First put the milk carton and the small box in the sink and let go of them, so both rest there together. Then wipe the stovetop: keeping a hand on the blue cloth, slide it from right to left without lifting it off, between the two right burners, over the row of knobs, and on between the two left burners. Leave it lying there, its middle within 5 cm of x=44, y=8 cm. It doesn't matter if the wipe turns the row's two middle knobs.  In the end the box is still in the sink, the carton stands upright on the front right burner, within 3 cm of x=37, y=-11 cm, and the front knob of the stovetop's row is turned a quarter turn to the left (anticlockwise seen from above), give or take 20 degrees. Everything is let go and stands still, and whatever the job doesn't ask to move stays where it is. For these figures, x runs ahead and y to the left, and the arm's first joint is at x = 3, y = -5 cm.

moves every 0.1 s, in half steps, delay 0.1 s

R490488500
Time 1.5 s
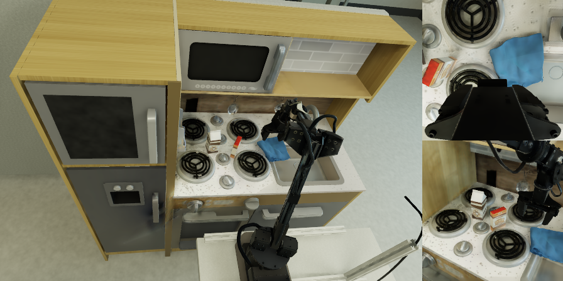C549 R576671411492599511401494485050

R476472499
R449470505500494497500
R426474505498492496500
R422476505500488497500
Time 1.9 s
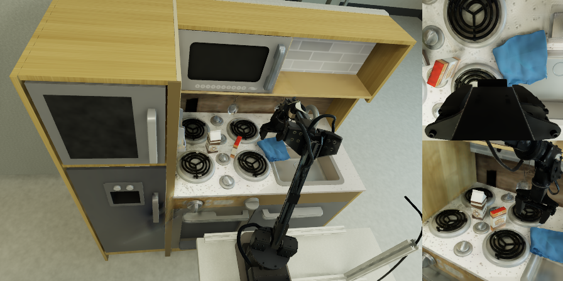C549 R571669411492599508401493488050

R418478504500486497500
R415480504499488494500
R412482505501488496500
R408484504501486496500
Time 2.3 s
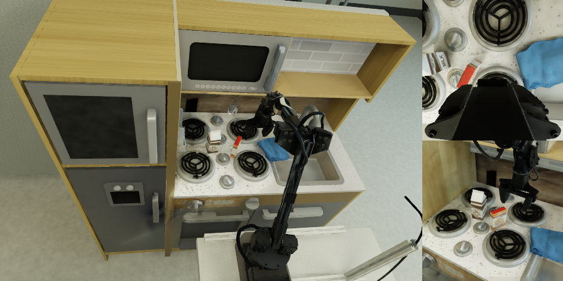C549 R558667412494600507401495485050

R407488501499486494500
R410488501499486494500
R413492500499486494500
R420500498498488496500
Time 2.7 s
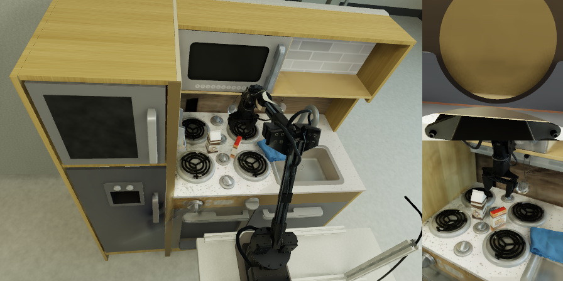C549 R544664414496600507402498481050

R431502496498490496500
R444500496498490496500
R455498497500492497500
R466502495500494497500
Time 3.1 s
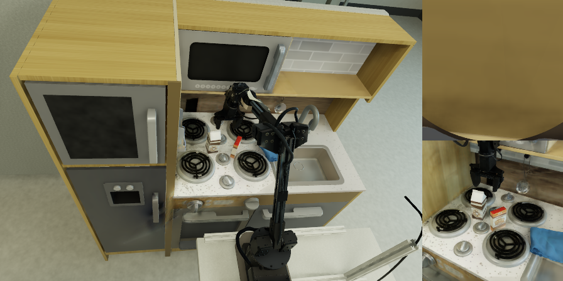C549 R534665415497600506402498478050

R470506493500494497500
R474506495500494497500
R475502497501494498500
R477502498
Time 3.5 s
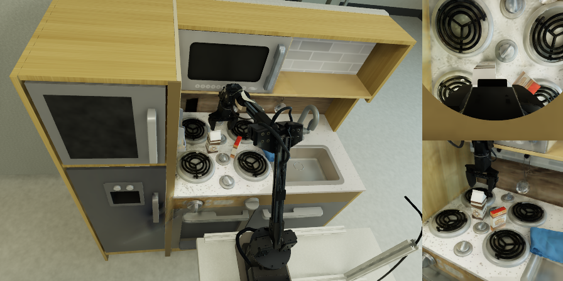C549 R531667414498600505403499477050

R480504497
R477504498
R482500497
R487496498
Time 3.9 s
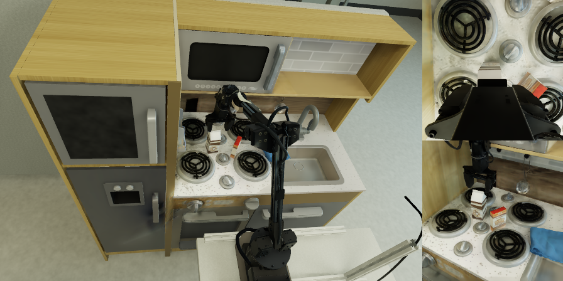C549 R529669414498600504403499476050

R488494499
R491494498
R491496498
R491494498
R494496498
R496496499
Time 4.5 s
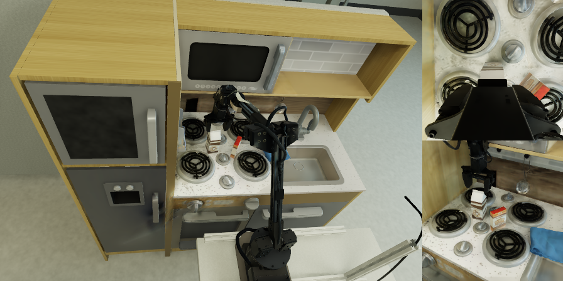C549 R528669414498600504403499475050

hold
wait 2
R500518500
R500532500
R501526498
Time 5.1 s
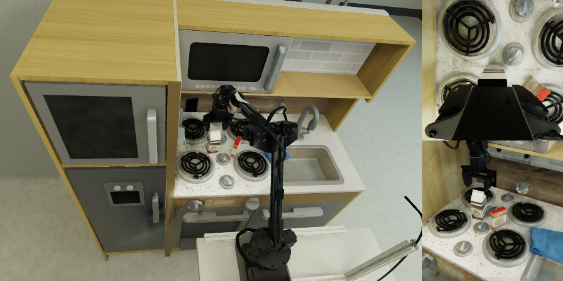C549 R527669415497600508403499475050

R502530494
R502530494
R502528494
R502528494
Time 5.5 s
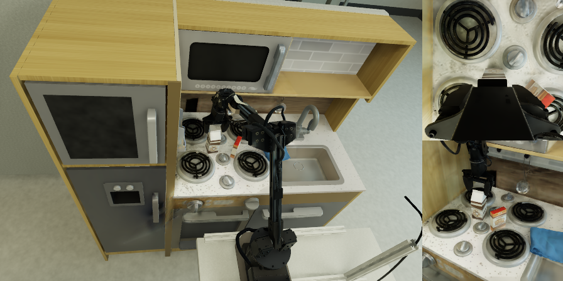C549 R527673416498600508403500475050

R502524494495500496500
R502524494
R501524496
R501520496
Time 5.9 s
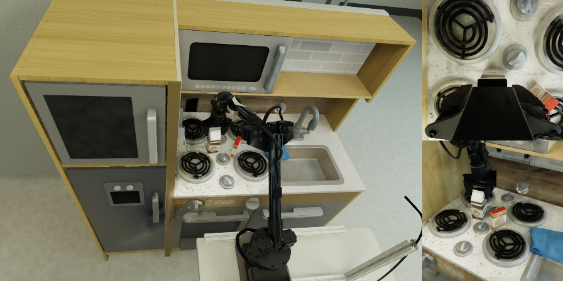C549 R527676416499600506403500475050

R501512496
R501508496
R501508496
R501508496
R501508496
R501506496
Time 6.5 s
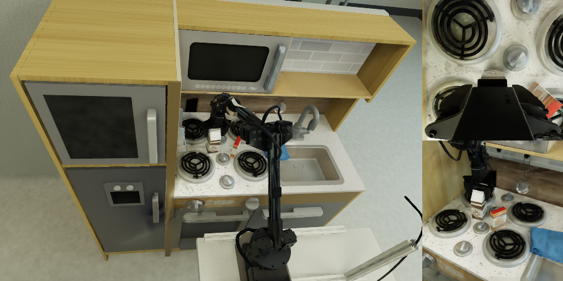C549 R527677415499600506403500475050

R501504496
hold
hold
hold
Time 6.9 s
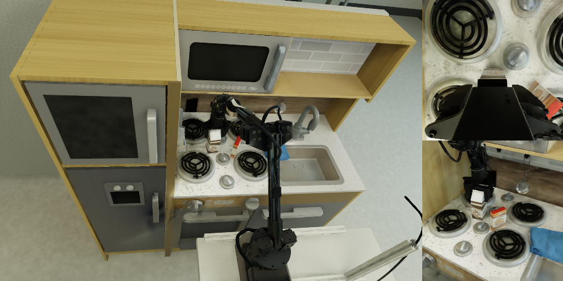C549 R527678415499600505403500475050

hold
R500504497500498500478
R501506498502500501478
R501504498500500500488
R498504499500498500491
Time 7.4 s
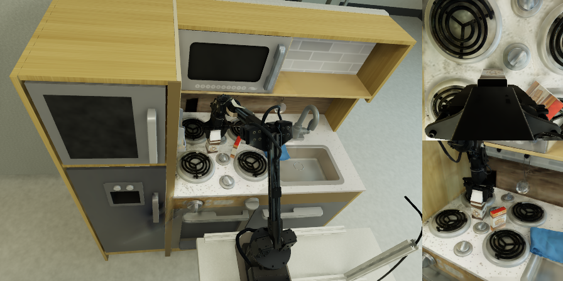C549 R527678415499600506403501475038

R501504498500500500491
R501502498500500500491
R500478500
R500452500
R504416498500498500490
R507392500502494501490
R537390500505490504490
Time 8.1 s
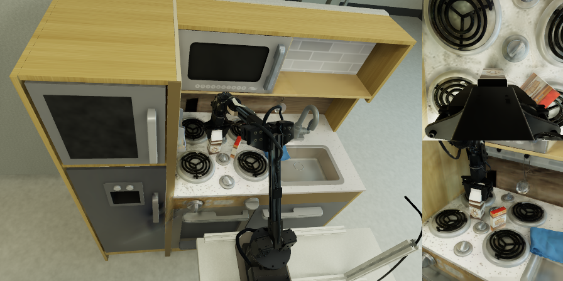C549 R528671412501600499404501473038

R568406498509486504490
R583440489505488504490
R594464490503496502490
R593478489502498501490
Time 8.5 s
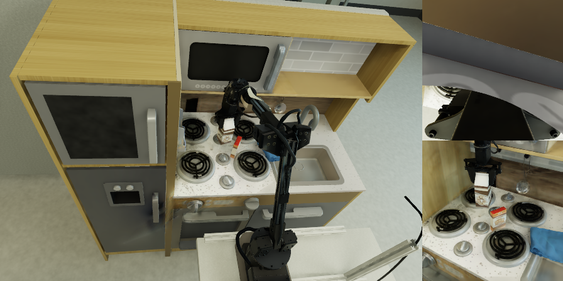C549 R540659410500600503409502460038

R564480495
R561484495503498502490
R572488491503492502490
R582490486503494502490
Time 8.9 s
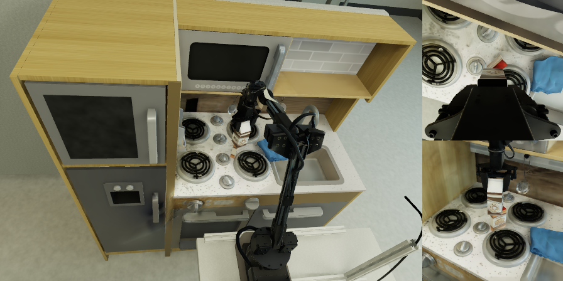C549 R551659408501600501412501453038

R562488493
R564488495503502502490
R572490491503494502490
R581492488503494502490
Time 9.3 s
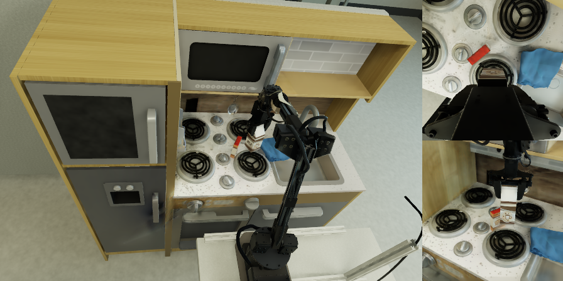C549 R562660406500600501415501447038

R560490492
R562494491506502502490
R571496488506494502490
R583498484503496502490
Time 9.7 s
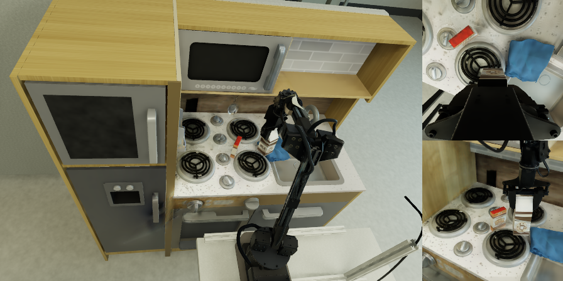C549 R574661404500600502419501441038

R563494489
R563500489503502502490
R570506489503494502490
R581512485503496502490
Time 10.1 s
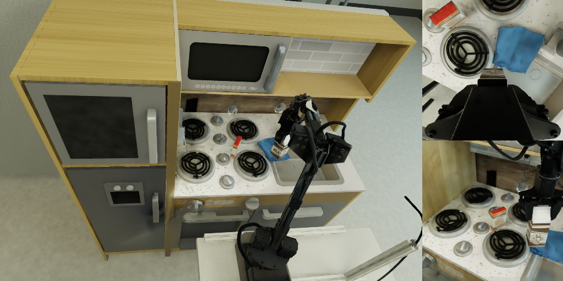C549 R585661402500600503423502436038

R561504488
R558516488502502501490
R564526487502494501490
R569534487502494501490
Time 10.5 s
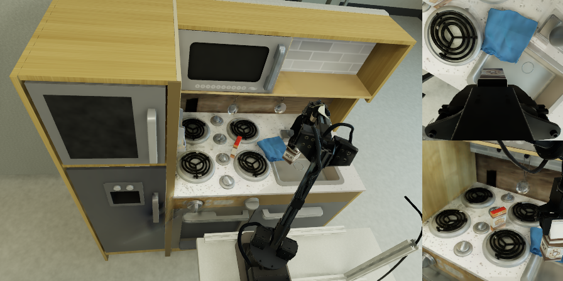C549 R595665399500600503427502432038

R553520489
R538532493503502502490
R530552497503496502490
R525558496503496502490
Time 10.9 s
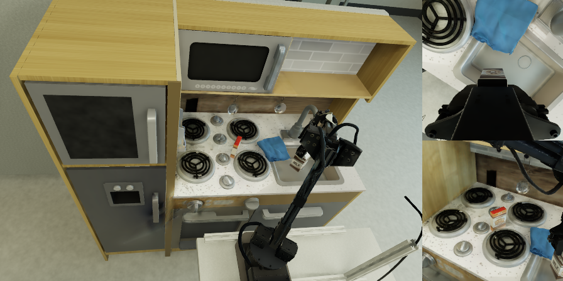C549 R603673398500600505430503429038

R518566496
R512564494
R506556495
R505544496
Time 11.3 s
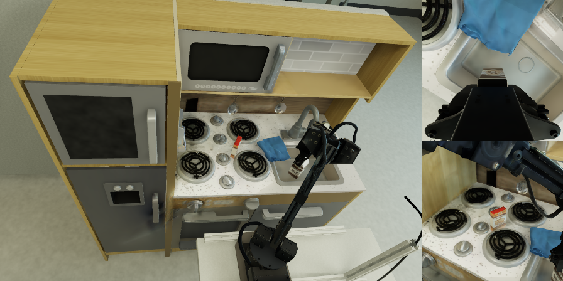C549 R605686398500600505430503428038

R505528496
R505522496
R506520499
R506518499
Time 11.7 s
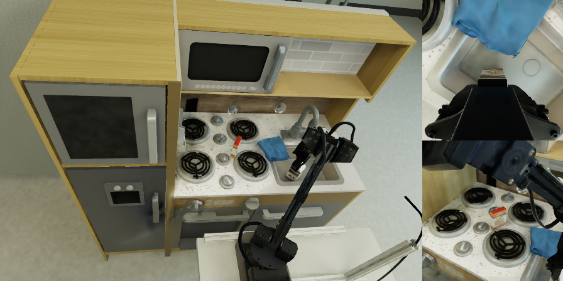C549 R605691398499600505430503428038

R506514499
R506512499
R507512500
R506512502
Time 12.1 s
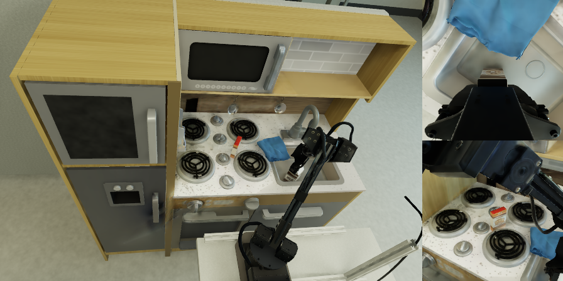C549 R605695398499600505430503428038

R506510499
R507506500
R507506500
R507506500
R507506500
R507506500
R507506500
R504504501
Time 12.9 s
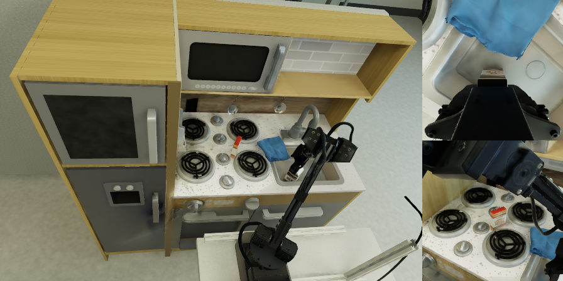C549 R605695398499600505430503428038

R504504501
R504502501
R503504500
R502504497499502502514
R501504498500500500513
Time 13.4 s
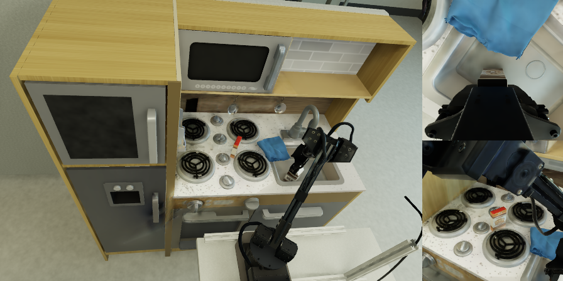C549 R605695398499600506430503429039

R501504496497500500509
R500496500
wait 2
R498470499
R498444499
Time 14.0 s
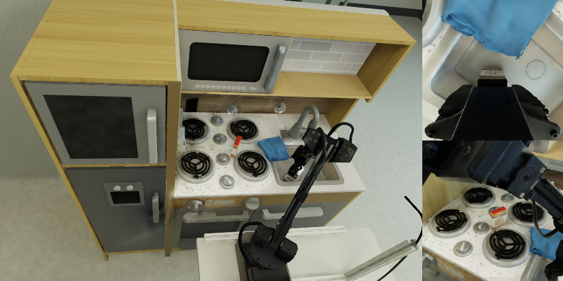C549 R605696398498600505430503429049

R493422502500510500500
R487406508501518498500
R465414517502526497500
R442432522502532497500
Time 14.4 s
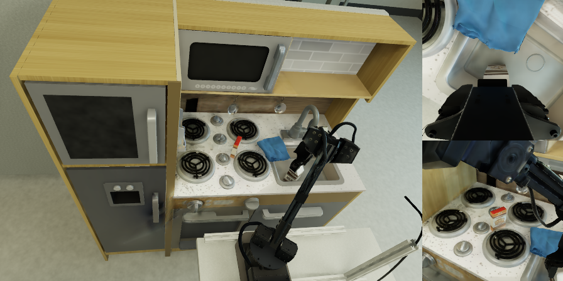C549 R604685397497600504418500443049

R425450524500530497500
R412462522498526499500
R438474514498510499500
R438474514498510499500
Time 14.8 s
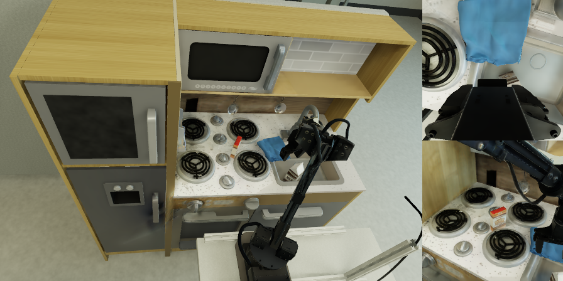C549 R592681401498600504408499461049

R429474515498528499500
R446476510500514497500
R439476512500510497500
R427476515498526499500
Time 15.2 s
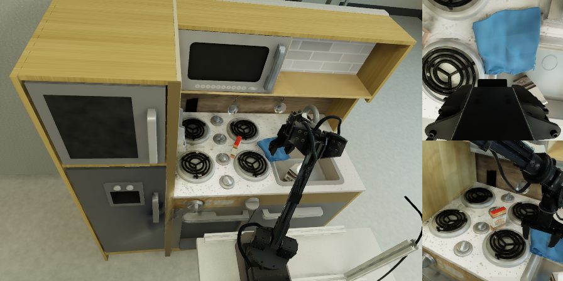C549 R583679404498600503402499481049

R444478509498512499500
R439476512500510497500
R428474517500526497500
R446476513501512498500
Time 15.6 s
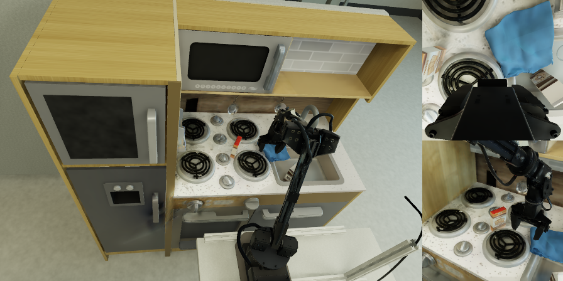C549 R573679405498600500400498503049

R438474517502510497500
R431474516500526497500
R445476514501514498500
R446480513502508497500
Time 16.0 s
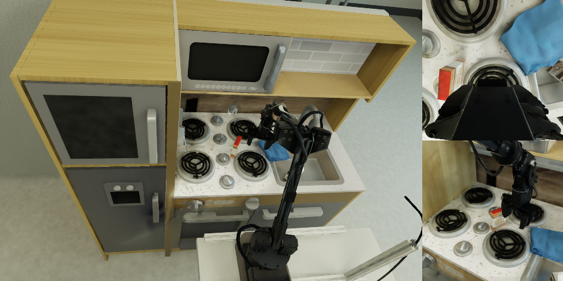C549 R563677408499600501401499516049

R450482510501514498500
R450482510501512498500
R457486508500510497500
R464490506500506497500
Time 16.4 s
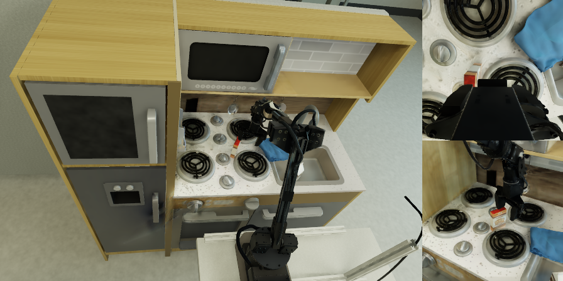C549 R556676410499600501405499530049

R469490505501504498500
R473490503501502498500
R476492502501502498500
R476490505501502498500
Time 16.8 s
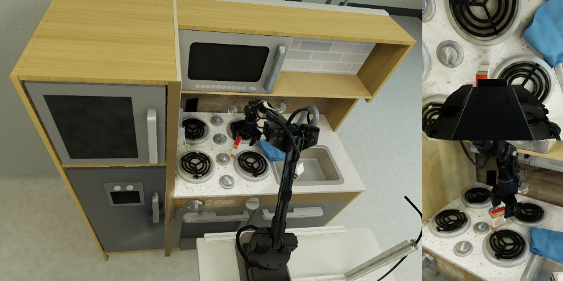C549 R552677410500600501406499534049

R476490505501502498500
R479490505501502498500
R485488504
R489486502
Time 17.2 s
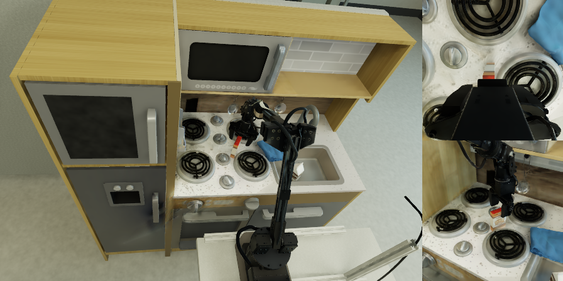C549 R550678411500600501407499537049

R492486501
R493484500
R492484501
R492484501
R493488500
R496490499
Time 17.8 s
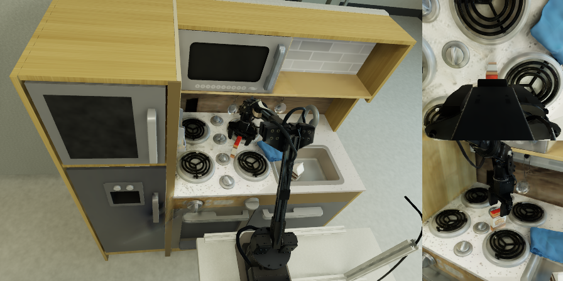C549 R549677411500600500407500536049

R499494502
hold
hold
hold
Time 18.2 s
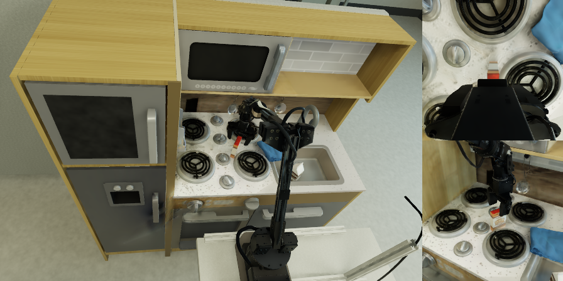C549 R549677411500600500407500536049

hold
R501514498500500500487
R501528498500500500487
R501526498500500500492
R500522500
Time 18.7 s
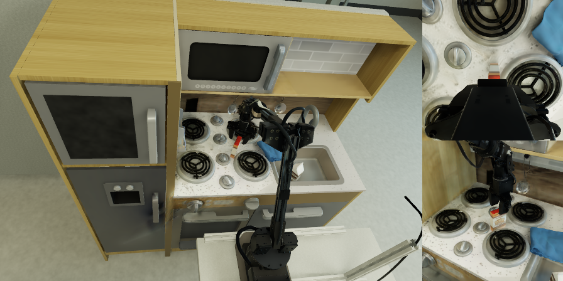C549 R549678412500600502407499536037

R501528496
R501530496
R500528493
R500526493
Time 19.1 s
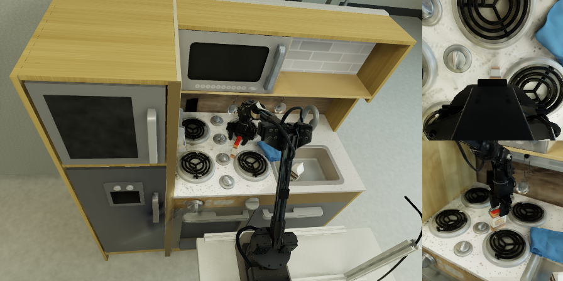C549 R549681413500600503407499536037

R500526493
R499526494
R500520493
R500514493
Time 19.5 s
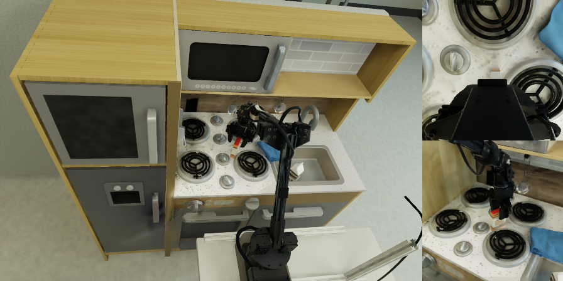C549 R549684413500600503407499536037

R499510494
R502510494
R502510494
R501510496
R501508496
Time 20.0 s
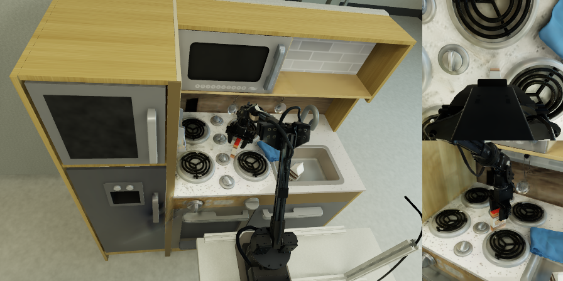C549 R549684412500600502407500536037

R500504497
hold
hold
hold
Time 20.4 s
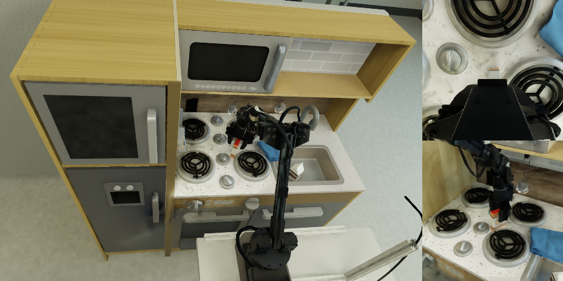C549 R549685412500600502407500536037

R500500500500500500471
R500500500500500500471
R500500500500500500484
R500500500500500500493
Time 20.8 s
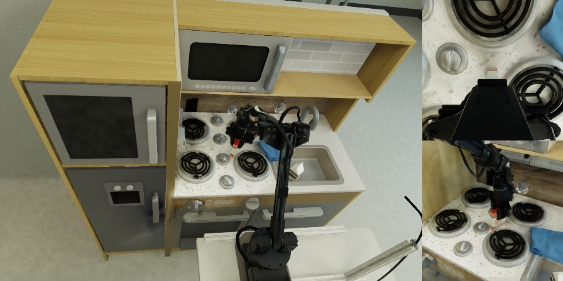C549 R549685412500600502407500536016

R500500500500500500493
R500500500500500500493
R500476500
R500450500
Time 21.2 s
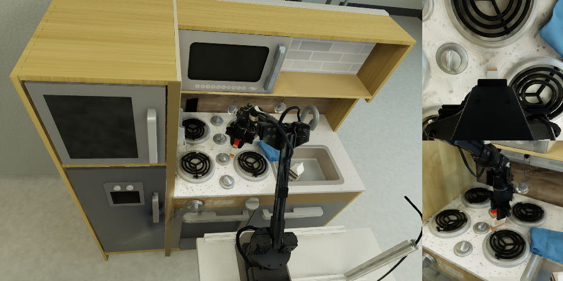C549 R549685412501600502407500536016

R515438496
R531432495502496501490
R554446495504496501490
R573464489503498500490
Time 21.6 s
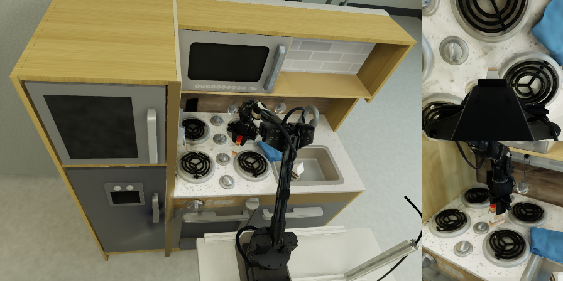C549 R551676410501600500405501530016

R586472484502500501490
R564478490
R564482490501504498490
R574484487501498498490
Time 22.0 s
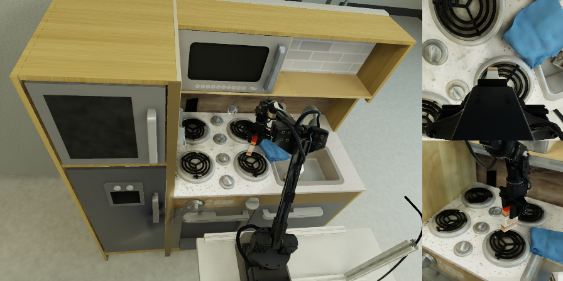C549 R563674408501600501404501528016

R585486486502498501490
R567486490
R569488491501506498490
R576488491501500498490
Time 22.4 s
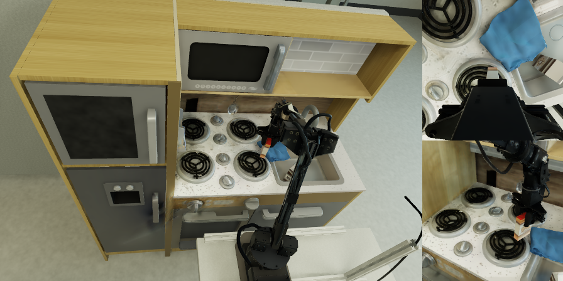C549 R575673406501600501403501524016

R585490488500498500490
R566490491
R568490495503504500490
R578490498503500500490
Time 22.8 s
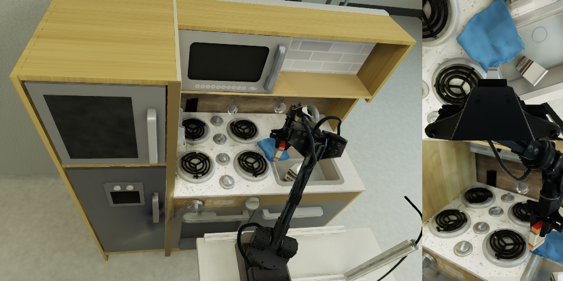C549 R585672404501600500402501522016

R588490498503500500490
R566494494
R566496494500504500490
R577494500500498500490
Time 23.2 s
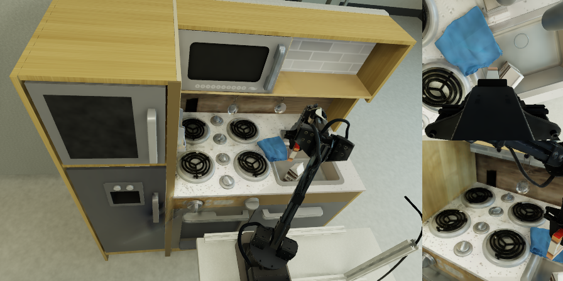C549 R598671404502600501402502518016

R588494502500498500490
R568498495
R567506497500504500490
R574512500500498500490
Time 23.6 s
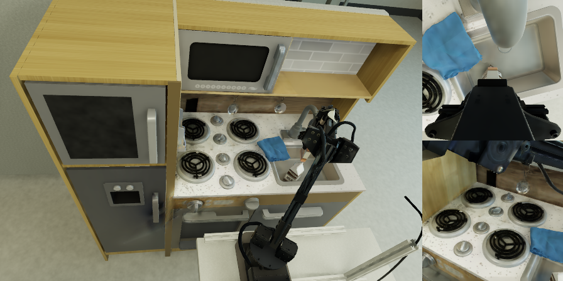C549 R610672405502600501401501515016

R582518503501498498490
R561514495
R549530494499502502490
R548546498499498502490
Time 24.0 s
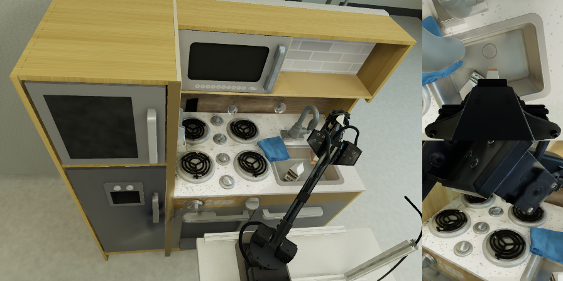C549 R621676406502600502401502512016

R550558502500496500490
R538542496
R526546495500500500490
R523550499
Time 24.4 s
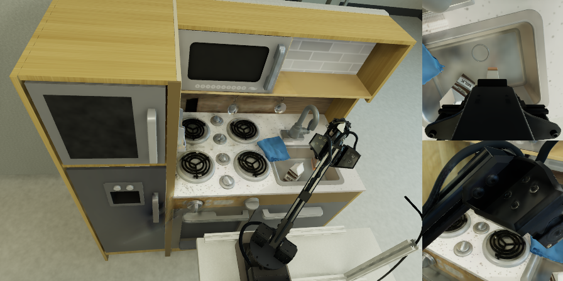C549 R626686406501600500400501509016

R520548500503498500490
R517544497
R516526499501500498490
R516516499
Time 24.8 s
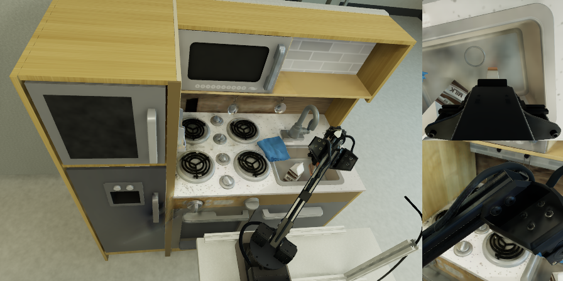C549 R627696406500600499400501507016

R513516499
R513514499
R512510501
R514508501
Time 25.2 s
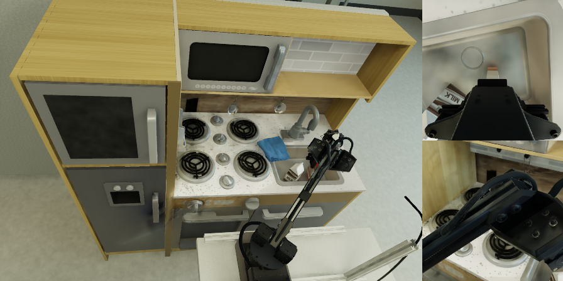C549 R627700406501600499400501507016

R513508499
R513508499
R513508499
R513504499
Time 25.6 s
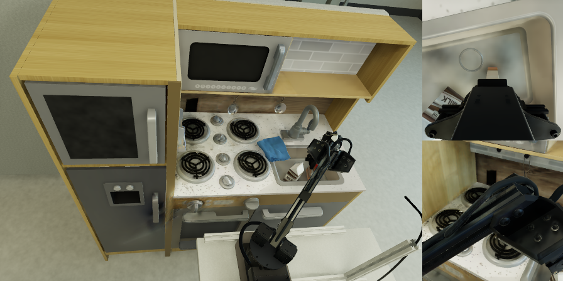C549 R627701406501600500400501507016

R511500498
R511500498
R511500498
R510502497
R510502497
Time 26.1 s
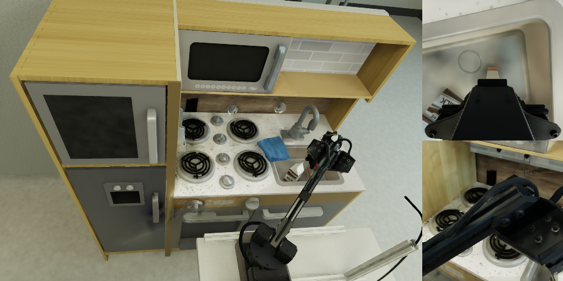C549 R628701407502600501400502507016

R508500496
R507500498
R504500498
R502502497
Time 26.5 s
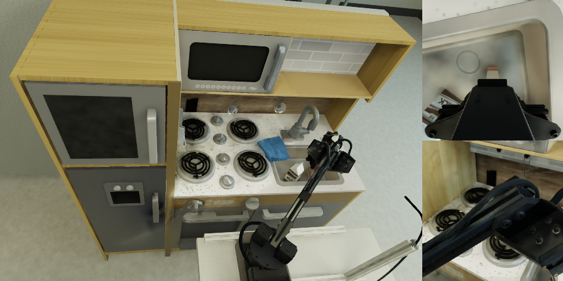C549 R629701407502600501400502507016

hold
hold
R500500500500498500535
R500500500500500500535
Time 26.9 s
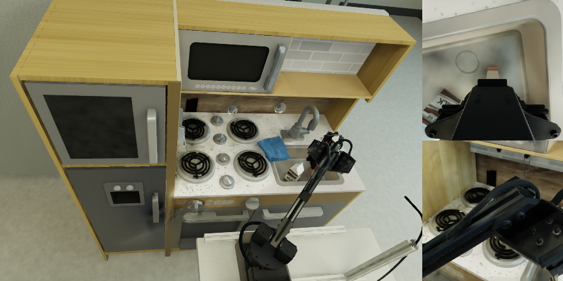C549 R629702407502600501400502507024

R500500500500500500525
R500496503500500500506
R498496503
R498496503
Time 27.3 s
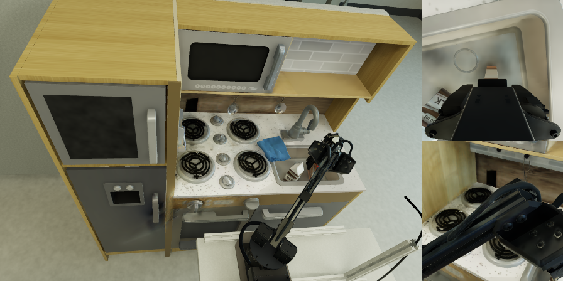C549 R629702406502600501400502507049

hold
R497472500
R496448502503502500500
R472426497506504499500
R456400495507506498500
R436418503508506499500
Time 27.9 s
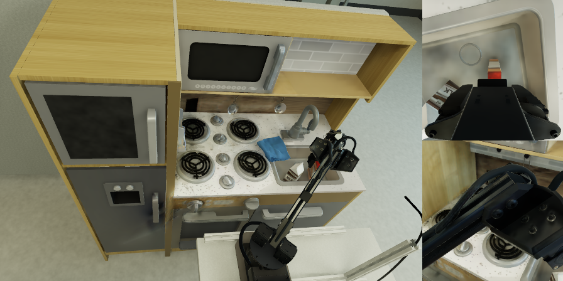C549 R626693403501600500401501511049

R426446513511504495500
R415468512508500499500
R437480511
R440482518504498501500
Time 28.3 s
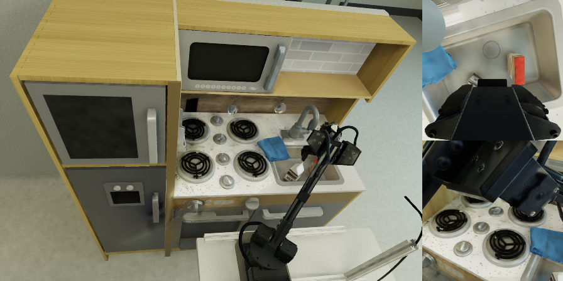C549 R615686404503600505401502514049

R430488521504504501500
R416490520506502502500
R437492518
R436492523504498501500
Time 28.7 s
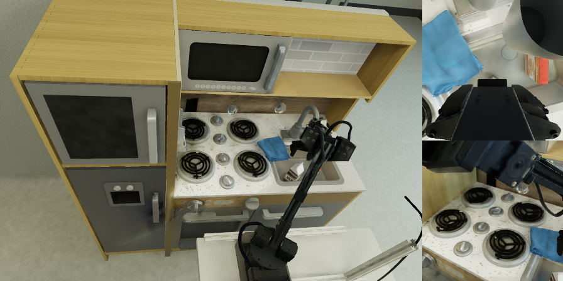C549 R604684407503600508401502517049

R429494529506502502500
R417494531505500504500
R436494523
R438498527503498502500
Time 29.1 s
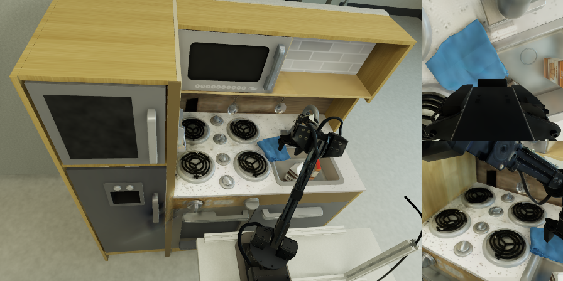C549 R593684412502599510402500519049

R437500531
R440500531506500502500
R444502529
R456500522
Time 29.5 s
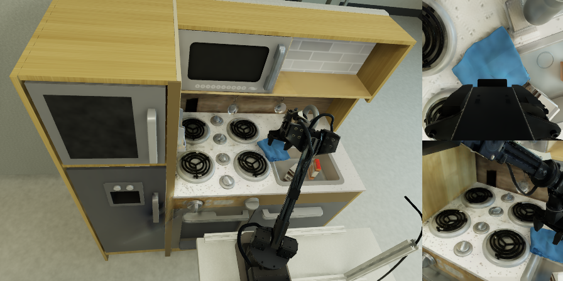C549 R585683416502599513403499522049

R464504518503498502500
R471510516
R477508515
R476508512500500503500
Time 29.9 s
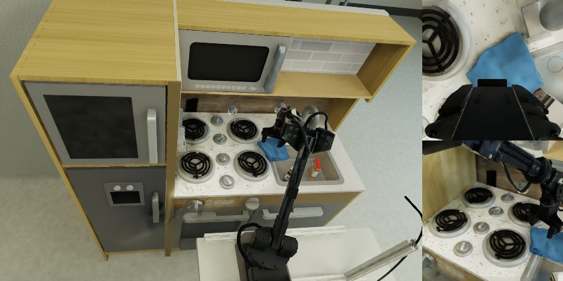C549 R581684418501599513402498522049

R477508511
R479508512502502501500
R479508512
R481506509
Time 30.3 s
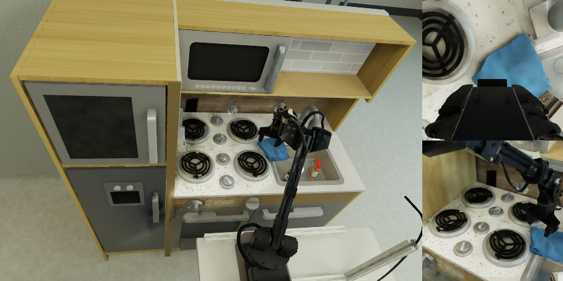C549 R579686420501599514403498524049

R487502508
R491500506
R492500504
R490500503
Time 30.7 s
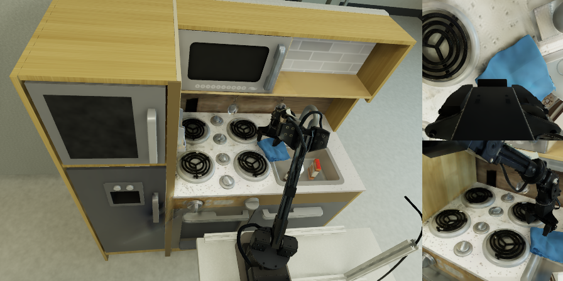C549 R578686420501599514403498523049

R490500503
R493500502
hold
hold
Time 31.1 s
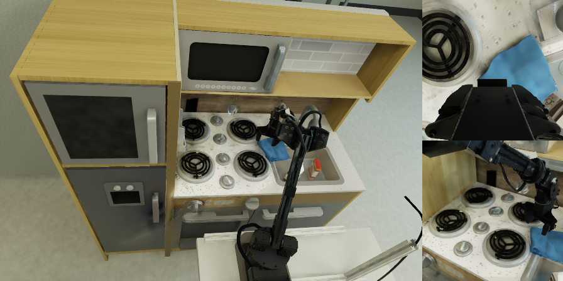C549 R577686421501599514403497523049

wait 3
R500516500
R500530500
R500528497
R498524496
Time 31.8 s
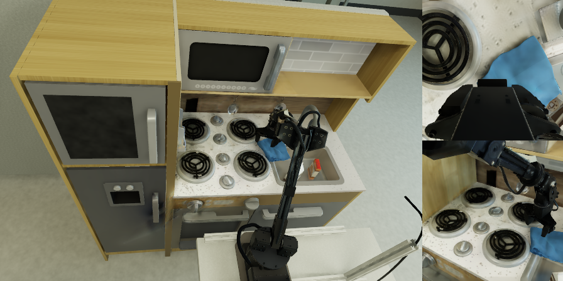C549 R577690421501599515403498523049

R498520499
R498520499
R498518499
R498516499
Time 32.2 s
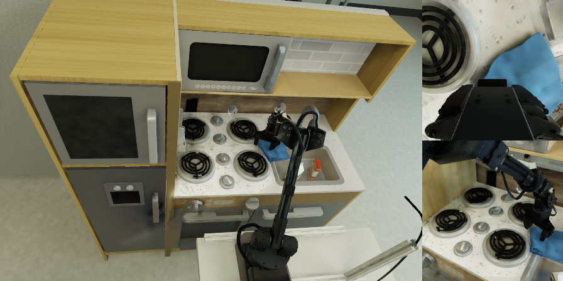C549 R577693421501599514403498523049

R500516497
R500520497
R498518496
R499516494
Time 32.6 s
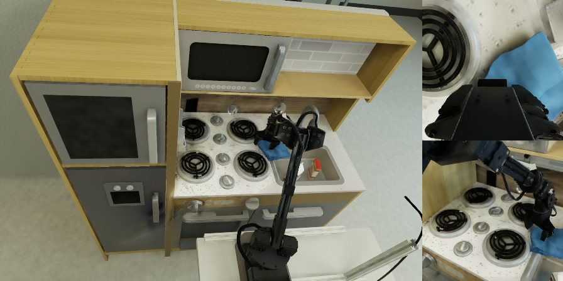C549 R577693422502599517403498523049

R498516493
R498514493
R498514493
R499516492
R498512493
R499510494
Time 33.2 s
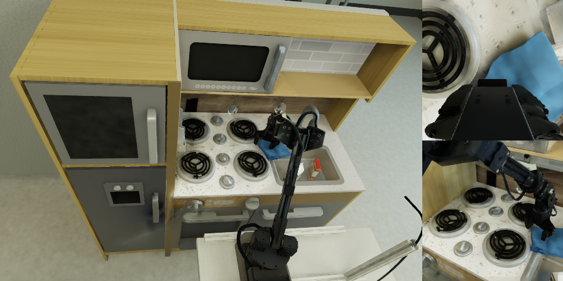C549 R577693422501599517403497523049

R498506496
R500506497499500502460
R500506497499500502460
R498506493497500500464
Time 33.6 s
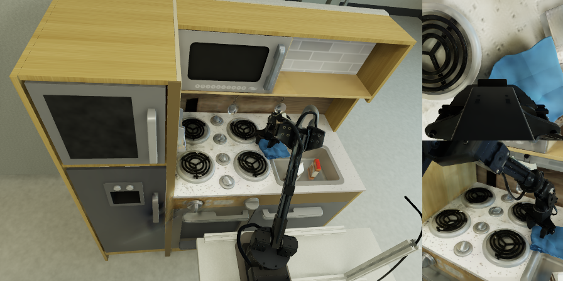C549 R576694424500598519403496522018

R504504491496500499482
R503504492497500500482
R505502494497500500482
R502502497
R501502496
R501502496
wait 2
R491488496499490512490
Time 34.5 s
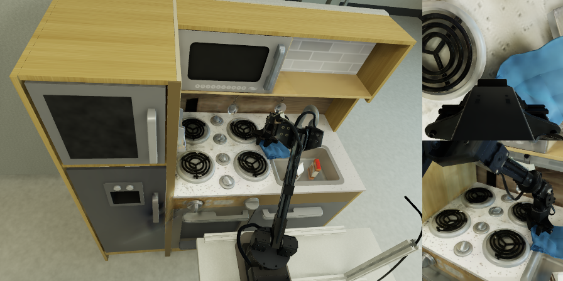C549 R576694424500598519403496522018

R481476496498478523490
R476472495497478528490
R473468500497478528490
R468470504497478528490
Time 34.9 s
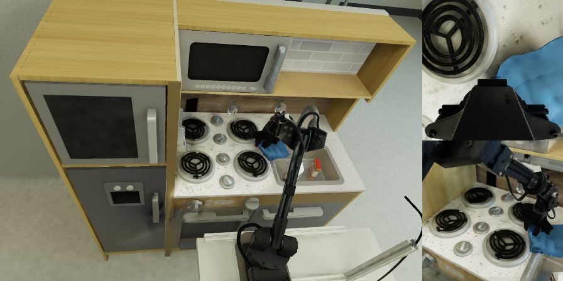C549 R572692419481598510402480505018

R461474509501476528490
R451480509504482518490
R439486505505490511490
R426486503505494506490
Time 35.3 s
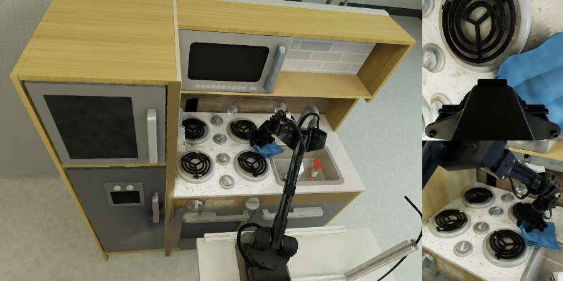C549 R566691419467594506406467496018

R411486499505492504490
R412488498503492502490
R405492495503492502490
R399494493505492504490
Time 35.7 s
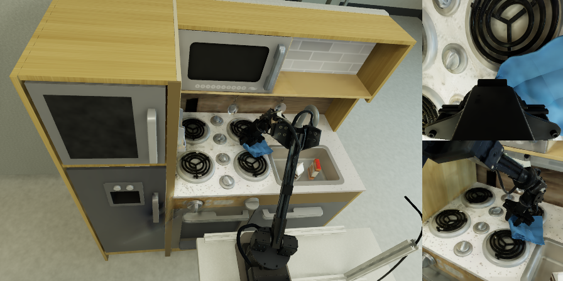C549 R553691418464593505407464494018

R410494494505492504490
R414486496506492502490
R409486492504494501490
R416486493503494502490
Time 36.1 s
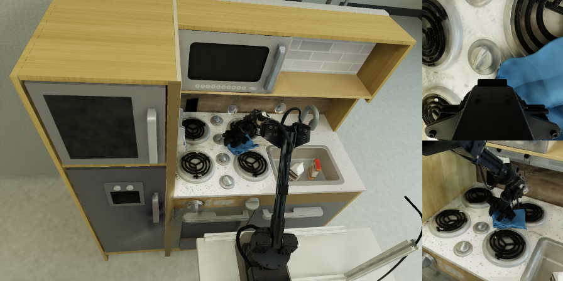C549 R539691416462593504408463492018

R413482493505492504490
R410482494506494502490
R416480496505496504490
R408480494506492505490
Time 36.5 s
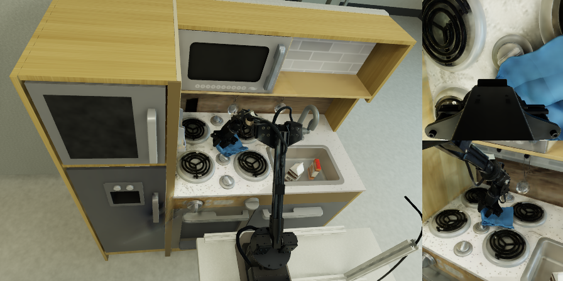C549 R530691415462592503408462495018

R398482490506490505490
R412482495508490503490
R436480503509494504490
R449484502508498503490
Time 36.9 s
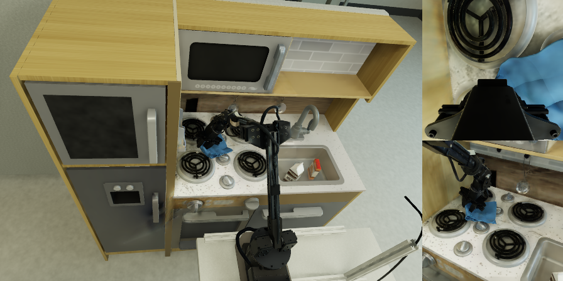C549 R516691412460592501409461490018

R449486502508498503490
R452484502506496505490
R454486501505494504490
R462488502506496502490
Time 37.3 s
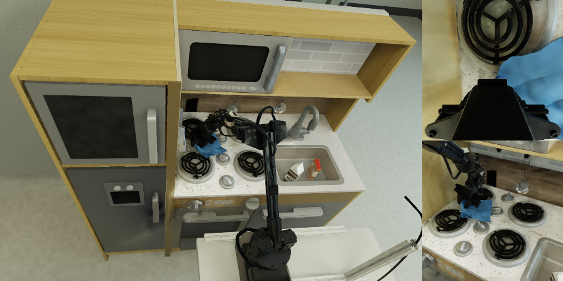C549 R511690412459591502409460489018

R463488500506498502490
R464488501505498504490
R464488501505496504490
R472488504506496502490
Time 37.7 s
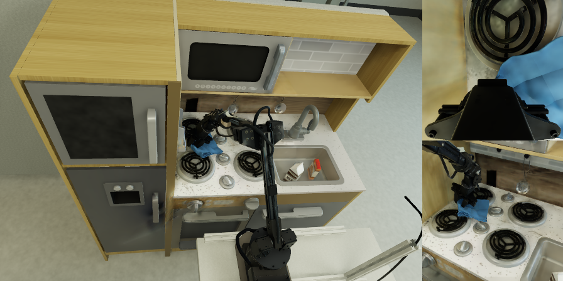C549 R508690411459591502409460489018

R478488503506498502490
R479486505505498504490
R479488505
R481488506
R482486504
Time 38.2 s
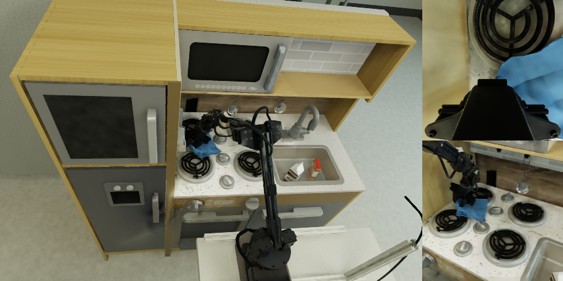C549 R507690411459591502409459488018

R486490502
R489492505
R495492504
R500496503
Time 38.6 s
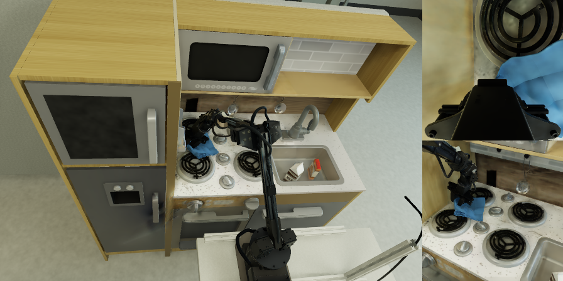C549 R505690410458591502410459487018

R500496503
R500498503
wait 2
R502498501500502500514
R500498500500500500510
R500500500501500498507
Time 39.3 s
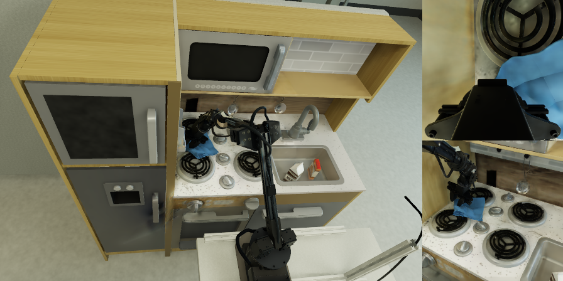C549 R504690410458591502410459487027

R503498502
hold
hold
R513474502
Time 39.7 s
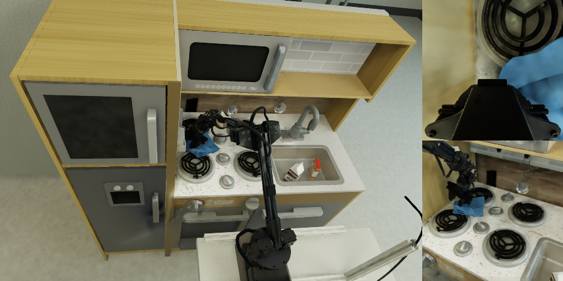C549 R504690410458591502410459487027

R523452502
R524444501
R524436501
R541456481506494492500
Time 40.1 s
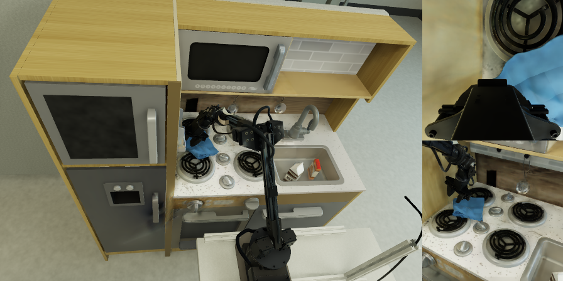C549 R505682409458591501410458486027

R560474465510488483500
R551484471508490486500
R549490471508490486500
R559500464510486483500
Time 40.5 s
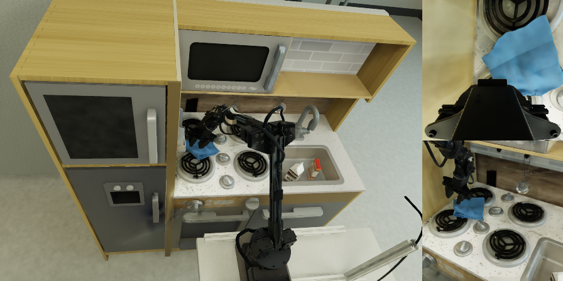C549 R512679402466594500408467479027

R565504456509486482500
R564504457507486480500
R565504456507484480500
R562506456506484482500
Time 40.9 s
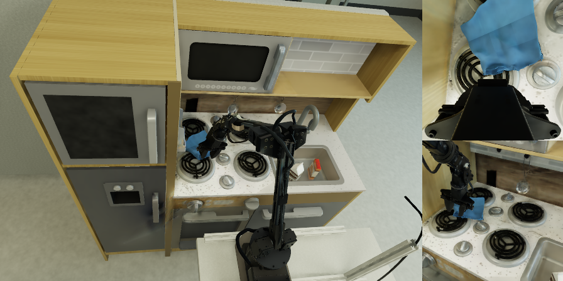C549 R525682392481598502408483465027

R562510456504486481500
R562514456503484480500
R558514458500486483500
R541508475500492490500
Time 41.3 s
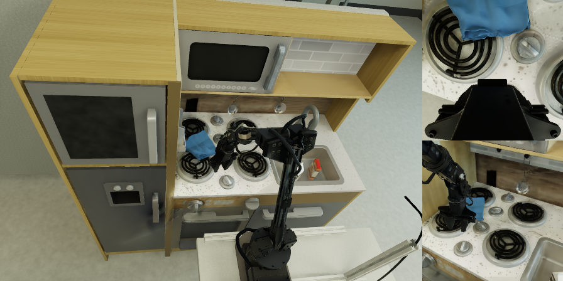C549 R535685383494600501411495454027

R529514484500494493500
R528522486502494491500
R527526483499494492500
R520516490499496494500
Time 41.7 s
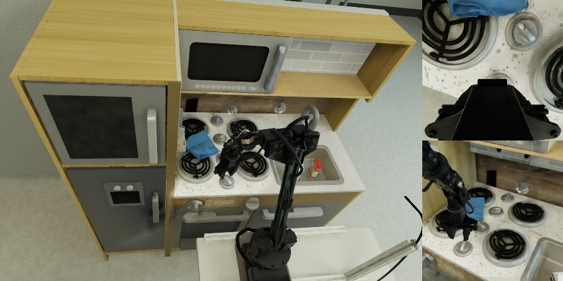C549 R539688381498600503413500450027

R514516495
R511520495
R509520494
R511520495
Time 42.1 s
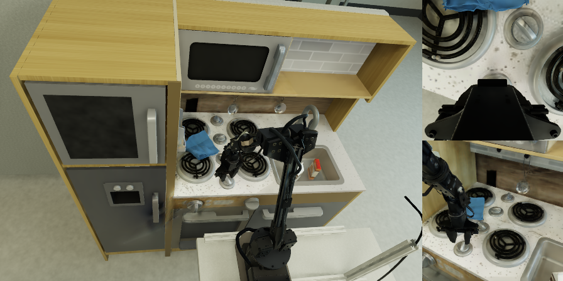C549 R539691380499600504414501449027

R511520495
R509520494
R509516494
R509510494
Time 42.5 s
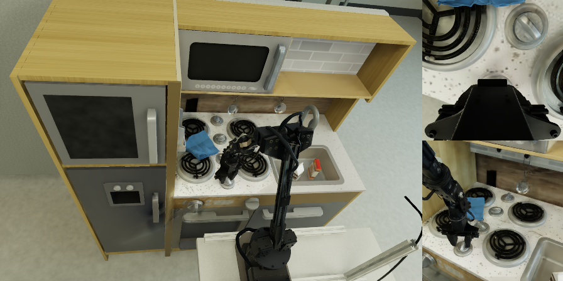C549 R539693380499600504414501449027

R508506496
R508506496
R510506497
R510506497
R509506494
R509506494
R508506496
R508506496497502500478
R510506497497502500478
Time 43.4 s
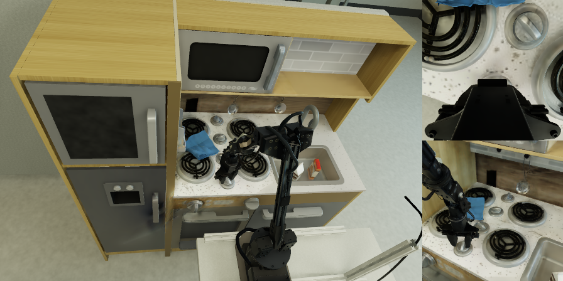C549 R540693381499600505414502450016

R509506494497500498490
R508506493
R505506494
R506506495
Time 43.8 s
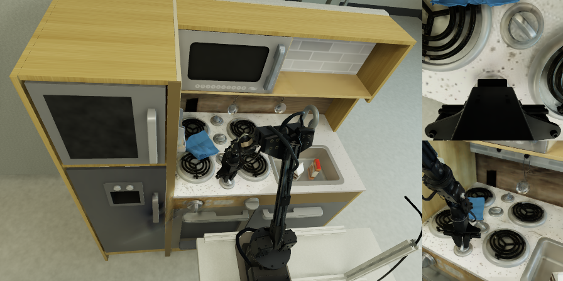C549 R541693381499600504414502450009

R506506495
R506506495
R505506494
R504504495
R504504495
R504504495
R504504495
R504504495
R504504495498454499500
R504504495498408499500
R502504497498396499500
R504504495498396499500
R504502498500398500500
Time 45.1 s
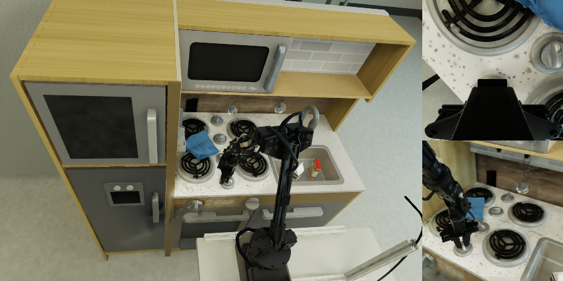C549 R539693380498600503472503404009

R506500499500398500500
R507500500500398500500
R506500502502400501500
R506500505503446500500
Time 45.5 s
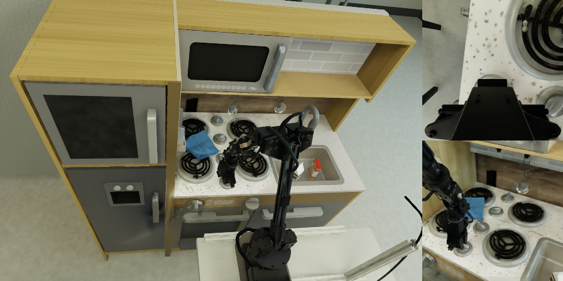C549 R539693378498600501550502413009

R507500508503490500500
R504500508
R505500506
R507500508
R505502506
R505500506
R507500508
R505500506503502500540
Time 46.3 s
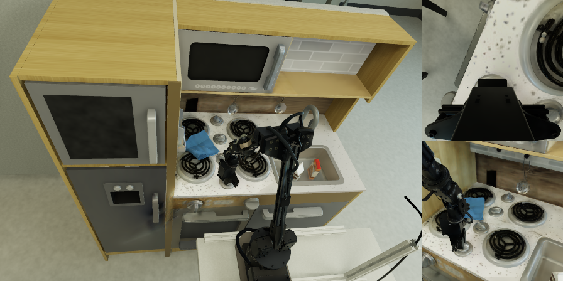C549 R540693378498600501554502416009

R505500506503502500540
R506500505500500500529
R504502501500502500510
hold
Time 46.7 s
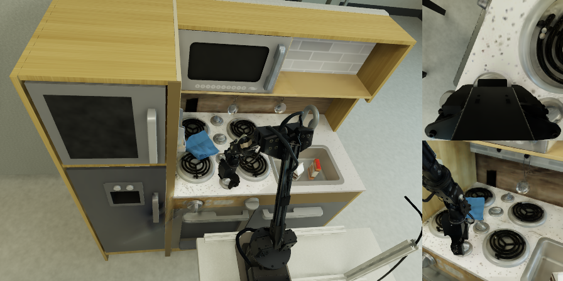C549 R540694379498600502554503416049

hold
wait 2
R502476501500506500500
R505454504500512500500
R524446508502524501500
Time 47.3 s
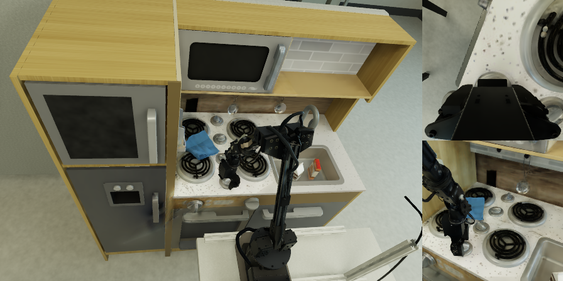C549 R541692378498600499550500414049

R540442517504534501500
R559456521503542500500
R568470525503542500500
R574482527504542501500
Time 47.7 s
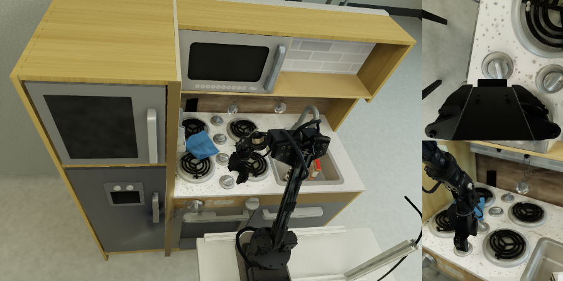C549 R550684380498600499528500404049

R575488526503542500500
R577490524503544500500
R578494525502544501500
R579496521500544500500
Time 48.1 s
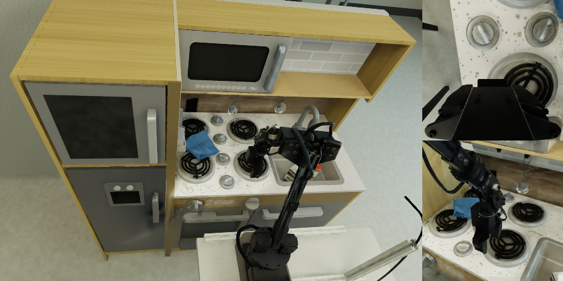C549 R563681386499600503502503400049

R577500520500544500500
R577502517499542502500
R577502517499542502500
R577504517497544500500
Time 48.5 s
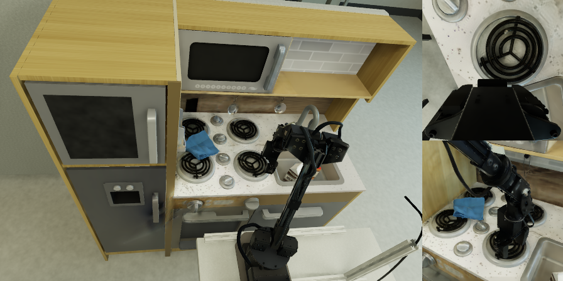C549 R577681390499600504474503403049

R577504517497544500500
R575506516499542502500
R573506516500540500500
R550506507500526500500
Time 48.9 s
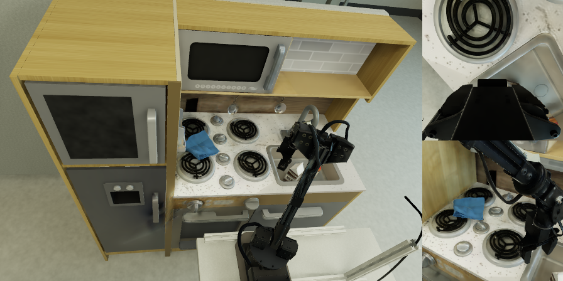C549 R591682394500600504448503415049

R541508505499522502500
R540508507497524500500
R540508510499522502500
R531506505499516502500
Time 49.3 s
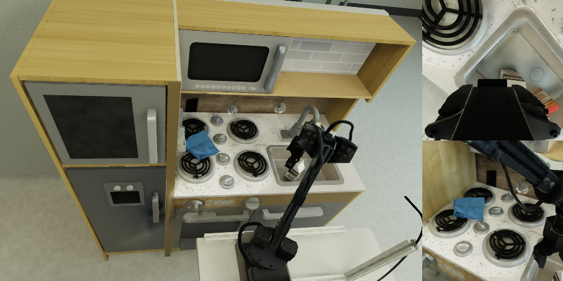C549 R598683396500600504436503423049

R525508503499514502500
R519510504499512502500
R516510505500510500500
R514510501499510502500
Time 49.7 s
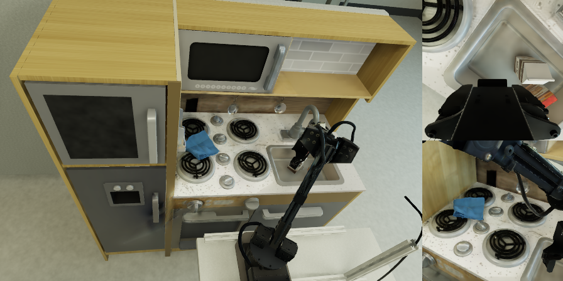C549 R602684397500600503431502428049

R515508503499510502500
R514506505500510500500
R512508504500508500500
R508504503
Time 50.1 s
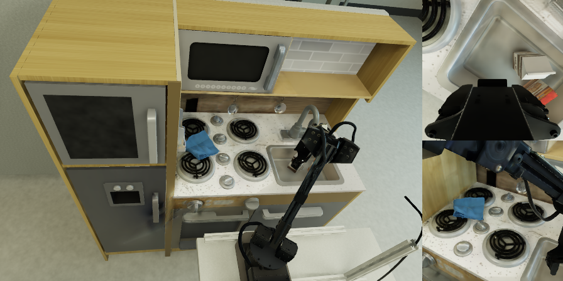C549 R605686397500600503427502432049

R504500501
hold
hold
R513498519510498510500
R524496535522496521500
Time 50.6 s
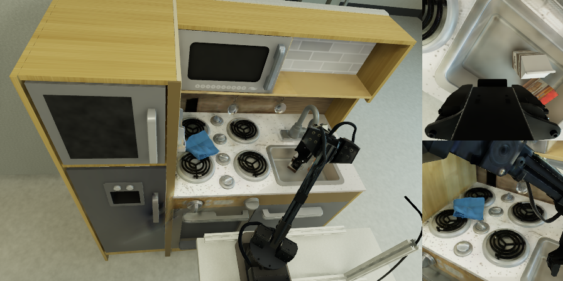C549 R606686399499600505428503431049

R532496541525498526500
R537498537524500528500
R537510537523498527500
R533518536522498524500
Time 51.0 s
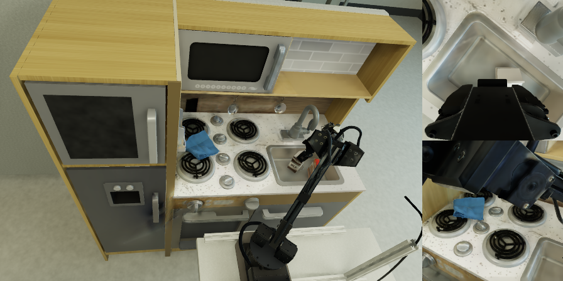C549 R611684408480595524430503428049

R517532525512500514500
R502540511501502506500
R492528507
R491522508
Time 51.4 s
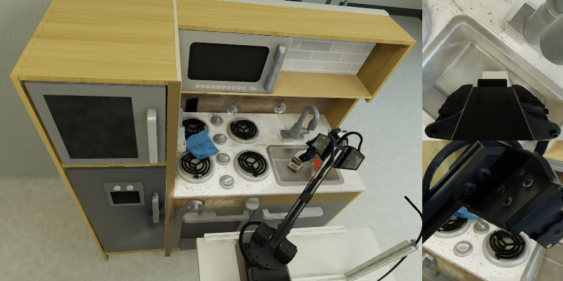C549 R614690410474593527430501429049

R491518513
R491518513
R492510511
R492508511
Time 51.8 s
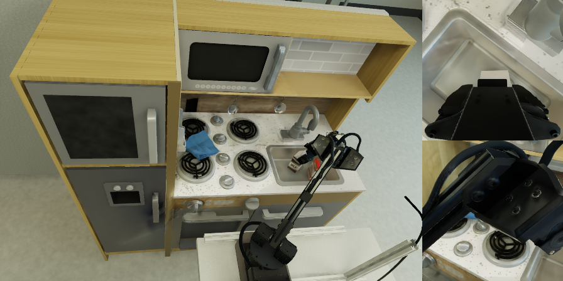C549 R614693410474593527429501430049

R491510513
R491512513
R486516512
R488512513
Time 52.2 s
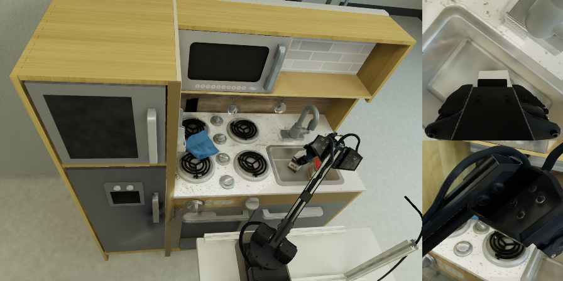C549 R614696411475593527428501430049

R488504513
R490500510
R491498508
R492498511
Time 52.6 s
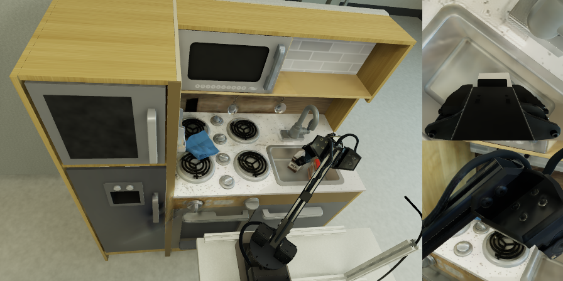C549 R613697411475593527429501430049

R490498510
R492500507
R496498505
hold
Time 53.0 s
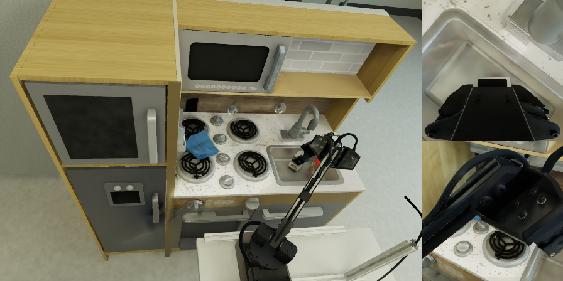C549 R612697412474593528429501429049

hold
hold
R500500500500500500479
R502500501500500500479
R500500500500500500488
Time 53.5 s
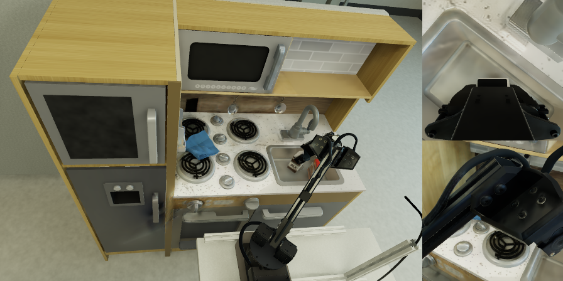C549 R612696412474592528429502429038

R500500500500500500491
R498500499500500500491
R500500500500500500491
R500480490
R498458479
R486436465
R480406460
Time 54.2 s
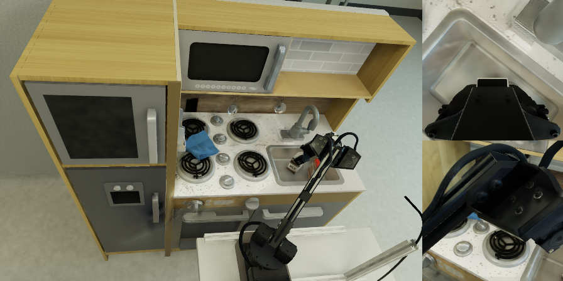C549 R610694409473593526430500429038

R462396464
R445400467
R436422475
R432438487
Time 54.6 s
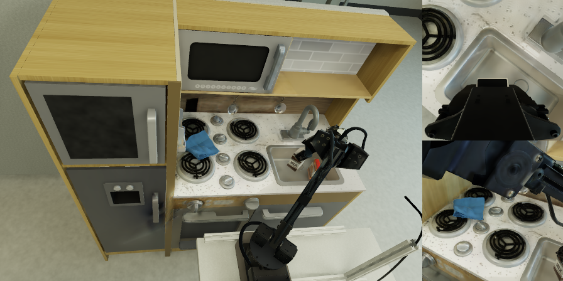C549 R602677402474593527429500429038

R433450490
R429462492
R426466493
R425470494
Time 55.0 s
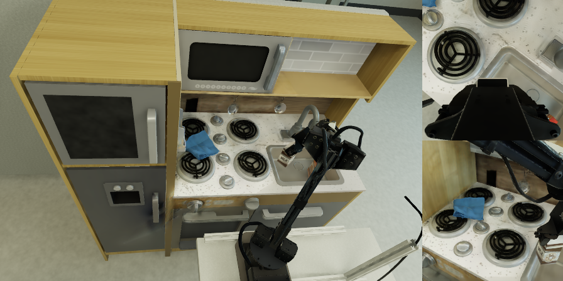C549 R589671400474593527429500430038

R421476496
R420484498
R421490496
R430502498
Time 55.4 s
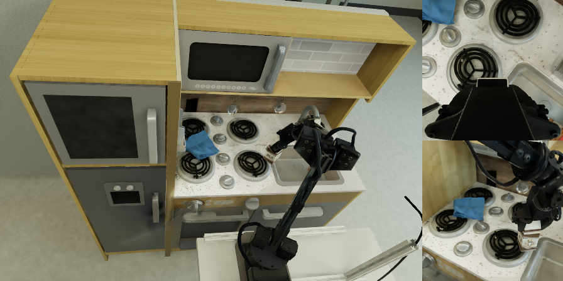C549 R575668400474593527429501430038

R442512497
R454514496
R462512497
R470510497
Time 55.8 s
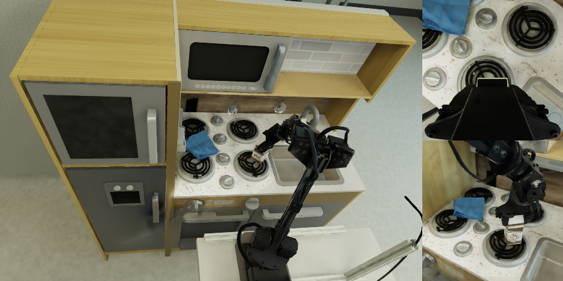C549 R566671401474592528430503429038

R479514495
R489516495
R495516496
R496516495
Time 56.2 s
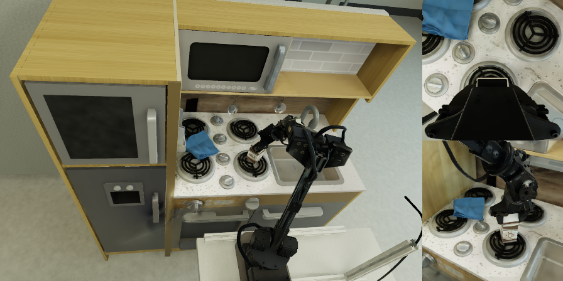C549 R564672401474592530430503429038

R495518494
R496516495
R496510495
R499506494
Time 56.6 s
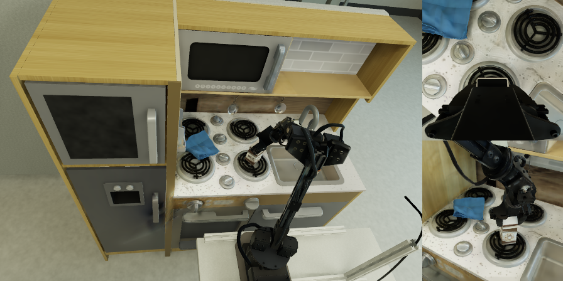C549 R563674401474592530430503429038

R499504494
R498502496
R498502496
R499502494
R500502497
hold
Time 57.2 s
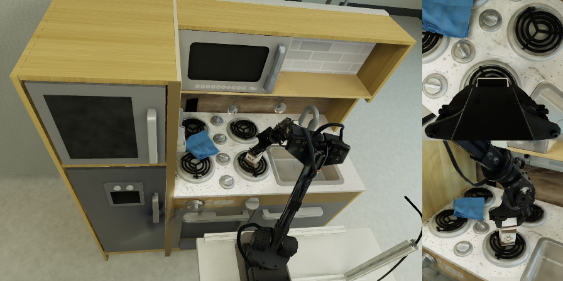C549 R563675400474592529430503429038

hold
hold
R500500500500500500514
R500500500500500500513
R500500500500500500509
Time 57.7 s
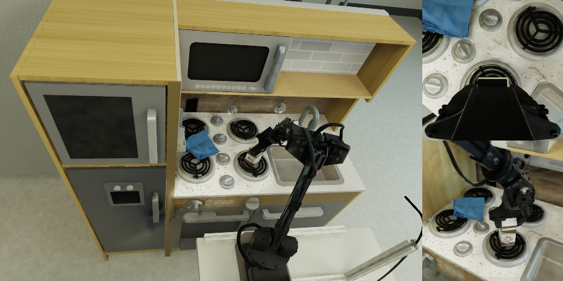C549 R563675401474592529429503429048

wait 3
R505482494
R510466490
R516446482
R524424478
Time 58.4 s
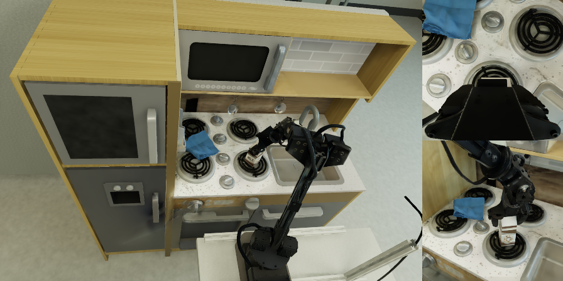C549 R562671399472592527431500428049

R523430475
R522442474
R516468482
R511488488
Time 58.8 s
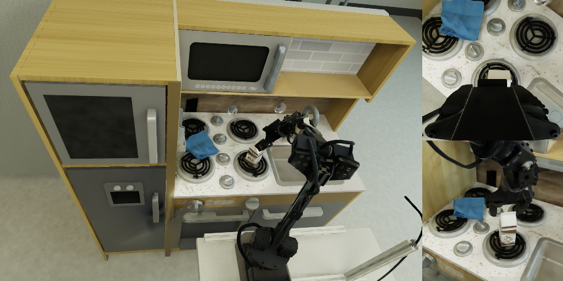C549 R564660396472592529431502428049

R508498493
R509500494
R509498494
R508498493
R506500495
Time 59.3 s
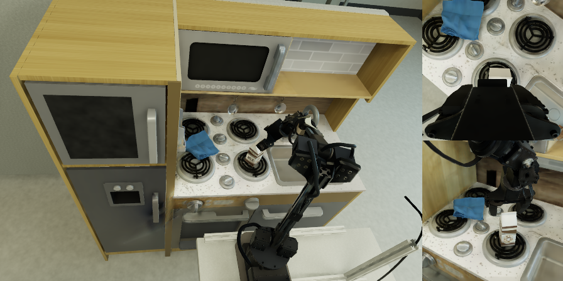C549 R565660395473592529431502428049

hold
hold
hold
hold
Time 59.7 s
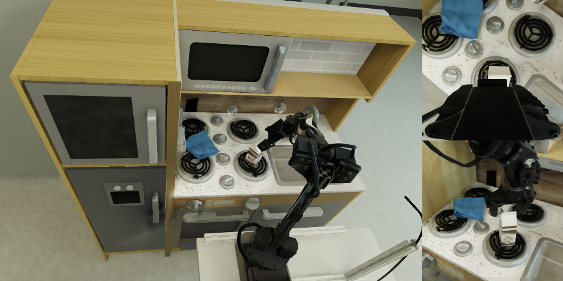C549 R566660395473592529430502428049

hold
hold
hold
hold
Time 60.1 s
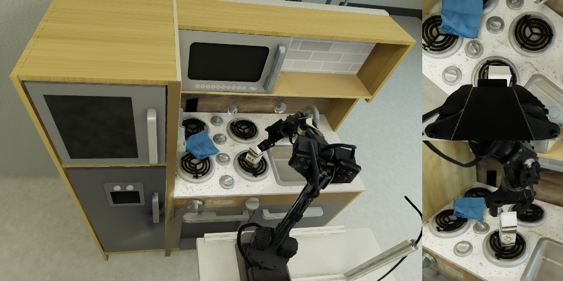C549 R566660394473592529430502428049

hold
hold
hold
hold
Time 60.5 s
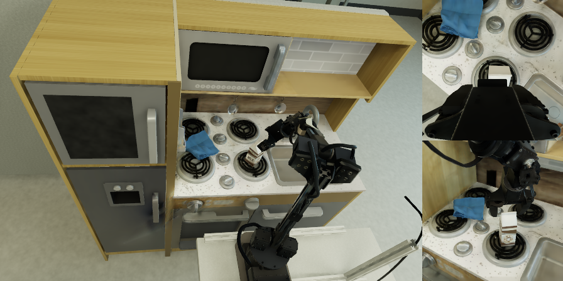C549 R566660394473592529430502428049

hold
hold
hold
hold
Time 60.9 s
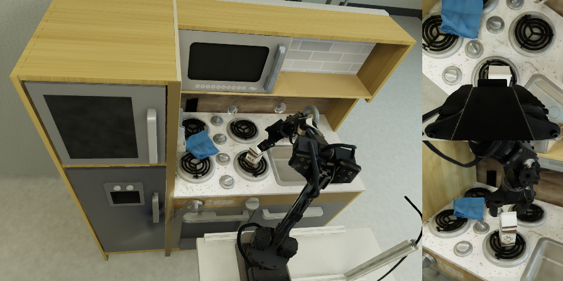C549 R566660394473592529430502428049

done
